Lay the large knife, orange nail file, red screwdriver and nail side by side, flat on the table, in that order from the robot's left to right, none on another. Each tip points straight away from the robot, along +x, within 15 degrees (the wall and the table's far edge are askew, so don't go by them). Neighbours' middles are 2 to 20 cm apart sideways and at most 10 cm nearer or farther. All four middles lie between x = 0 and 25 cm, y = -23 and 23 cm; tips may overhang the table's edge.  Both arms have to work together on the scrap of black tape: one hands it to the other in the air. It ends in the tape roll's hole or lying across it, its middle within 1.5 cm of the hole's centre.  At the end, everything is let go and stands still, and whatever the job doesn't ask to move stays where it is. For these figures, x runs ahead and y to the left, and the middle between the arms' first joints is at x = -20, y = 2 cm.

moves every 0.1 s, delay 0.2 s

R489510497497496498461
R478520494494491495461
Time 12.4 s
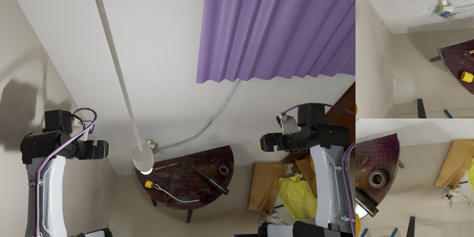C549 R596649345496587548600503502093 L421648335500588548600498504093

R480519494495492495480
R480517494496492494500
R481516494498491493500
R477519493497490493500
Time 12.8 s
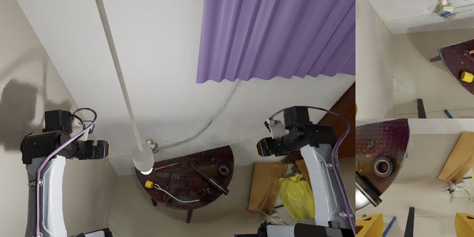C549 R589657343494592539599501512055 L421648335500588548600498504093

R475523492496489493500
R477523493496489493500
R478523494496490493500
R478524494496490494500
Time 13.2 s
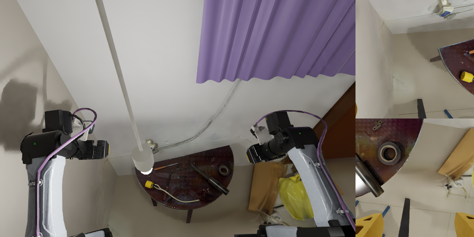C549 R579666340494595530596497528055 L421648335500588548600498504093

R478527495495490494500
R479528496495490494500
R478531497494489495500
R478534497493489495500
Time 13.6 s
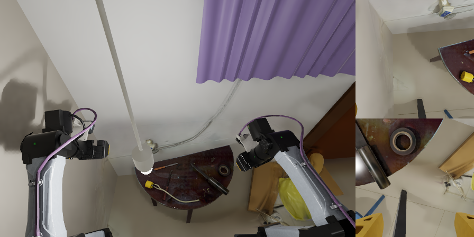C549 R571674337495597523591494542055 L421648335500588548600498504093

R479533497493489495500
R479534497493488496500
R478535497493486496500
R479534496493486497500
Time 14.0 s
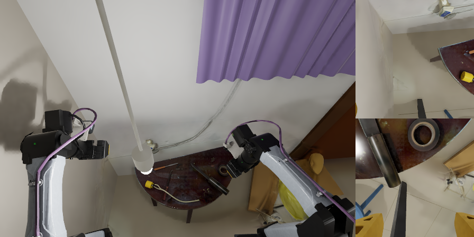C549 R563685335497599514584495553055 L421648335500588548600498504093

R478535495492485497500
R480533495492486498500
R482531495493487499500
R487522495494490500500
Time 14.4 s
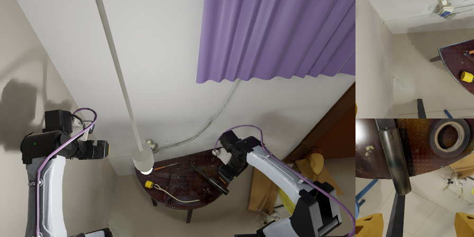C549 R557696334499600506576497565055 L421648335500588548600498504093

R488518495495493501500
R488516495496494501500
R489517493496495501500
R490516492495496501500
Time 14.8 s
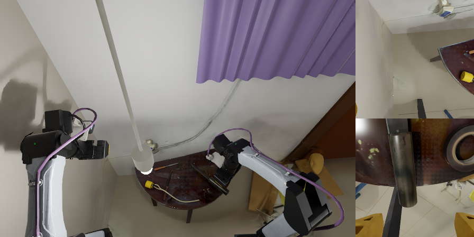C549 R554702334500600504570498571055 L421648335500588548600498504093

R493512493496497501500
R494511493496498501500
R494511492496498501500
R494511492496499500500
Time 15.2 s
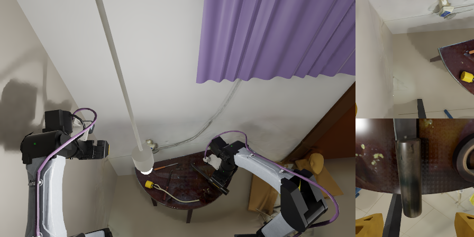C549 R552706334499600503569498573055 L421648335500588548600498504093

R494510492496499500500
R495509492496499500500
R496509493496500500500
R497508493496500500500
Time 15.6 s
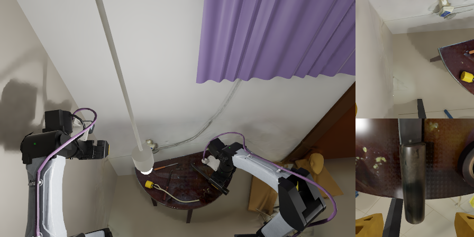C549 R550708334499600503567498574055 L421648335500588548600498504093

R498506492496500500500
R499505492496501500500
R499504492496501500500
R499504492496501500500
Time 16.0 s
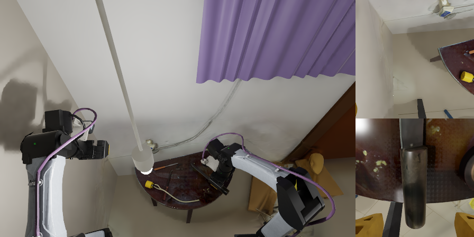C549 R550709334499600503567498574055 L421648335500588548600498504093

R499504492496501500500
R499503493496501500500
R499502494497500500500
R500501496
R501500497
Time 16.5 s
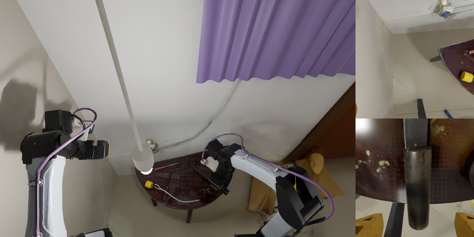C549 R549709333498600501568500574055 L421648335500588548600498504093

R502500497
R502500497
R502500498
R502500498
R502500498
R502500498
R502500498
R502500499
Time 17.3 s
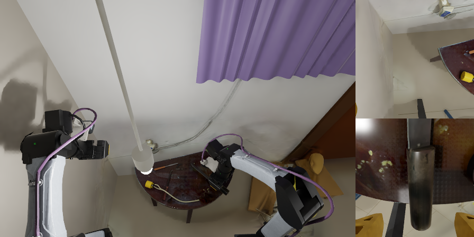C549 R549709332498600501567501574055 L421648335500588548600498504093

hold
hold
hold
hold
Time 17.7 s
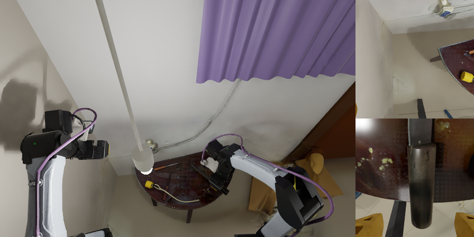C549 R549709332499600500567501574055 L421648335500588548600498504093

R500511503
R500520505
R499520505
R496519510503499502500
R493516514506499503500
R493514515506499504500
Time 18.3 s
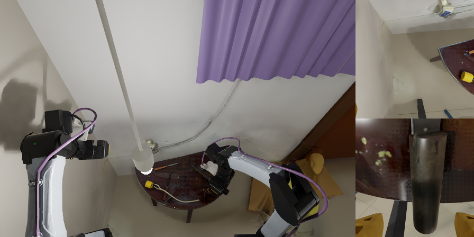C549 R551715329502600495567503574055 L421648335500588548600498504093

R494514514506500503500
R494512514506500503500
R494510514506500503500
R495510513505500503500
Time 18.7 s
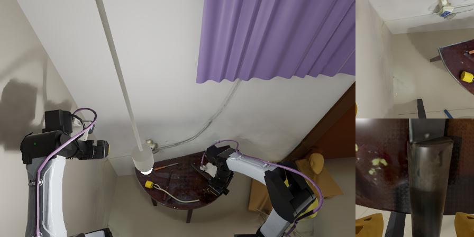C549 R551720330502600495567503574055 L421648335500588548600498504093

R495509513505500503500
R495507512505500503500
R495506512505500503500
R495505512505500503500
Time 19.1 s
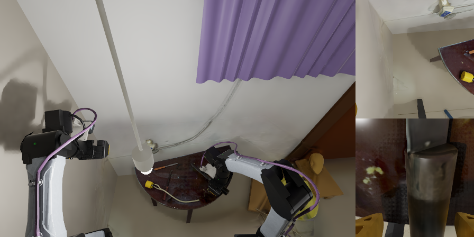C549 R551723330502600495567503574055 L421648335500588548600498504093

R496505511505500503500
R496505511505500503500
R496504511505500503500
R496502511505500503500
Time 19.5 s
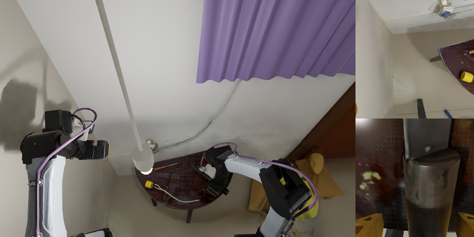C549 R550724330501600496567502574055 L421648335500588548600498504093

R496501511504500503500
R496501511504500502500
R496501511504500502500
R496500510504500502500
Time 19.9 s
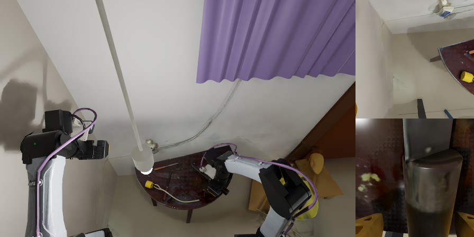C549 R550725331501600496567502574055 L421648335500588548600498504093

R497499508503500502500
R499499506
R499499503
R499499502
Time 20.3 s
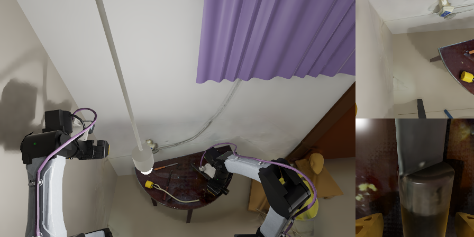C549 R550725333499600499567501574055 L421648335500588548600498504093

hold
hold
R499499500500500500460
R499499500500500500460
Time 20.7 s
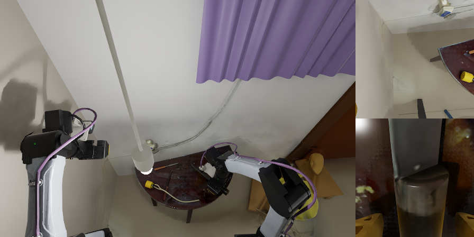C549 R550725333499600499567501574055 L421648335500588548600498504093

R499499500500500500466
R499499500500500500472
R499499500500500500472
R499499500500500500472
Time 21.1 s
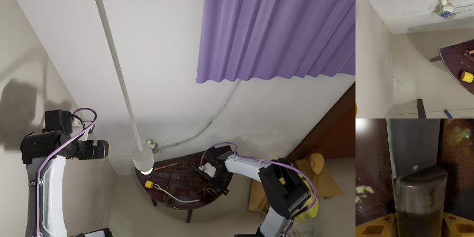C549 R550725333499600499567501574030 L421648335500588548600498504093

R494476505504501502490
R489454509507503505490
R483449508505509504490
R479453503502514502490
R476470495497520499490
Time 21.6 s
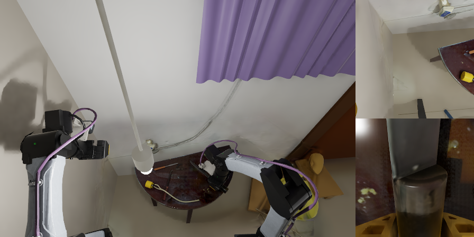C549 R547718337496600505569500573030 L421648335500588548600498504093

R476485488493524497490
R476495488492527496490
R476499490493529496490
R474498493495530497490
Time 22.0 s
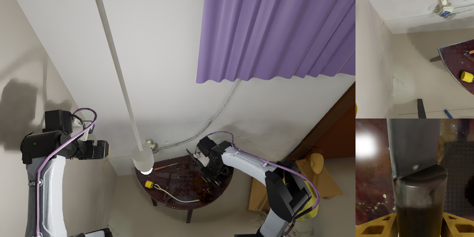C549 R536710339495600505580501560030 L421648335500588548600498504093

R473497495496530498490
R473499496497530498490
R473502496497530498490
R476509495496528498490
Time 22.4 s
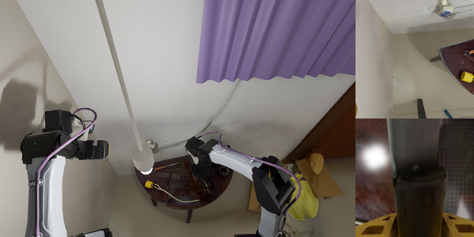C549 R526710340496600504593503537030 L421648335500588548600498504093

R479515494496527498490
R489512493497520497490
R493513493498515497490
R494513495499511498490
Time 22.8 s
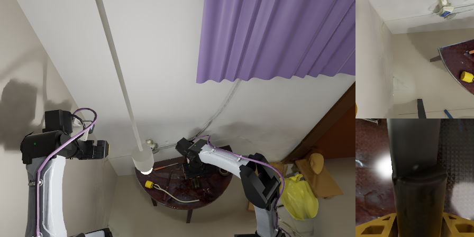C549 R518715339498600502599502514030 L421648335500588548600498504093

R495514497499509499490
R495511499500506500490
R495510499501504500490
R496510498501503500490
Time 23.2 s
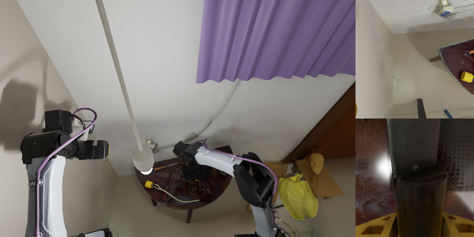C549 R518718338500600500600500506030 L421648335500588548600498504093

R497512497
R498514496
R500515496
R501514495
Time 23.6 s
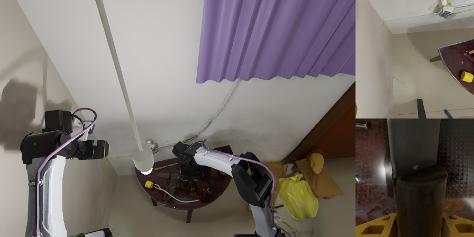C549 R516720339498600501600502504030 L421648335500588548600498504093

R501512495
R501511495
R501510495
R502509494
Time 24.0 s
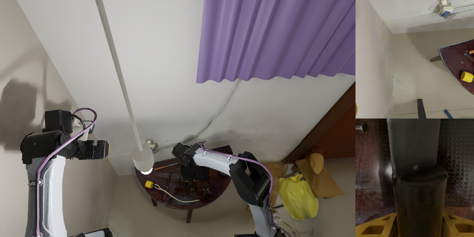C549 R516722340498600502600502504030 L421648335500588548600498504093

R502508494
R502507494
R502507494
R502507494
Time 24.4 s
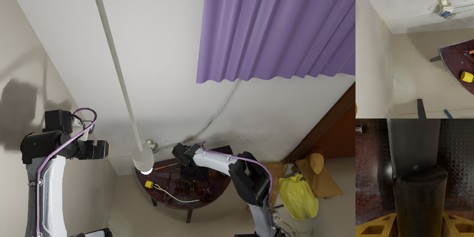C549 R516722340498600502600502504030 L421648335500588548600498504093

R502506495
R501504497
hold
hold
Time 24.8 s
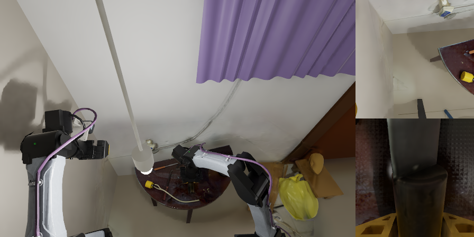C549 R516724338499600501600501503030 L421648335500588548600498504093

hold
hold
R501499500500500500518
R500499500500500500518
R500499500500500500516
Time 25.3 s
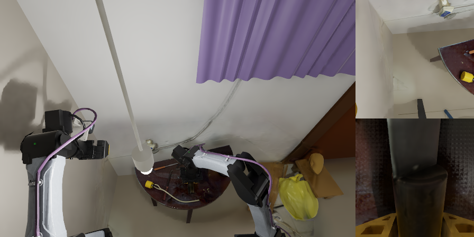C549 R516724338499600501600501503030 L421648335500588548600498504093

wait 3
R497476503502500503500
R494453506505500506500
R493438506506499507500
R494426506506499507500
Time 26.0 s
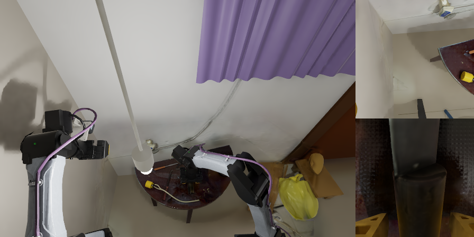C549 R516723338499600501600501503046 L421648335500588548600498504093

R497445504503494503500
R502470500498489498500
R505494498495482494500
R505506500494478492500
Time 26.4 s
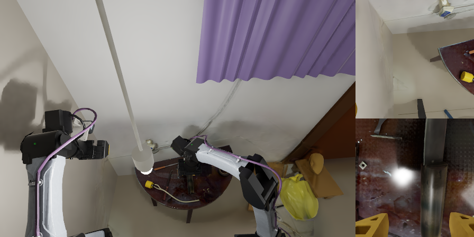C549 R512707342492599508600508506046 L421648335500588548600498504093

R503509503496475493500
R502505505497473494500
R500498506498472496500
R498494509499471498500
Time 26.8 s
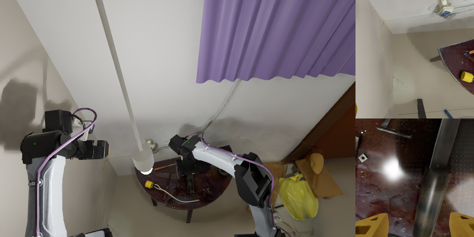C549 R511710342496600503596503526046 L421648335500588548600498504093

R498496508499471498500
R500498508498471497500
R501499509498472497469
R501498510498472497469
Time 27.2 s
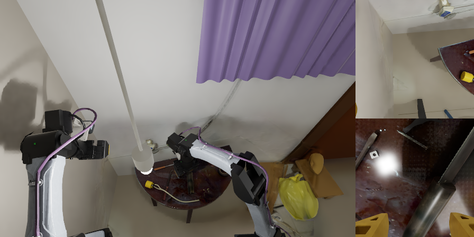C549 R509709345495600503586502551046 L421648335500588548600498504093

R502498510499472497484
R503498511499472497500
R503499511499472497500
R503499511499472497500
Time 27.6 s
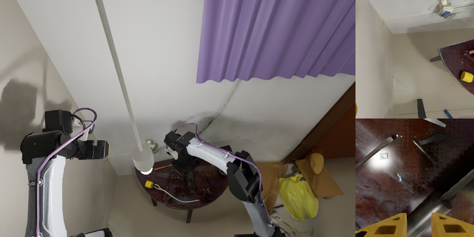C549 R506709347495600503570501572016 L421648335500588548600498504093

R503500512499472496500
R504500512499472496500
R504501512499473497500
R505502511498473496500
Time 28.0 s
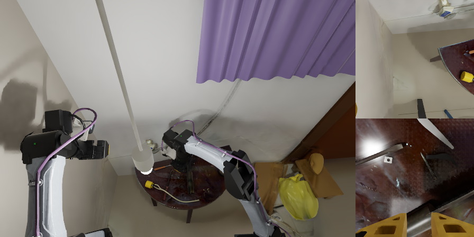C549 R504710350495600503549500587016 L421648335500588548600498504093

R505504511498473496500
R504505512499473497500
R506508509498476496500
R507508508498480497500
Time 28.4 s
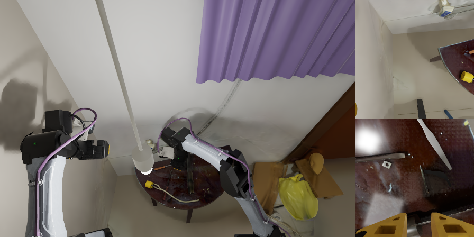C549 R502711353496600502525499597016 L421648335500588548600498504093

R507508508499484497500
R509507505498489497500
R509507504498493497500
R510509503498496497500
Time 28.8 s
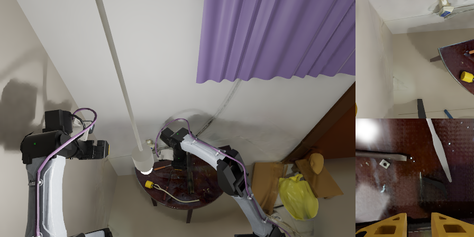C549 R502713354497600501509499600016 L421648335500588548600498504093

R510509503498498497500
R510508503498499497500
R510508503498499497500
R510507503498499497500
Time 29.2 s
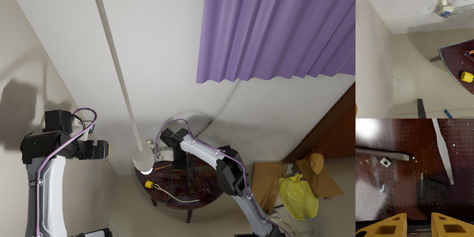C549 R502714354497600500506500600016 L421648335500588548600498504093

R510507503498499497500
R509507503498499497500
R510507503498500497500
R509506503
R506502502
R504499499
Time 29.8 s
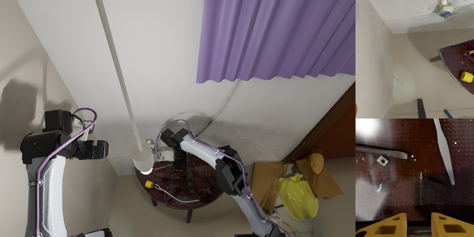C549 R503716355499600499506501600016 L421648335500588548600498504093

R502499498
R500498498
R500498498
R499498499
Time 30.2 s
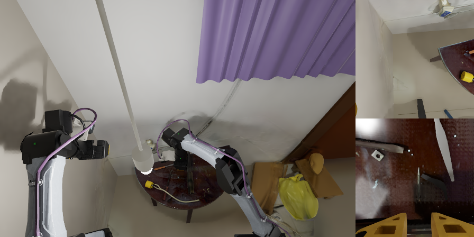C549 R504716355500600498506502600016 L421648335500588548600498504093

R498498500
R498498500
R498498501
R498499501
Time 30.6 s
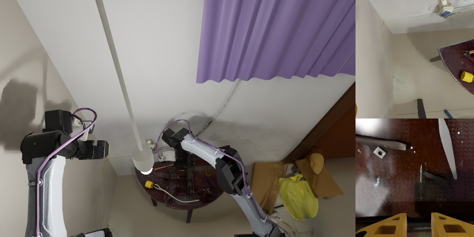C549 R505716355500600498506502600016 L421648335500588548600498504093

R498498501
R498499500
hold
hold
hold
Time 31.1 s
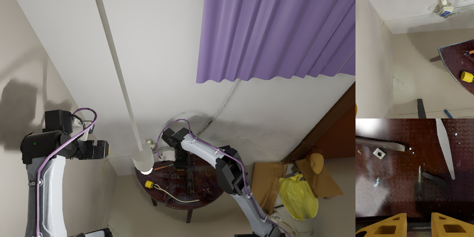C549 R505716355500600498506502600016 L421648335500588548600498504093

R499508501
R498514502500501501500
R498516502
R498519502
R497520502
R497519502
R496519503
R496518503
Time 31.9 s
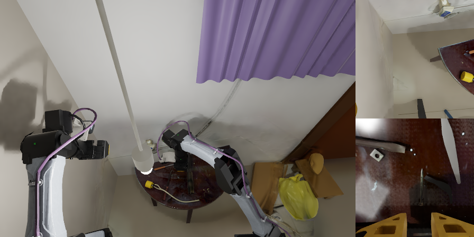C549 R505720355501600497506503600016 L421648335500588548600498504093

R496515503
R497514503
R497513503
R497513502
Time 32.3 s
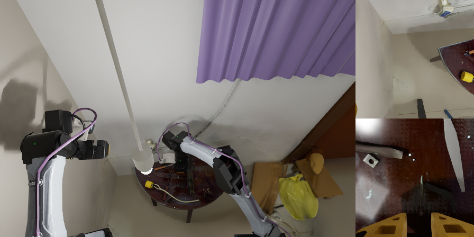C549 R505722355501600497506503600016 L421648335500588548600498504093

R498513501
R498512501
R498510502
R497509502
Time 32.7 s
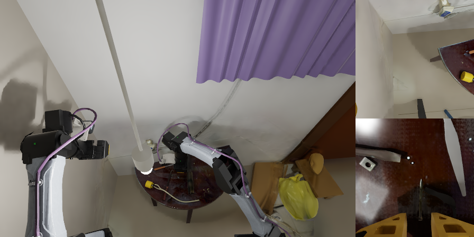C549 R505724355500600497506503600016 L421648335500588548600498504093

R498509502
R498509502
R498507502
R498505501
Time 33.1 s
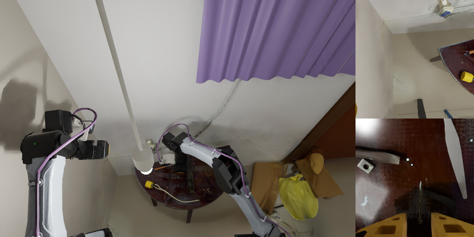C549 R504725355500600498506502600016 L421648335500588548600498504093

R499502501
hold
hold
R500501500500501500485
R500501500500501500485
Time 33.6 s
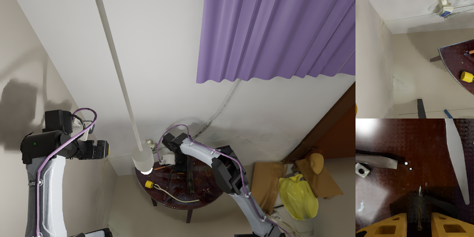C549 R504725355500600498506502600016 L421648335500588548600498504093

R500501498
R500501498
R501501498
R501501498
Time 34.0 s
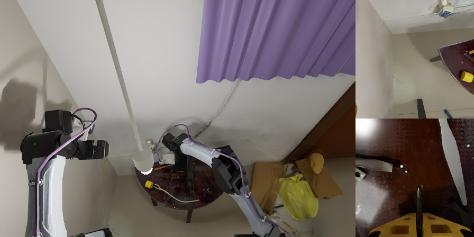C549 R504725356499600499507501600001 L421648335500588548600498504093

R501497498
R501493498
R501486498
R501479498
R501480498
R500480499
R500483499
R500484499
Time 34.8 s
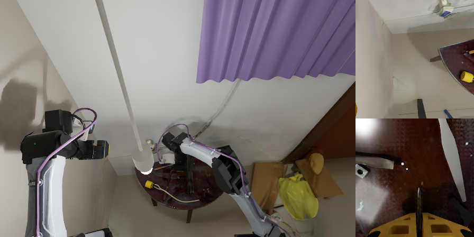C549 R504724356500600499507501600001 L421648335500588548600498504093

R500485499
R500485499
R500487499
R500490499
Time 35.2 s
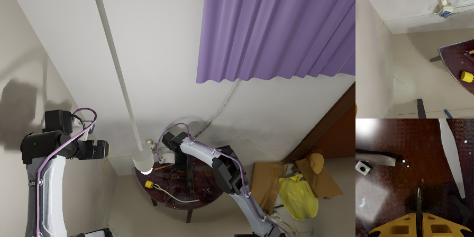C549 R504723356500600499507501600001 L421648335500588548600498504093

R500492499
R499493500
R499495501
R498495501
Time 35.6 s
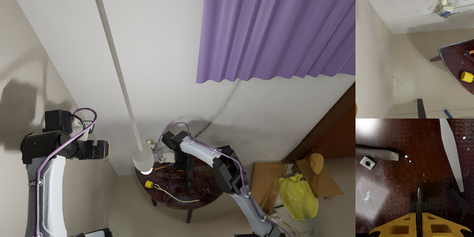C549 R504722355501600498507502600001 L421648335500588548600498504093

R498495501
R498495501
R498495501
R498495501
R498495501
R499496501
R499498501
hold
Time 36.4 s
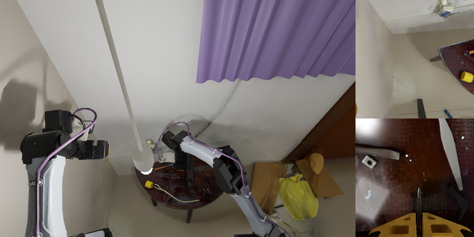C549 R504721355500600498507502600001 L421648335500588548600498504093

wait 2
R504488499500504500500
R509475497500508500500
R517471493500516500500
R525472491500523500500
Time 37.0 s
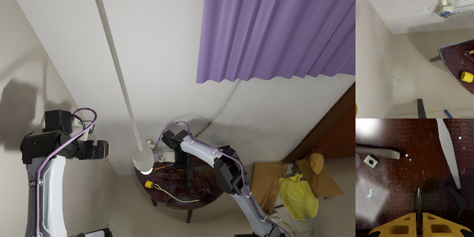C549 R505719355500600498509502600001 L421648335500588548600498504093

R532485489499527499500
R537500489497530497500
R535510491497531497500
R531512493499531499500
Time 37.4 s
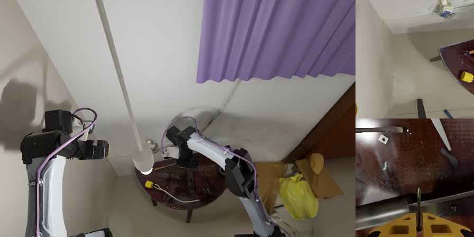C549 R512708351498600500529501596001 L421648335500588548600498504093

R528510495501531500500
R526506497503531501500
R524506499503531502500
R525507499503532501500
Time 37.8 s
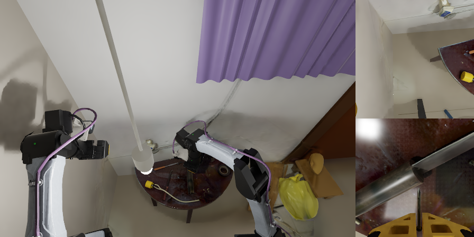C549 R522709346501600497555502583001 L421648335500588548600498504093

R526508499503532501500
R527509498502532501500
R527509497502531501500
R527509497502531501500
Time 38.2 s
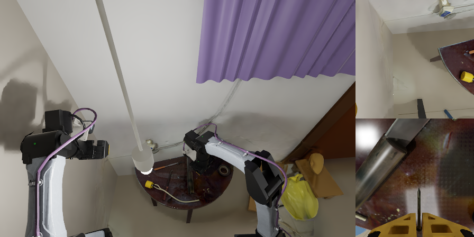C549 R530709343500600498577501564001 L421648335500588548600498504093

R527512497502531500500
R527514496502531500500
R527520496502531500500
R527524496502531500500
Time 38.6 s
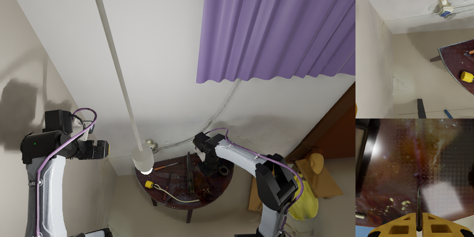C549 R539709340499600498592501539001 L421648335500588548600498504093

R518521500502523500500
R513523503503518500500
R509524504503514501500
R511525502503513500500
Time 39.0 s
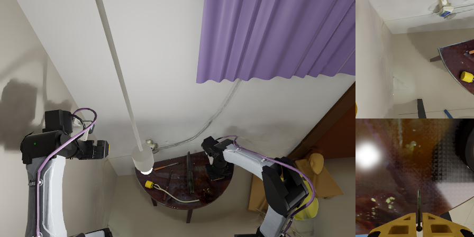C549 R546713338500600498599501517001 L421648335500588548600498504093

R510524503502510500500
R506520505503508500500
R504519505503506500500
R504516504502505500500
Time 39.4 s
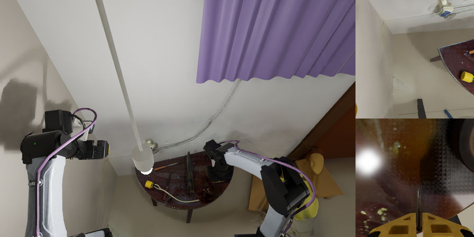C549 R548718337499600499600501508001 L421648335500588548600498504093

R505517503501504499500
R506519503501503499500
R506519502500503499500
R507519500500503498500
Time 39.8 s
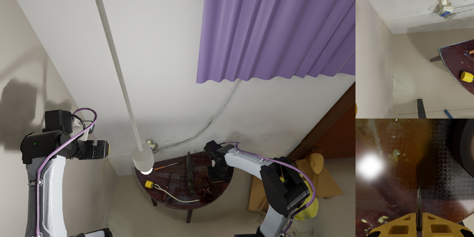C549 R548720338498600501600502506001 L421648335500588548600498504093

R506518501500503498500
R506519500499502498500
R506519500499502498500
R506519499499502498500
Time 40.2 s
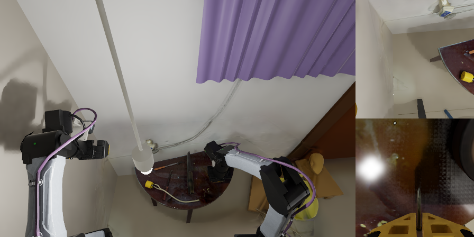C549 R548721338497600502600502505001 L421648335500588548600498504093

R507519499498502497500
R507518498498502497500
R507517499498502497500
R507517499498502497500
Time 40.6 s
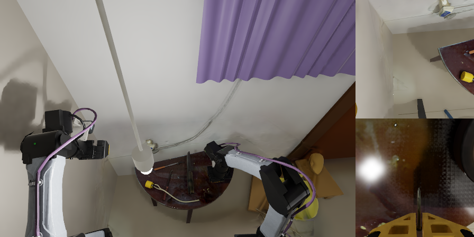C549 R548721339497600502600503505001 L421648335500588548600498504093

R507517499498502497500
R507516498498502498500
R505511499
R502505501
R500501502
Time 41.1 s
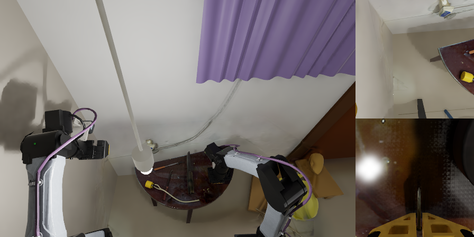C549 R549725338499600500600501503001 L421648335500588548600498504093

hold
hold
hold
hold
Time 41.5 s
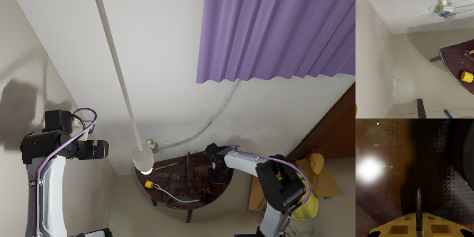C549 R549725338498600501600502503001 L421648335500588548600498504093

R501500499500500499516 L511509504497506503460
R501500499500500499516 L522519509495512506460
R499485502502500501512 L527526512493515508460
R497470505505500502500 L523529513492514509474
R496458508507500503500 L517525514494512510484
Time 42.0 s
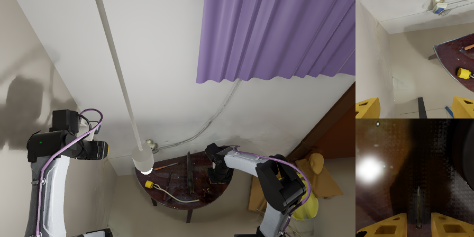C549 R549725338498600501600502503016 L429652336503590544600500493045

R498444508509500503500 L518525515495513511500
R500438506509500503500 L519526515495515511500
R504444501507500501500 L517525514495514510500
R512448496507500499500 L518528514495515510500
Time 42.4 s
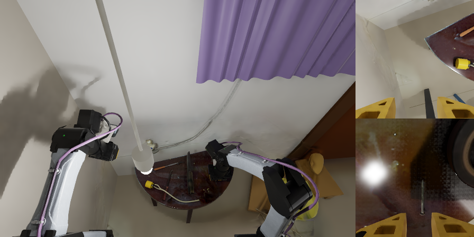C549 R547715341494600508600506503016 L437660339503593537597506477029

R519449493508500498500 L520530514495516510500
R520455493508500498500 L517526512495514508500
R523454495510500498500 L518527514495515508500
R527455496511499497500 L520529514495517508500
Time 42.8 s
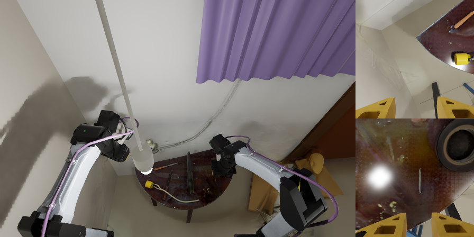C549 R550702340493599515600507502016 L445668342502595530591510461029

R524461497510498497500 L518527511495516508500
R528461497512498497500 L519530511494517507500
R531462497513497497500 L519532512494518507500
R528467497512497497500 L516528509495516507500
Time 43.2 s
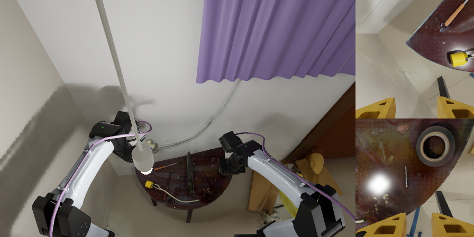C549 R557693340493597523600507501016 L451676345502597524584512446029

R530470496511497496500 L518531509494517507500
R531475494510497495500 L519533509493519507500
R528480494508497495500 L516529508494516506500
R528480495509497496500 L518532509494518505500
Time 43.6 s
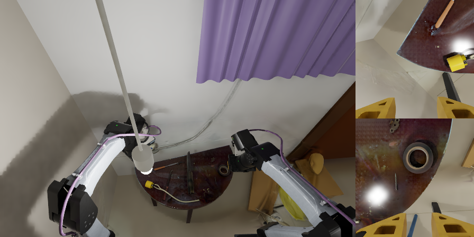C549 R565684340494593535600507500016 L458684348501598518573511432029

R527480496509496496500 L520530511494519504500
R523483496508496496500 L517526509495517503500
R519484497508496497500 L520529510494519503500
R517485497507495498500 L522527512495520502500
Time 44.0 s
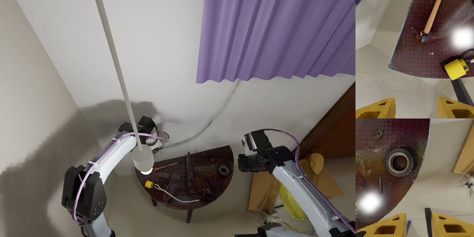C549 R574679340497591541600504499016 L463695350499600509560508420029

R514487497506496498500 L520522511496518501500
R509488498506495499506 L521525510495518500500
R504489498505494500506 L520524508494518499500
R504490499505495500500 L521524508494518499500
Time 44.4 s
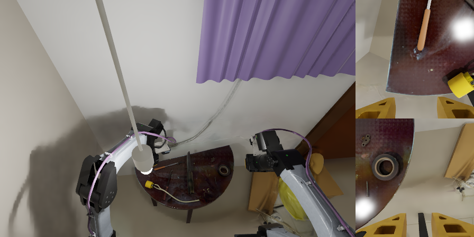C549 R580677340500589545600501499019 L468704353497600505546506411029

R501491499505496501500 L517518504495514498500
R499491499505496501500 L514515502496509498500
R499490500505496501500 L513512502497506498500
R500490501505496501500 L513513503498505498500
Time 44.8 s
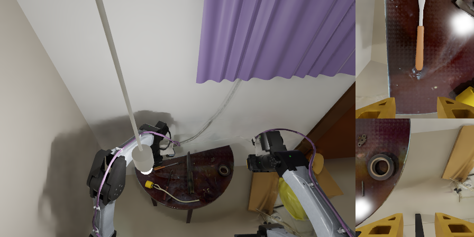C549 R582677339500589545600500500022 L472711355497600501534502406029

R500490501505496501500 L513514502498504498500
R498490501505496501500 L511510500497503498500
R498489501506496501500 L510510499497502498500
R498489501506497501500 L509510499497502498500
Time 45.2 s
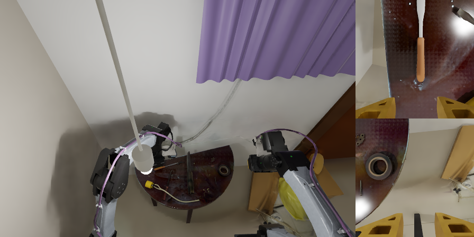C549 R583677339500589545600500500022 L474714357497600502532503405029

R499489501506497501500 L510510500498502498500
R499489501506497501500 L510510499497502499500
R500489501506497502500 L509510499497502499500
R499489501506496502500 L507508498497501499500
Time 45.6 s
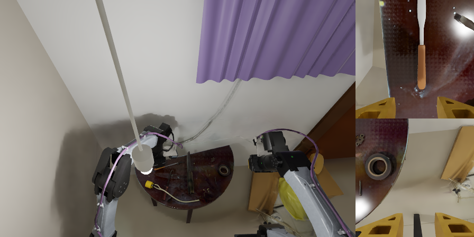C549 R584677339500589545600500500022 L476715357497600502531503405029

R497489501506496501500 L506505498498501498500
R496489501506496501500 L505503498
R495490501506496501500 L505503497497501499500
R495490501506496501500 L504503496497501499500
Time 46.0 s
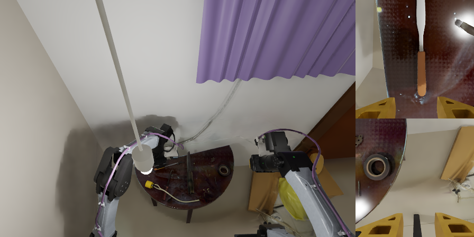C549 R585677339500589546600500500022 L476717358498600502531503405029

R496491502505497501500 L504503496497501499500
R497494504504498501500 L504503496497501499500
R497497504 L503502497497501499500
R498497504 L501501497
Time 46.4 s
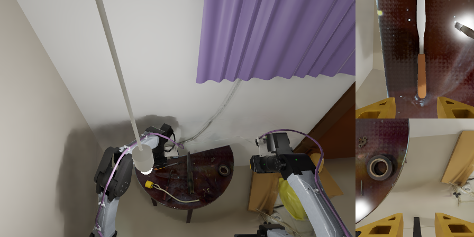C549 R584675338498587548600501503022 L477717358498600502530502405029

R499498503 L499500497
L498500496
L498500497
L498500497
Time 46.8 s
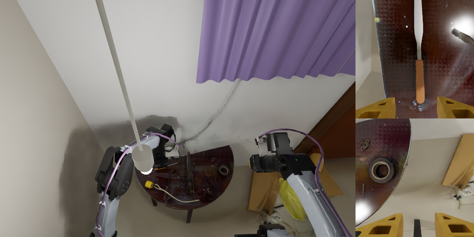C549 R584674339497587550600501503022 L478718358500600501530501405029

L498500498
hold
hold
hold
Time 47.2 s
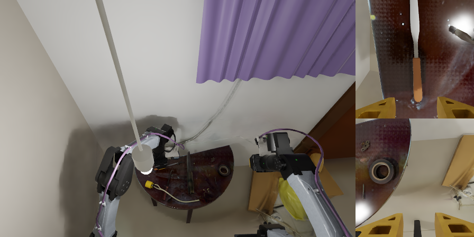C549 R584674340497587550600501503022 L478718357499600499530500404029

hold
L502507501500499501500
L503513501
L504515501
L504516502
L504516503502498500500
L503515504503498500500
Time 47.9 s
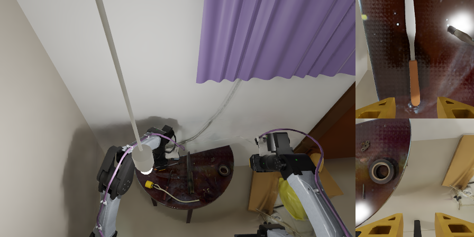C549 R584674340497587550600501503022 L478720356498600497529498404029

L502517502502497500500
L502518501502497500500
L501517501
L501515501
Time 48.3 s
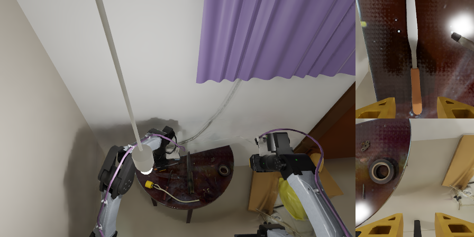C549 R584674340497587550600501503022 L479722357499600498529499404029

L501514501
L501513501
L501513500
L501512500
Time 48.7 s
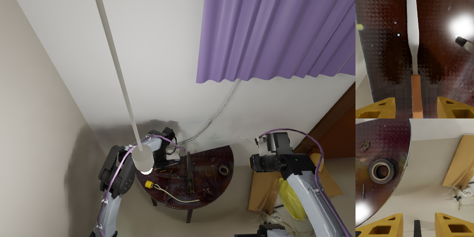C549 R584674340497587550600501503022 L479724357499600499529499404029

L500511500
L500510499
L500510499
L500509499
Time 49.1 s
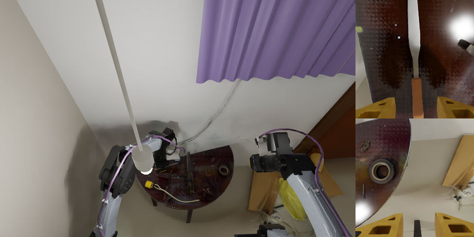C549 R584674340497587550600501503022 L479725357499600499529499404029

L500507500
L501504501
L500502502
hold
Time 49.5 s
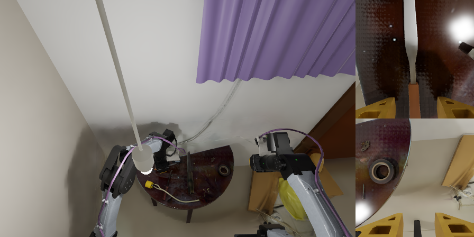C549 R584674340497586550600501503022 L479727357499600499531500405029

hold
hold
hold
hold
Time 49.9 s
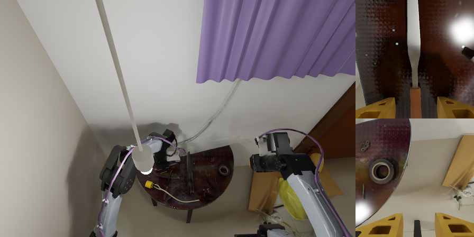C549 R584674340497586550600501503022 L479727357499600500532500405029

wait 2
L499501499
L499502499
L499503499
L499503500
L500503500
L500503500
L500503500
L500503500
L500503500
L500503500
L500503500
L500503500
L500503500500501500471
L500503500500501500471
L499503499499501500490
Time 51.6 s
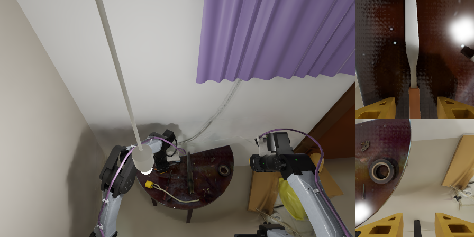C549 R584674340497586550600501503022 L479727357499600500531500405011

L499503499499500500494
L499503499499500500494
L499502500499500500494
L502479503503500499494
L505455506506499497494
L509434505507496496494
L514413504508492495494
L514419505509493495494
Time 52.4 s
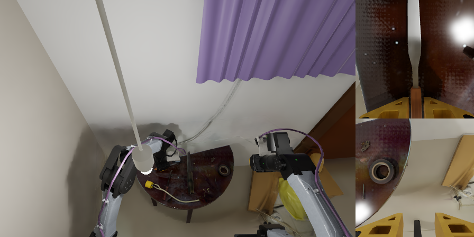C549 R584674340497586550600501503022 L479726357498600499532500405007

L517429497506488496494
L517445488500483499494
L523462484497477500494
L527475484496474501494
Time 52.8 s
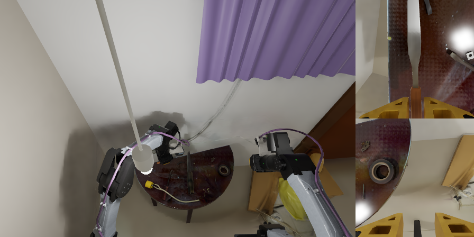C549 R584674340497586550600501503022 L485710358502600505540504408007

L527490482494471501494
L526496482494469502494
L527491485497468501494
L530484488500468499494
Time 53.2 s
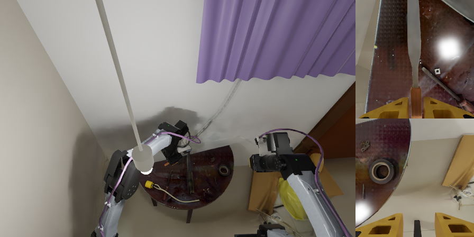C549 R584674340497586550600501503022 L496708354499600501559501419007

L531481489501467498494
L530482489500467498494
L530484488500467499494
L530485487499468499494
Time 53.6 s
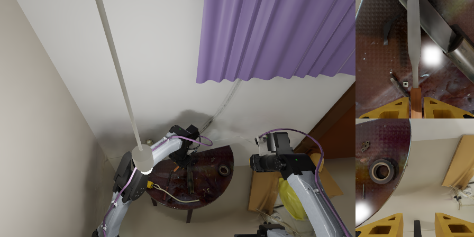C549 R584674340497586550600501503022 L506708350500600501579501439007

L529485486499468499494
L529485486499468499494
L528488486499468499494
L528491486499468499494
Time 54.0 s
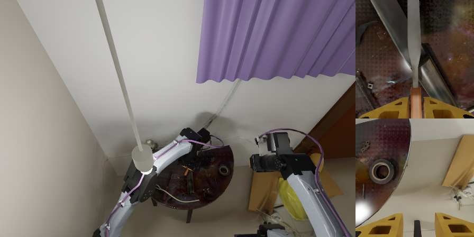C549 R584674340497586550600501503022 L518708347500600501593500463007

L524504486499470500494
L522513487498472500494
L513509491499479500494
L510510496500484499494
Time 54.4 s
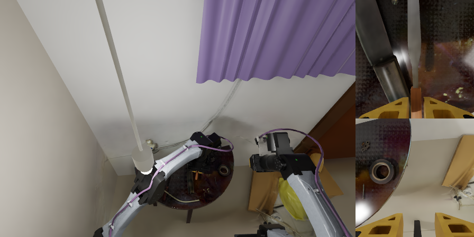C549 R584674340497586550600501503022 L527713342499600499599501488007

L508508500501489497494
L507511500501491497494
L506507499501494497494
L508503501502496496494
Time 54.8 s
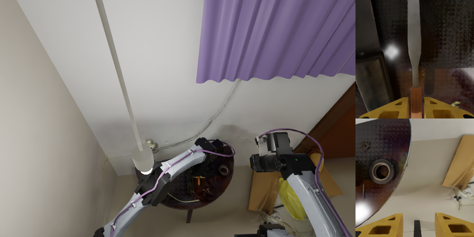C549 R584674340497586550600501503022 L527720340496600497600504500007

L509502501502497496494
L509501501502497496494
L508500501502498496494
L507500501501498497494
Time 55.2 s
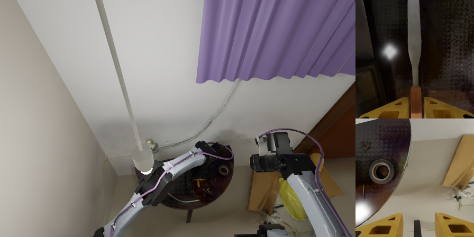C549 R584674340497586550600501503022 L528724340496600497600504503007

L506499501501498497494
L506497501501498497494
L506497500501499497494
L505497500
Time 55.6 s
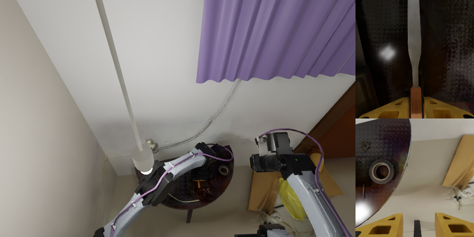C549 R584674340497586550600501503022 L528727341497600498600503504007

L505497500
L505497500
L504498499
L504497499
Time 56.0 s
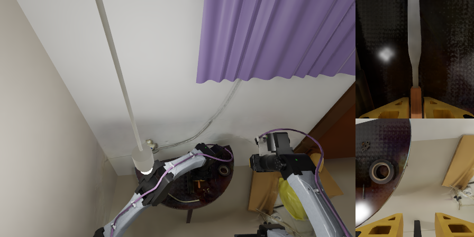C549 R584674340497586550600501503022 L529728341498600498600502504007

L504497499
L503497499
L504497499
L504497499
L504497499
L504497499
L504497499
L502497499
L501497500
L500497500500499498517
L501497500500499498517
L501497500500499498513
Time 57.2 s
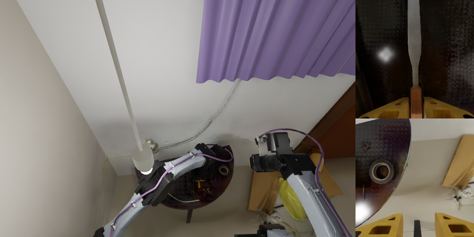C549 R584674340497586550600501503022 L528728341498600499600502504010

L502497500
L502497499
L502497499
L505475501501499497500
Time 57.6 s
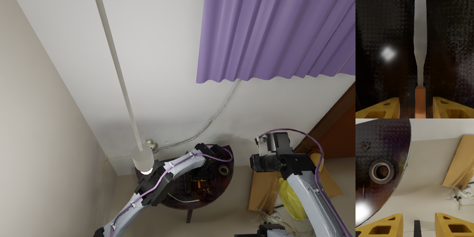C549 R584674340497586550600501503022 L528727341497600499600503504022

L507451504503499495500
L507438504503499494500
L503431502503500495500
L483441494501502497500
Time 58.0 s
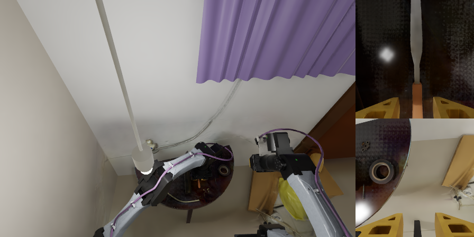C549 R584674340497586550600501503022 L530722343500600501600500504023

L466451489501505498500
L462456487501506497500
L465457497505507493500
L469461506507508490500
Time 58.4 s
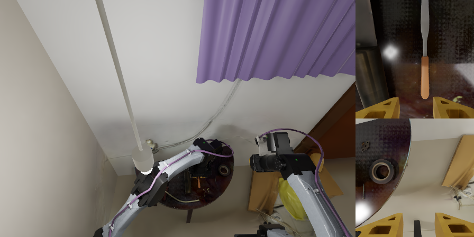C549 R584674340497586550600501503022 L521715337495600497600505501023

L465470504507510491500
L477473506507509492500
L478475505507509492500
L476476506508510491500
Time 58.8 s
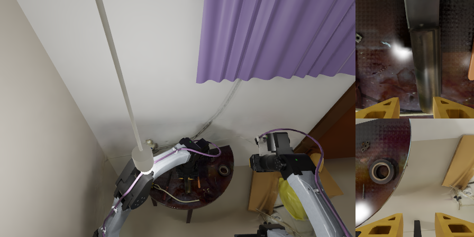C549 R584674340497586550600501503022 L508712336496600497600504495023

L466478502507511493500
L465479505507510492500
L472482507508510492500
L484483507508509492500
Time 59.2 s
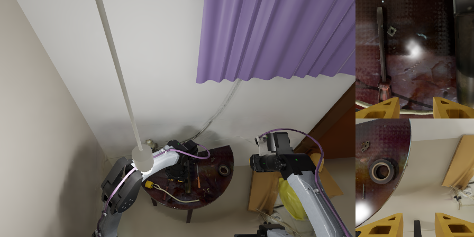C549 R584674340497586550600501503022 L496713334496600498599503487023

L493485508507507493500
L497487509507506493500
L498490508506504494500
L499492506504503495500
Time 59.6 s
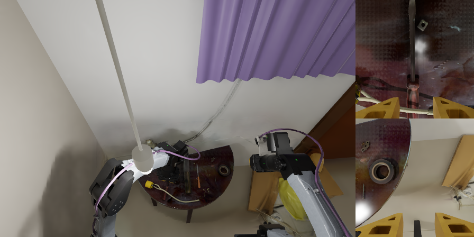C549 R584674340497586550600501503022 L490716334497600499598502480023

L503490507504502495500
L504490507504501496500
L503492506503501497500
L501495504501500498500
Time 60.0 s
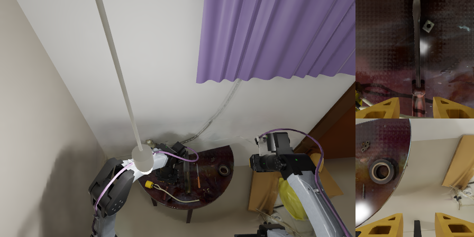C549 R584674340497586550600501503022 L489718334498600499598502478023

L501498504
L500500503500500499500
L500499503
L501496504
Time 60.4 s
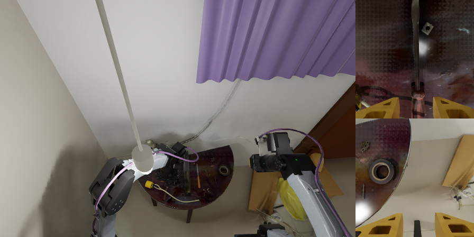C549 R584674340497586550600501503022 L489719334497600498598502478023

L501493504
L501493504502500497500
L502493504502500497500
L501492504501500497500
L502491504
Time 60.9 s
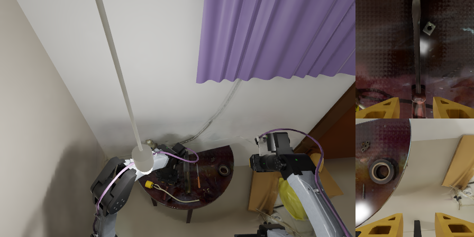C549 R584674340497586550600501503022 L488720334497600498598503478023

L502492504
L503492503
L504492502
L504492502
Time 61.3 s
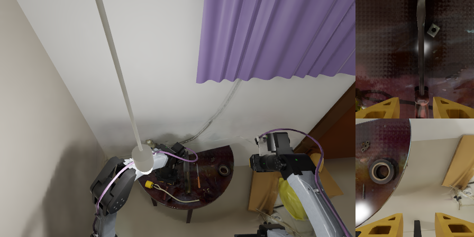C549 R584674340497586550600501503022 L488720334497600497598502478023

L503492502
L503492503
L502493503
L501495502
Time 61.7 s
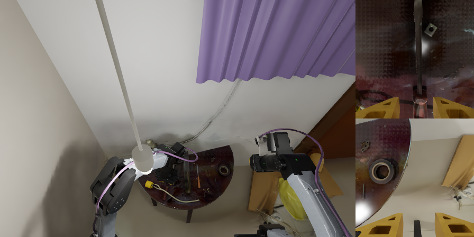C549 R584674340497586550600501503022 L489720335498600497598501478023

L499498500
L499500499
L499500498
L499500498
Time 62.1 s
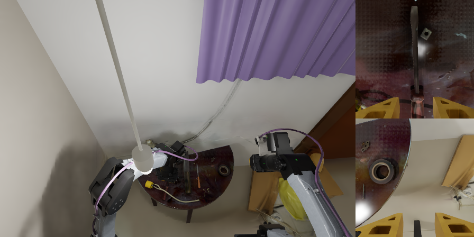C549 R584674340497586550600501503022 L489718335499600499598500478023

L499500498
L499500498
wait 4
L501508500
L501514500500499500500
L501515500
L502519500
L501523499
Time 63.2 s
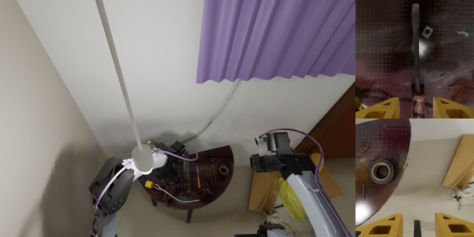C549 R584674340497586550600501503022 L489718335499600499598500478023

L500525498
L500526497
L500527498
L500526498
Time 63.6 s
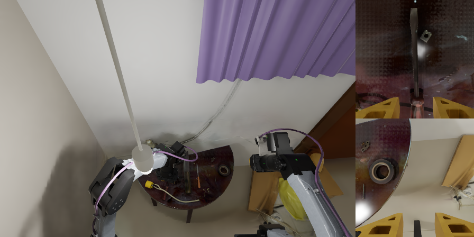C549 R584674340497586550600501503022 L489719336500600500598500478023

L499526497498499502500
L499527496498499502500
L498528495497499503500
L498528495497499503500
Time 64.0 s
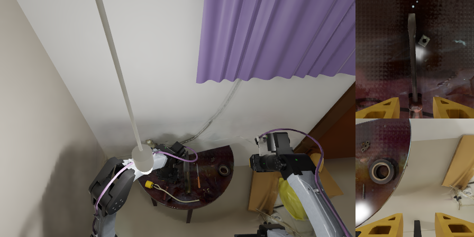C549 R584674340497586550600501503022 L490720336501600501598499478023

L497526495497498503500
L498524496498498503500
L497523495498498503500
L497523495498499503500
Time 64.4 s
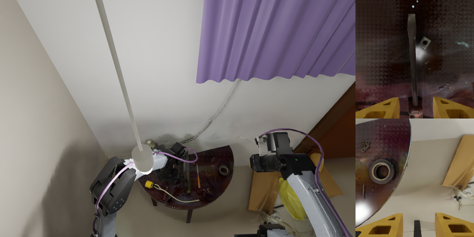C549 R584674340497586550600501503022 L490721336501600501598499478023

L496523496497499503500
L497519497498499502500
L499512499
L500504500
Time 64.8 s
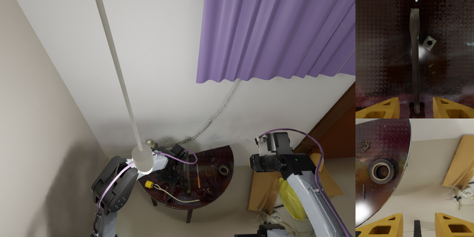C549 R584674340497586550600501503022 L489726335499600498598501479023

hold
hold
hold
hold
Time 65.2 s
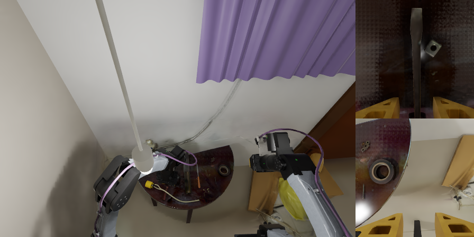C549 R584674340497586550600501503022 L489727335500600499598500480023

hold
L500499499499500501478
L500499499500500501478
L500499499500500501492
hold
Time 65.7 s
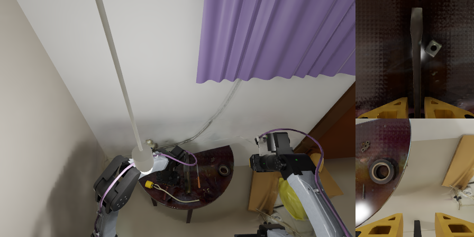C549 R584674340497586550600501503022 L489727335500600499598500480004

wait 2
L500498507
L501496515500500500497
L500496521500497499497
L500496523501494499497
L496496522500491500497
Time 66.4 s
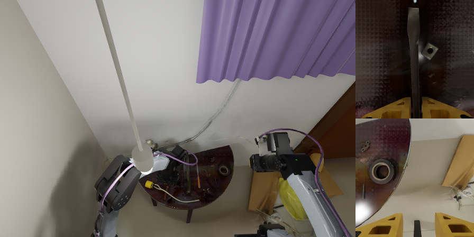C549 R584674340497586550600501503022 L491727337500600499598500480004

L496497519500491500497
L497497515499492500497
L496497512499492500497
L497497512499492500497
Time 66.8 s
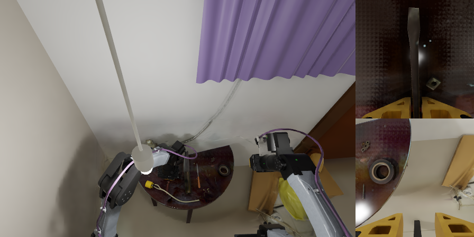C549 R584674340497586550600501503022 L490727343500600500599500487004

L497497513500492500497
L497497511500494500497
L496498509499494500497
L494499509498494501497
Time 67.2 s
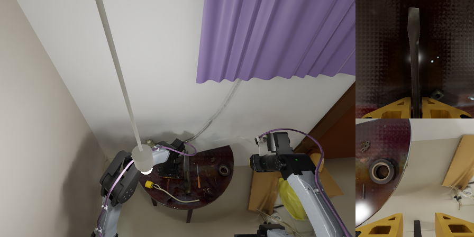C549 R584674340497586550600501503022 L490727345500600500600500493004

L495499508499495501497
L496499506499496501497
L496499504
L496499504
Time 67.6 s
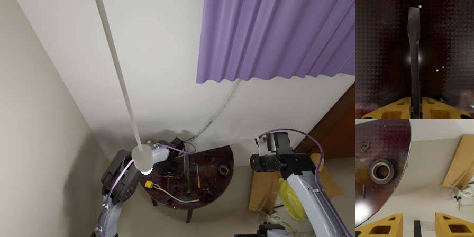C549 R584674340497586550600501503022 L490728346500600499600500497004

L496499504
L496499504
L497499504
L498499503
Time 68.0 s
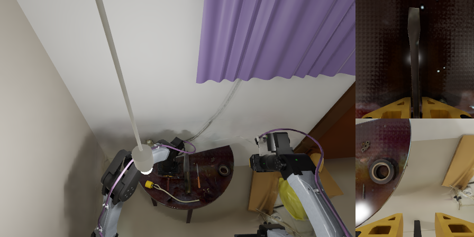C549 R584674340497586550600501503022 L489727347499600498600500498004

L499499501
hold
hold
L504476504504500497497
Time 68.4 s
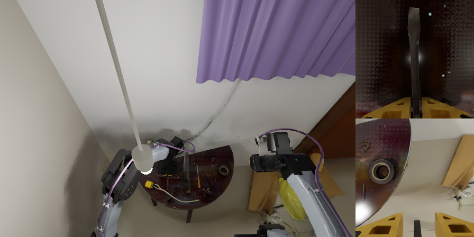C549 R584674340497586550600501503022 L489727347499600498600501499004

L507453507507500495497
L516439508507500494497
L524429507507500492497
L535441502504500492497
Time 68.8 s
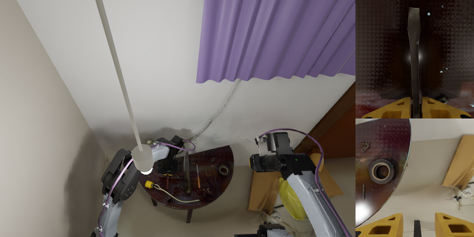C549 R584674340497586550600501503022 L490722348500600499600500500004

L541459492500500493497
L536477486497500495497
L538493485495500495497
L540504487493499494497
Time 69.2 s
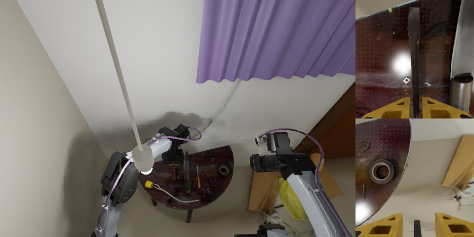C549 R584674340497586550600501503022 L501706352507600507600493500004

L547507490494499493497
L552505491496499491497
L554502491497499490497
L553502491497499489497
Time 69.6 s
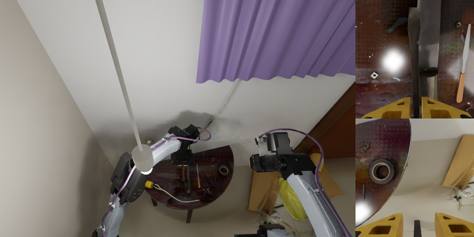C549 R584674340497586550600501503022 L512708351510599503600490501004

L552507493497499489497
L551512493497499490497
L546514494497499491497
L541519494498499491497
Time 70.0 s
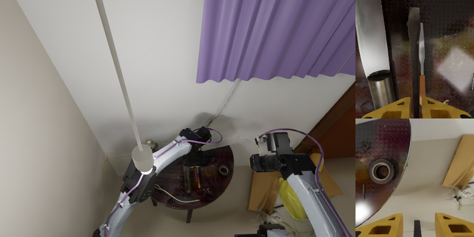C549 R584674340497586550600501503022 L526710350517599503599483503004

L535520494498500491497
L529516497499500492497
L525517498500500492497
L522516498500501493497
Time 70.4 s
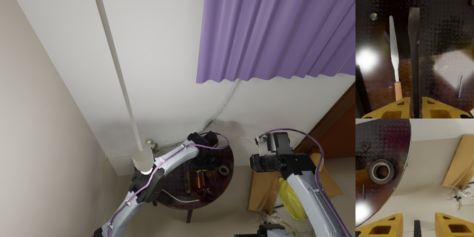C549 R584674340497586550600501503022 L533716348518598500598482505004

L521515498500501493497
L517515495500502494497
L515517494499502495497
L514517494499502495497
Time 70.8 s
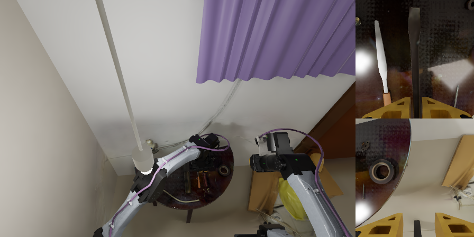C549 R584674340497586550600501503022 L535719349520598501598480506004

L515514495499502495497
L514514495499502495497
L513515494499502495497
L513514493499503495497
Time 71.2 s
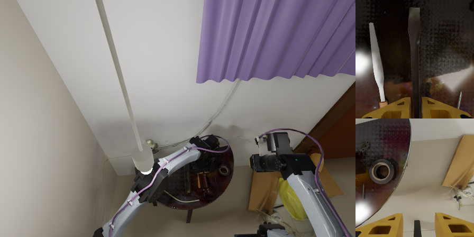C549 R584674340497586550600501503022 L536722349520598501598480507004

L513513493499503496497
L514510494499503495497
L513510494499503495497
L513509494499502495497
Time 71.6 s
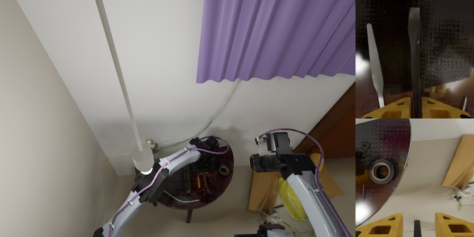C549 R584674340497586550600501503022 L536724349520598501598480507004

L512508494499502495497
L512508494499502496497
L512508493499503496497
L512507494499503496497
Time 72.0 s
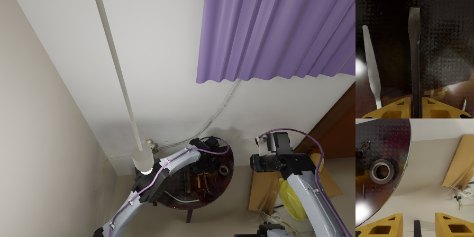C549 R584674340497586550600501503022 L536724349520598501598479507004

L510507494499502496497
L507505496499502497497
L503502499
L502498502
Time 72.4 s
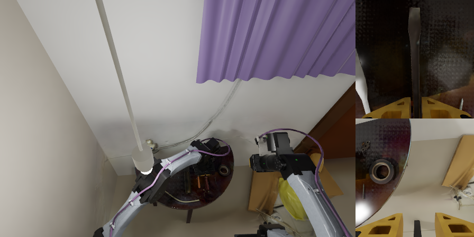C549 R584674340497586550600501503022 L539727347523597499597477505004

L500498502
L499498502
L499499501
hold
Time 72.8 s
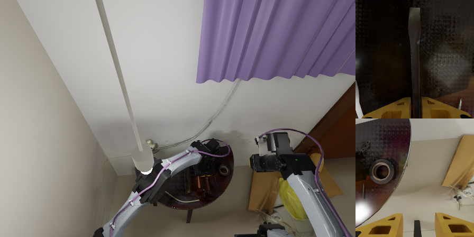C549 R584674340497586550600501503022 L539727347524597499597476505004

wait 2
L499499500501500501517
L500499500501500501517
L499499501501500501513
L499499501
L499499501
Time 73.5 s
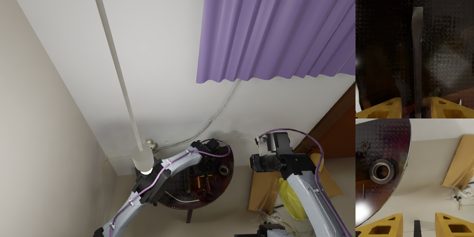C549 R584674340497586550600501503022 L539727347524597499597476505020

L499499501
L500476503502501499500
L501452506504501497500
L497439508505506498500
L490434508506510500500
L478444505505515504500
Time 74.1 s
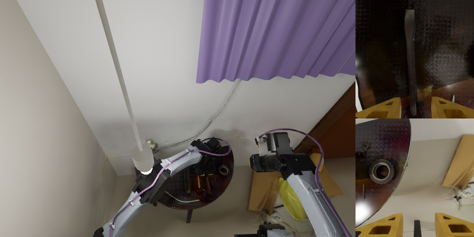C549 R584674340497586550600501503022 L541721349526596501596474503020

L466457505504518508500
L458466506504521510500
L456469507506524510500
L457472507507525510500
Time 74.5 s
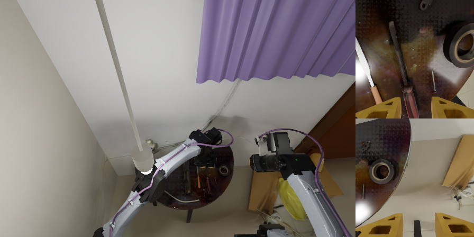C549 R584674340497586550600501503022 L537707351526597501596475486020

L458468507508526508500
L461464509510527507500
L462461510511527505500
L462465511510527506500
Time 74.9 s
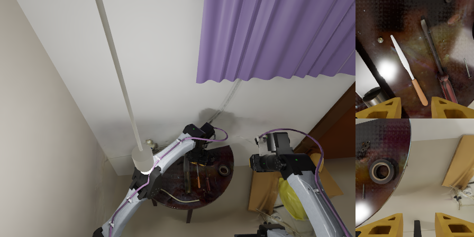C549 R584674340497586550600501503022 L526706354517599499591484462020

L461473510508527507500
L460484509506527509500
L460490508505527509500
L461495507505527509500
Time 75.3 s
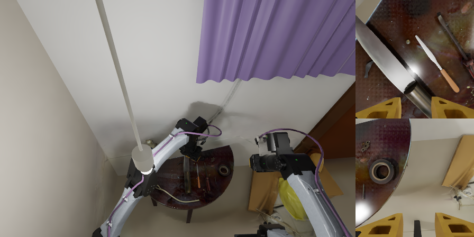C549 R584674340497586550600501503022 L517702358513599503579491439020

L463497508505527509500
L471499510506523506500
L478502513507519503500
L486501511507513501500
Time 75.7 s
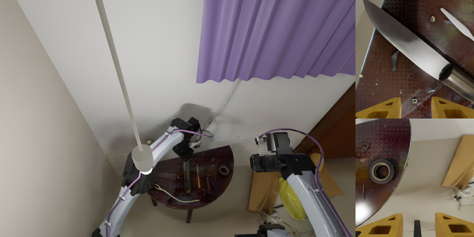C549 R584674340497586550600501503022 L506708359504600498562497422020

L492498510507509500500
L496496509506505500500
L496496508505503500500
L496497506503501500500
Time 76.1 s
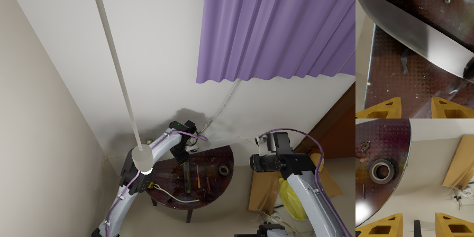C549 R584674340497586550600501503022 L503714361501600499553498415020

L495500503
L494502502501500502500
L493504502
L494504502500499502500
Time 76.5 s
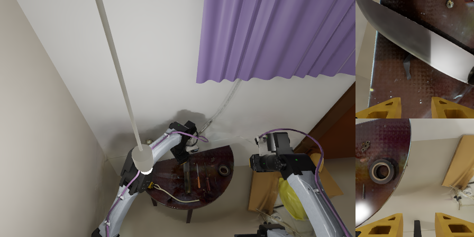C549 R584674340497586550600501503022 L503716361501600499552499414020

L494507502
L493508501499499503500
L493508501499499503500
L493508501499499503500
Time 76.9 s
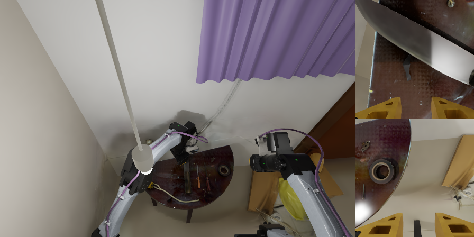C549 R584674340497586550600501503022 L503716361502600500552499414020

L493507501499499503500
L493506501
L493506501
L493506501
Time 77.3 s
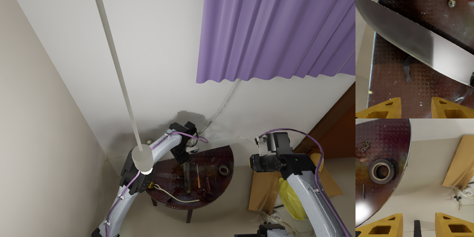C549 R584674340497586550600501503022 L503716361501600500552499414020

L494505501
L495504500
L496502499
L498501499
hold
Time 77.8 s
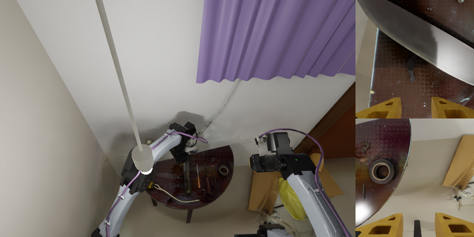C549 R584674340497586550600501503022 L502718362499600499552500415020

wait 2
L499507501
L499513502500498500500
L499514502
L501515504
L503513505501498499500
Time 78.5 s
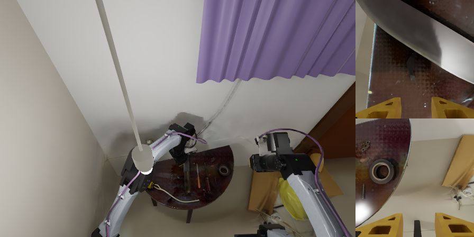C549 R584674340497586550600501503022 L501720361498600498553499415020

L504512505502497499500
L503511504502497499500
L502511503
L503507504
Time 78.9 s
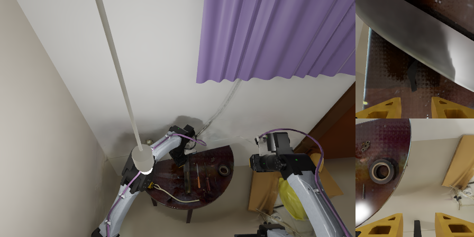C549 R584674340497586550600501503022 L501724361498600498553499415020

L504506504
L504505504
L503506503
L502506502
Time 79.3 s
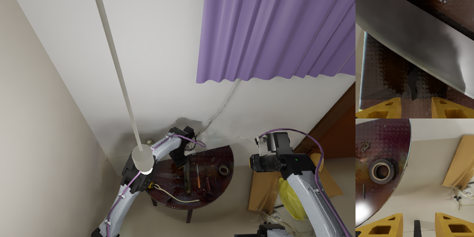C549 R584674340497586550600501503022 L501726362498600499554500416020

L502505503
L502503502
L502502502
L502502502
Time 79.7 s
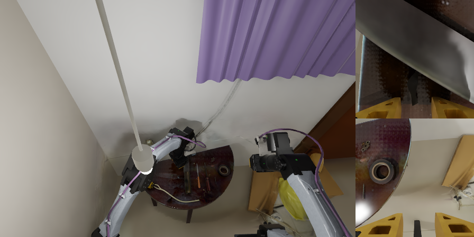C549 R584674340497586550600501503022 L501727362498600499554500416020

L502501502
L502501502
L501501501
hold
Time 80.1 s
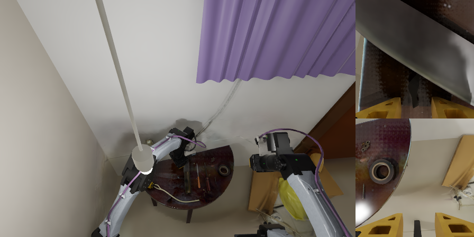C549 R584674340497586550600501503022 L501727362499600499554500416020

hold
hold
hold
L500502500
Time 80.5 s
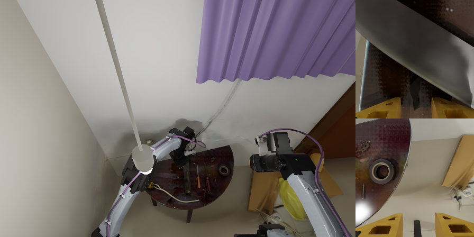C549 R584674340497586550600501503022 L501728362499600500555500417020

L500502500
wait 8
L500502500499501500480
L500502500499501500480
L500502500499501500494
hold
hold
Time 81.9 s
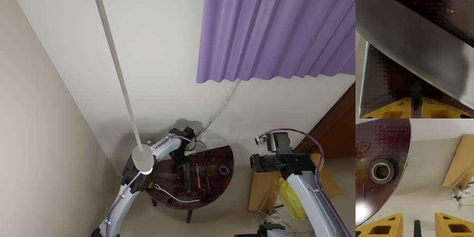C549 R584674340497586550600501503022 L501728363499600500555500417004

hold
L495501503
L490500506
L486499509
L482498512
R490502501497499504512 L485483512502500499497
R480504503495498507512 L491468509504501498497
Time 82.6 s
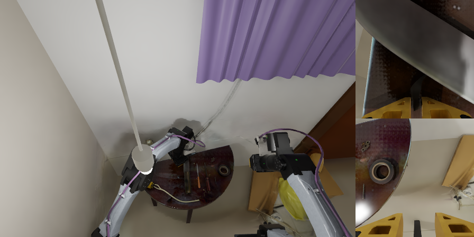C549 R584674340497586550600501503022 L499728364500600499555499417004

R470506505493497511507 L497454506506502497497
R474503504495498510500 L502453503505502497497
R469503504494498513500 L504442502507503494497
R462503505492498516500 L504433501508504490497
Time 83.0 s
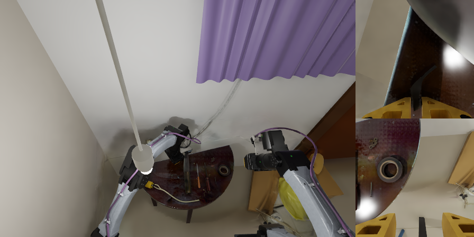C549 R578677341491589545600507506034 L496727366499600499556499417004

R460504506492497517500 L503432499508505489497
R457505506490497518500 L504435494507506485497
R455505506490497519500 L505444486504508482497
R457502507491497518500 L507456485502509482497
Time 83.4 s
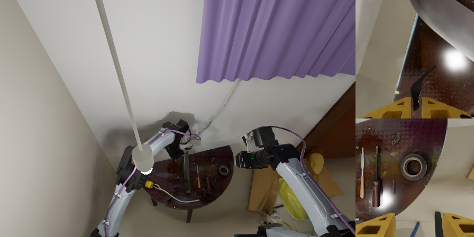C549 R568680342479590537598520507034 L496716368505600505554502416004

R455503507491497519500 L514459488504509479497
R452503510491497520500 L520458489506510476497
R455501511493497519500 L521458490507509476497
R453503511492497520500 L524457490509509475497
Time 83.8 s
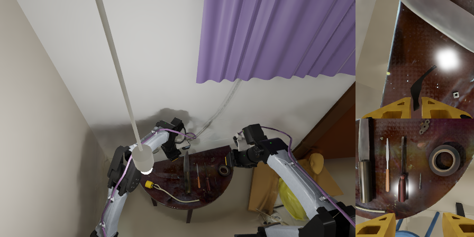C549 R557683343464590525593535507034 L495713362515599500549493413004

R451503511491497520500 L526460490510509474497
R454501511492496519500 L525463490509509475497
R452503510491496520500 L527465490509509474497
R452504509490496520500 L529467490510509473497
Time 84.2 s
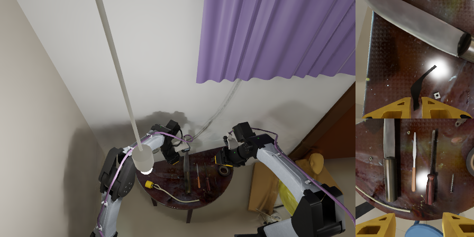C549 R545687345451586514587549506034 L498712357529596499543486411004

R455503508491496519500 L527467490510508475497
R458504507492496517500 L527466491510508475497
R463502506494497515500 L527465494511508476497
R466501506495497513500 L526466493511508477497
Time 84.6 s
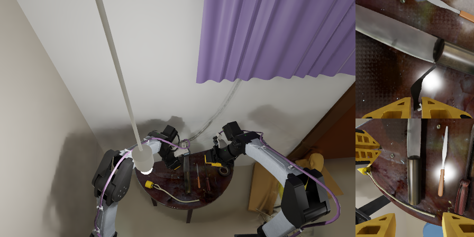C549 R534691347439579503579561502034 L502713352543590498537480409004

R470500506496498512500 L524465494511507479497
R478498505497498510500 L522464497510506481497
R481498504499499508500 L522463498510506482497
R483499503499499506500 L521464497510506483497
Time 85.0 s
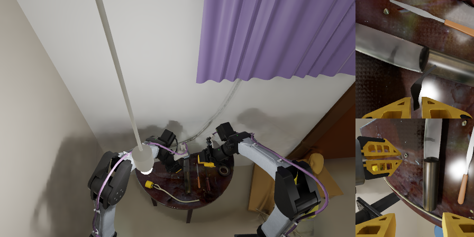C549 R527693348433574499574567501034 L504715349552585498533478408004

R482501502500499505500 L520466494509506483497
R483504501499499504500 L519466494509506483497
R486504502499499504500 L518465496509505484497
R488506501498499504500 L518463496509505484497
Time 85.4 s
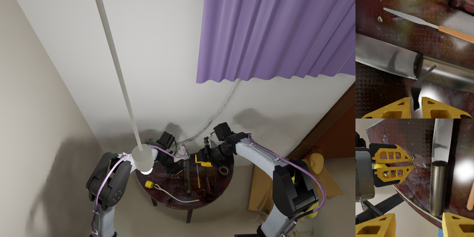C549 R524693349432573499573568501034 L506716348557582499530478407004

R489507501498500503500 L519462496509505484497
R489505499498499503500 L518462497508505485497
R491504498498499503500 L517462498508505487497
R493505498498499503500 L515463498507504488497
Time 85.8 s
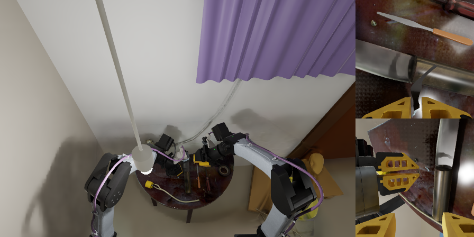C549 R522694349431572500572569501034 L507716347561579500528478406004

R494505499498499502500 L514463498507504489497
R495505498498499502500 L514464497506504490497
R495505497497499502500 L514464497507504490497
R495504497498499502500 L512467498506503491497
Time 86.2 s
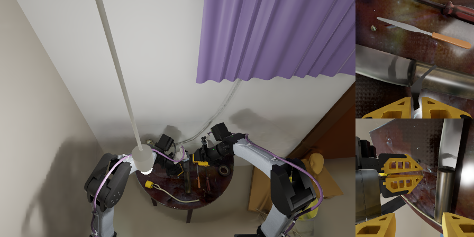C549 R521694350431572500572569502034 L508715347563578500527479406004

R496502497 L508475499505502493497
R498502498 L504488500502501496497
R500501498 L501498499
R501502499 L499503499
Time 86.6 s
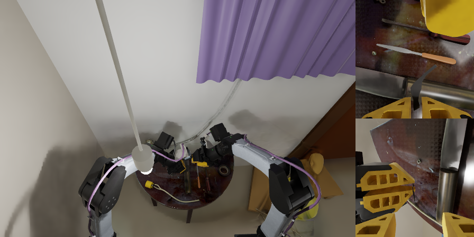C549 R520695349430571499571570501034 L511706347569572503522483404004

L499503500
L499503500
L499503500
L499502500
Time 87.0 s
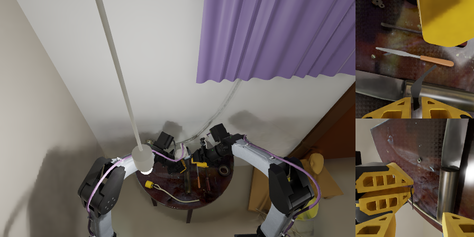C549 R520695349429571498571571501034 L511706347570572502522482404004

L499502500
L499502501
L499502500
L499502500
L499502500
L499502500
L499502500
L499502500
L499502500
L499502500
R494503499
R489506499
R487507499
R487507500
R489506501
R491505503
R494504503
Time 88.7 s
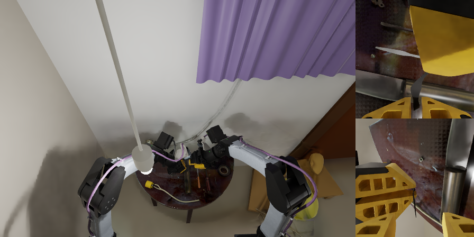C549 R516698348429570496570571501034 L511706347570572502522482404004

R494504503
R494505503
R494505502
R495506503
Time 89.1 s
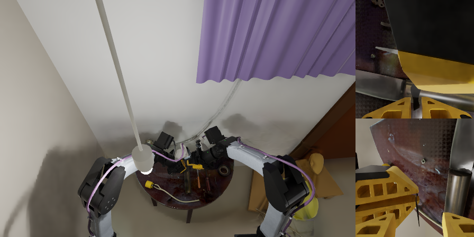C549 R514699348428570496570572500034 L511706347570572502522482404004

R497504503
R498503504
R499502503
R500502503
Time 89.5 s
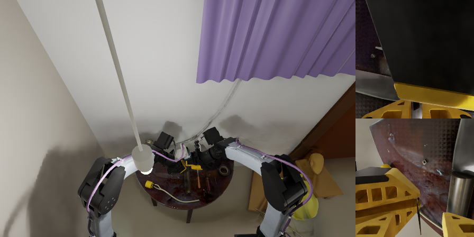C549 R513700348428570496570572500034 L511706347570572502522482404004

R500502503
R500502503
R500501502
R500501502
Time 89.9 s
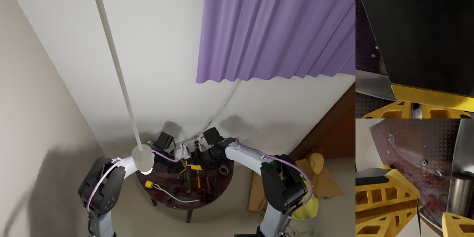C549 R513700348429570497570571501034 L511706347570572502522482404004

hold
hold
hold
R500499500500500500466
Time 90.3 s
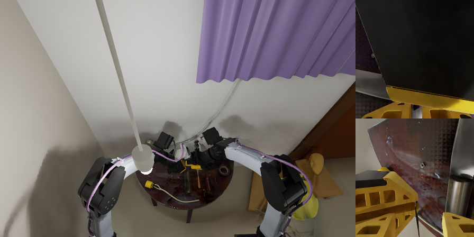C549 R513700348430571498571570501034 L511706347569572503522482404004

R500499500499500500466
R500499500499500500488
hold
hold
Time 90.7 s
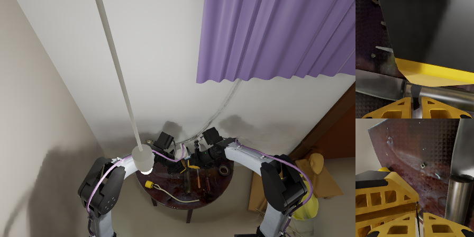C549 R513700348429571498571571501002 L511706347569572503522482404004

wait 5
L500500500500500500519
L500500500500500500519
L500500500500500500514
hold
R499498500
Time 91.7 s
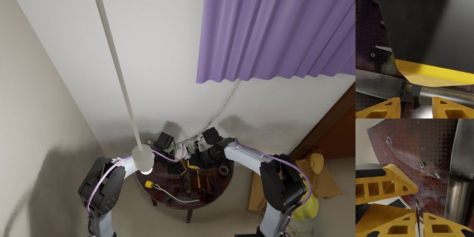C549 R513701348430571497571570500002 L511707347569572502522482404022

R499498500
L492487500502500499500
L484475500504500498500
L477463498506501497500
L479459499508501496500
R509487501504500502499 L476460498506498497500
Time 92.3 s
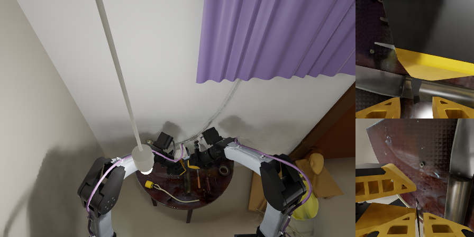C549 R513700348430571497571570500002 L508706346568573503523481405022

R518475501507500503499 L473468493502495500500
R523468500509500503499 L470476491499493502500
R531471499514500500499 L464477491498487505500
R534482496517500496499 L460476492497483507500
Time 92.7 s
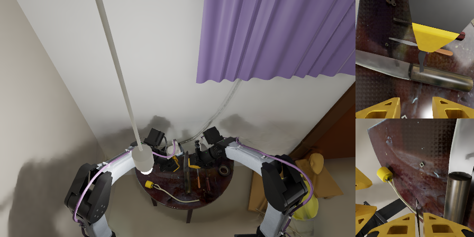C549 R516696349429570500570571502002 L500698347568573508528484405022

R538497494518501491499 L456475491496478509500
R539505496519502488499 L454476492496476509500
R539506500521502487499 L452479490495474509500
R538505504523502487499 L451481489495473509500
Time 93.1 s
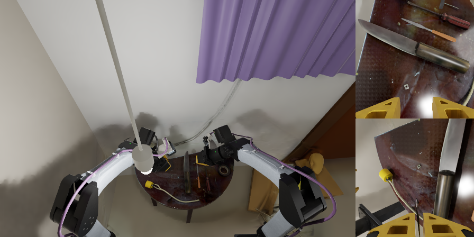C549 R525692348433573512574566511002 L489692345560578517545485412022

R537503508524501487499 L451483489495472509500
R536502510525501487499 L452484488495472509500
R535502512525501487499 L452485488496472509500
R534503511525501486499 L451486488496472508500
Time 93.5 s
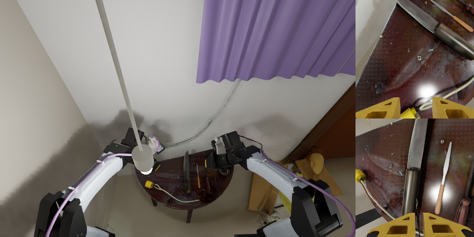C549 R536694346443579525582554519002 L475687343548584527567485427022

R533503512525501486499 L451486487498471508500
R533503513524502486499 L451486487498471507500
R532503514524502486499 L452485486500471507500
R532503514523502485499 L451485487501471507500
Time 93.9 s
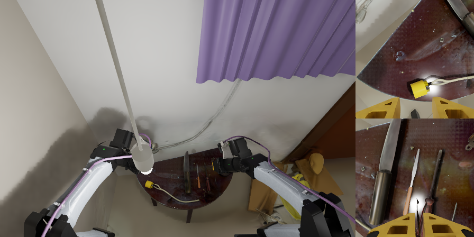C549 R545698346454580538589539526002 L461684340533588535585489448022

R530504514523502485499 L451485486501471507500
R529503514522502485499 L451484486502471506500
R527504514521502486499 L454485486503473506500
R525503515520502487499 L458485487504475505500
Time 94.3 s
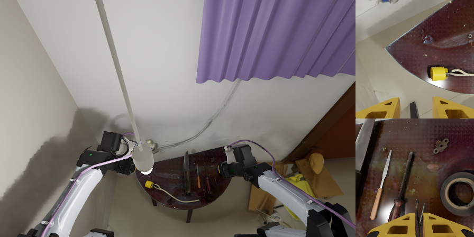C549 R553702346466580550593522529002 L448681337518589541596493473022

R519499514517502491499 L470488490503482504500
R515501513514502493499 L475491492503485503500
R512502513512501494499 L479492493503487503500
R510502511511501496499 L482491494503490503500
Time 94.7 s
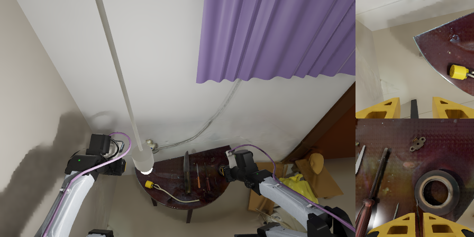C549 R559706347474578557595509530002 L439679335507589544600497491022

R509504509508501496499 L486490495504492503500
R508506508506501497499 L489491496504494502500
R507507507505501497499 L490490497504494502500
R507507506505502497499 L491491497504495502500
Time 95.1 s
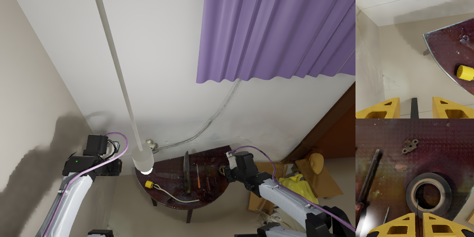C549 R560707348476577559595505531002 L436679334503590544600498498022

R507508505504502497499 L492491497504495502500
R506508505504501498499 L491490497504495502500
R505509505503501498499 L490490496504495502500
R505508504503501498499 L491490496504495502500
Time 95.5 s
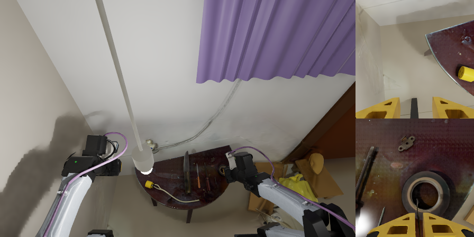C549 R561709348478578559595504530002 L435679334502589545600498500022

R505505505504501498499 L492490497504496502500
R505503505505501499499 L493491497504497502500
R505502504505501499499 L493491498504497502500
R505502504504501499499 L494491498504497502500
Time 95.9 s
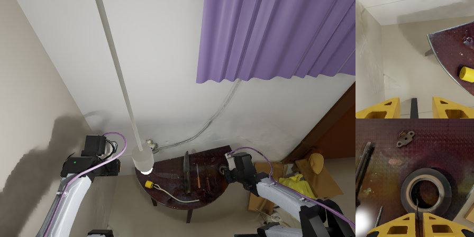C549 R561711348478579558595504530002 L434678334501589545600498501022

R505501504504501499499 L494491498504497502500
R505501504504501499499 L495492498504497502500
R504500504504501499499 L496495499502498501500
R502499504504500499499 L498498500
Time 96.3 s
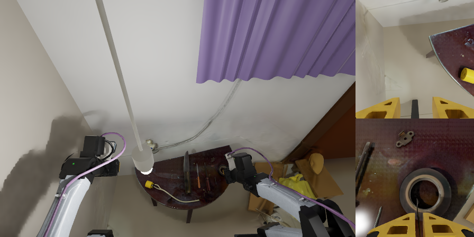C549 R561712348479578558595504530002 L433677333499588547600499503022

R501497504503500500499
R501498503
R500499501
hold
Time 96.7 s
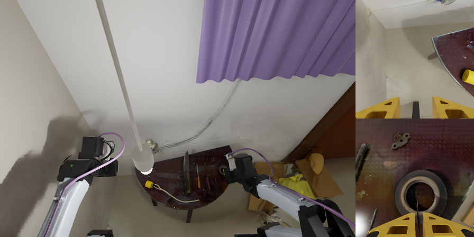C549 R562712349480577561596502530002 L432676333498588548600500504022

hold
hold
R499506503
R498510506
R498513508
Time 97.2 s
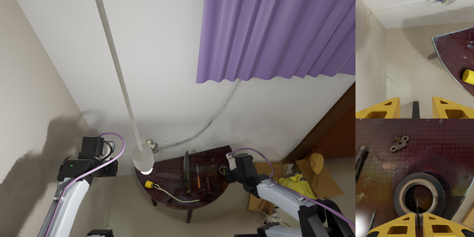C549 R562712349480576561596502529002 L432676333498588548600500504022

R499511508
R498508508
R498507507
R498505505
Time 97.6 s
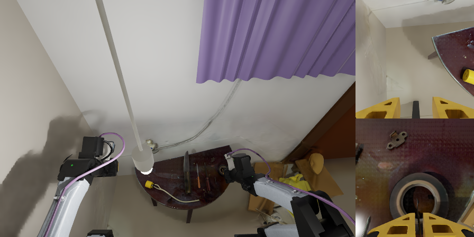C549 R562716351480577560596502529002 L432676333498588547600500504022

R498505504
R499505504
R499507503
R499507502
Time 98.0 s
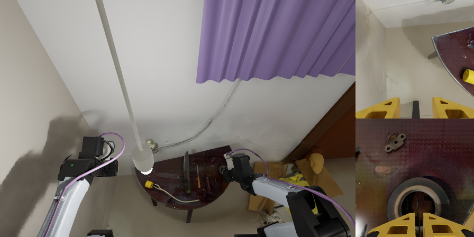C549 R561717353480577561596502529002 L432676333498588547600500504022

R499504501
R499502501
hold
hold
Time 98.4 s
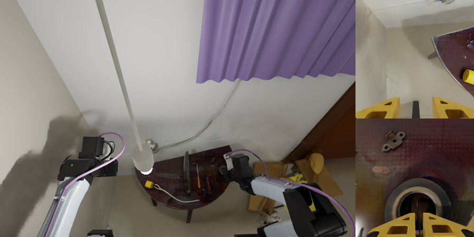C549 R561719353480577561596502529002 L432676333498588548600500504022

R499502500
R499502500
hold
hold
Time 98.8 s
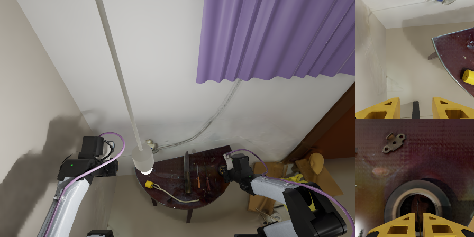C549 R561719353480577561596502529002 L432676333498588548600500504022

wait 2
R499499500500500500515
R499499500500500500515
R499499500500500500511
hold
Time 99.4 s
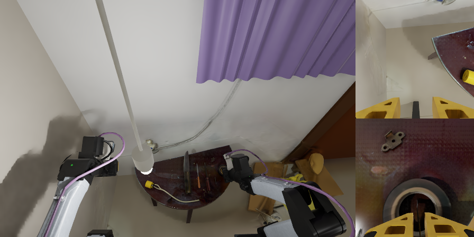C549 R561719353480577561596501529015 L432676333498588548600500504022

hold
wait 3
R499477501504500501500
R499454503507500502500
R502435500508499502500
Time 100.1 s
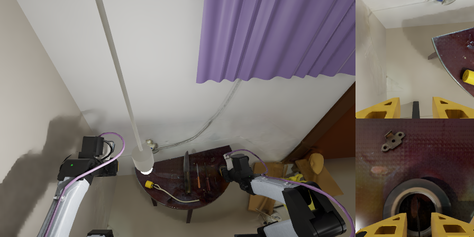C549 R562719353480577561596501529016 L432676333498588548600500504022

R505426498507497502500
R515436487501495499500
R524450477494493496500
R531465468490491495500
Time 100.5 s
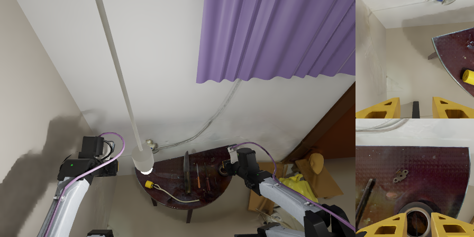C549 R562695356477566572595501530016 L432676333498588548600500504022

R533473463488489495500
R530485462487488496500
R522492465488487497500
R513497469490487499500
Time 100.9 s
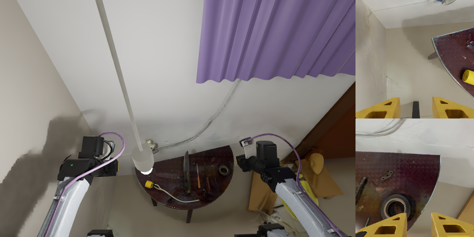C549 R576683351479570568595497532016 L432676333498588548600500504022

R504498475493489500500
R502495479495490501500
R502493482496492501500
R505492485497493502500
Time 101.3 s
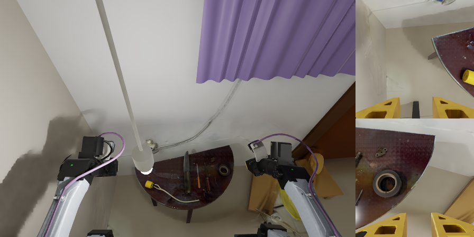C549 R581684345476576560592498539016 L432676333498588548600500504022

R503493486497494502500
R501495487497494502500
R500497487496494502500
R500498489496495503500
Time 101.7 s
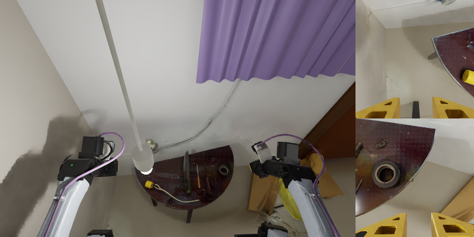C549 R584683342475578558591498541016 L432676333498588548600500504022

R499497490497496503500
R498496491497496503500
R497496492498497503500
R496495493498497503500
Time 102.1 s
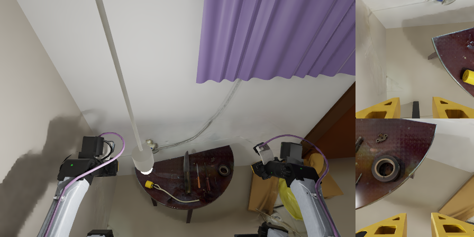C549 R586683341474579556590499543016 L432676333498588548600500504022

R495496493498497503500
R495496494498498503500
R495496494498498503500
R496496494498498503500
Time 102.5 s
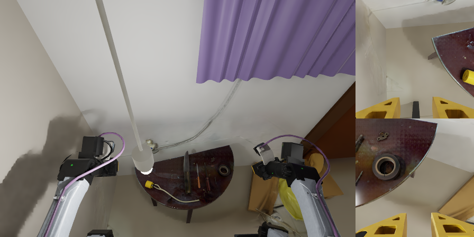C549 R586683340474579556590499544016 L432676333498588548600500504022

R496497495498499503500
R497499496
R498500497
hold
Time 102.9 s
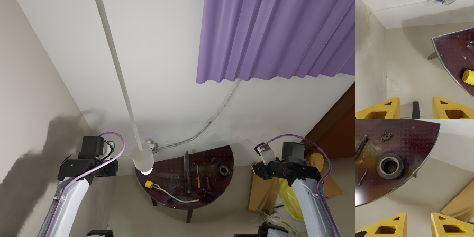C549 R585682339471579554589501545016 L432676333498588548600500504022

hold
hold
hold
hold
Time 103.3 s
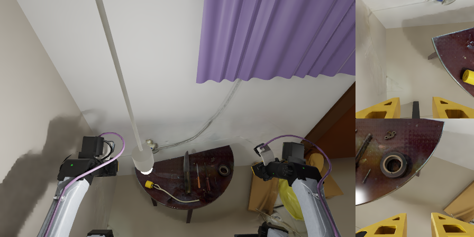C549 R585682339470579553589503546016 L432676333498588548600500504022

hold
hold
hold
hold
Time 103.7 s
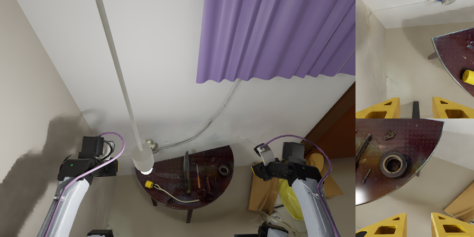C549 R585682339470579554589502545016 L432676333498588548600500504022

hold
hold
hold
hold
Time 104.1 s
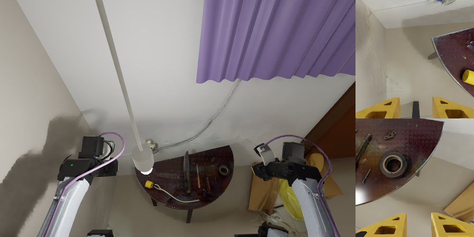C549 R585682339470579554589502545016 L432676333498588548600500504022

hold
hold
hold
hold
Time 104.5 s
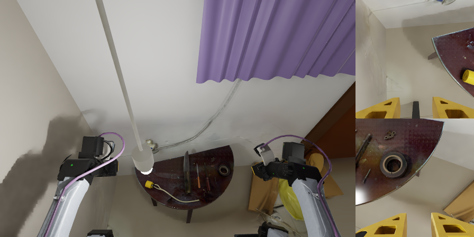C549 R585682339470579554589502545016 L432676333498588548600500504022

done
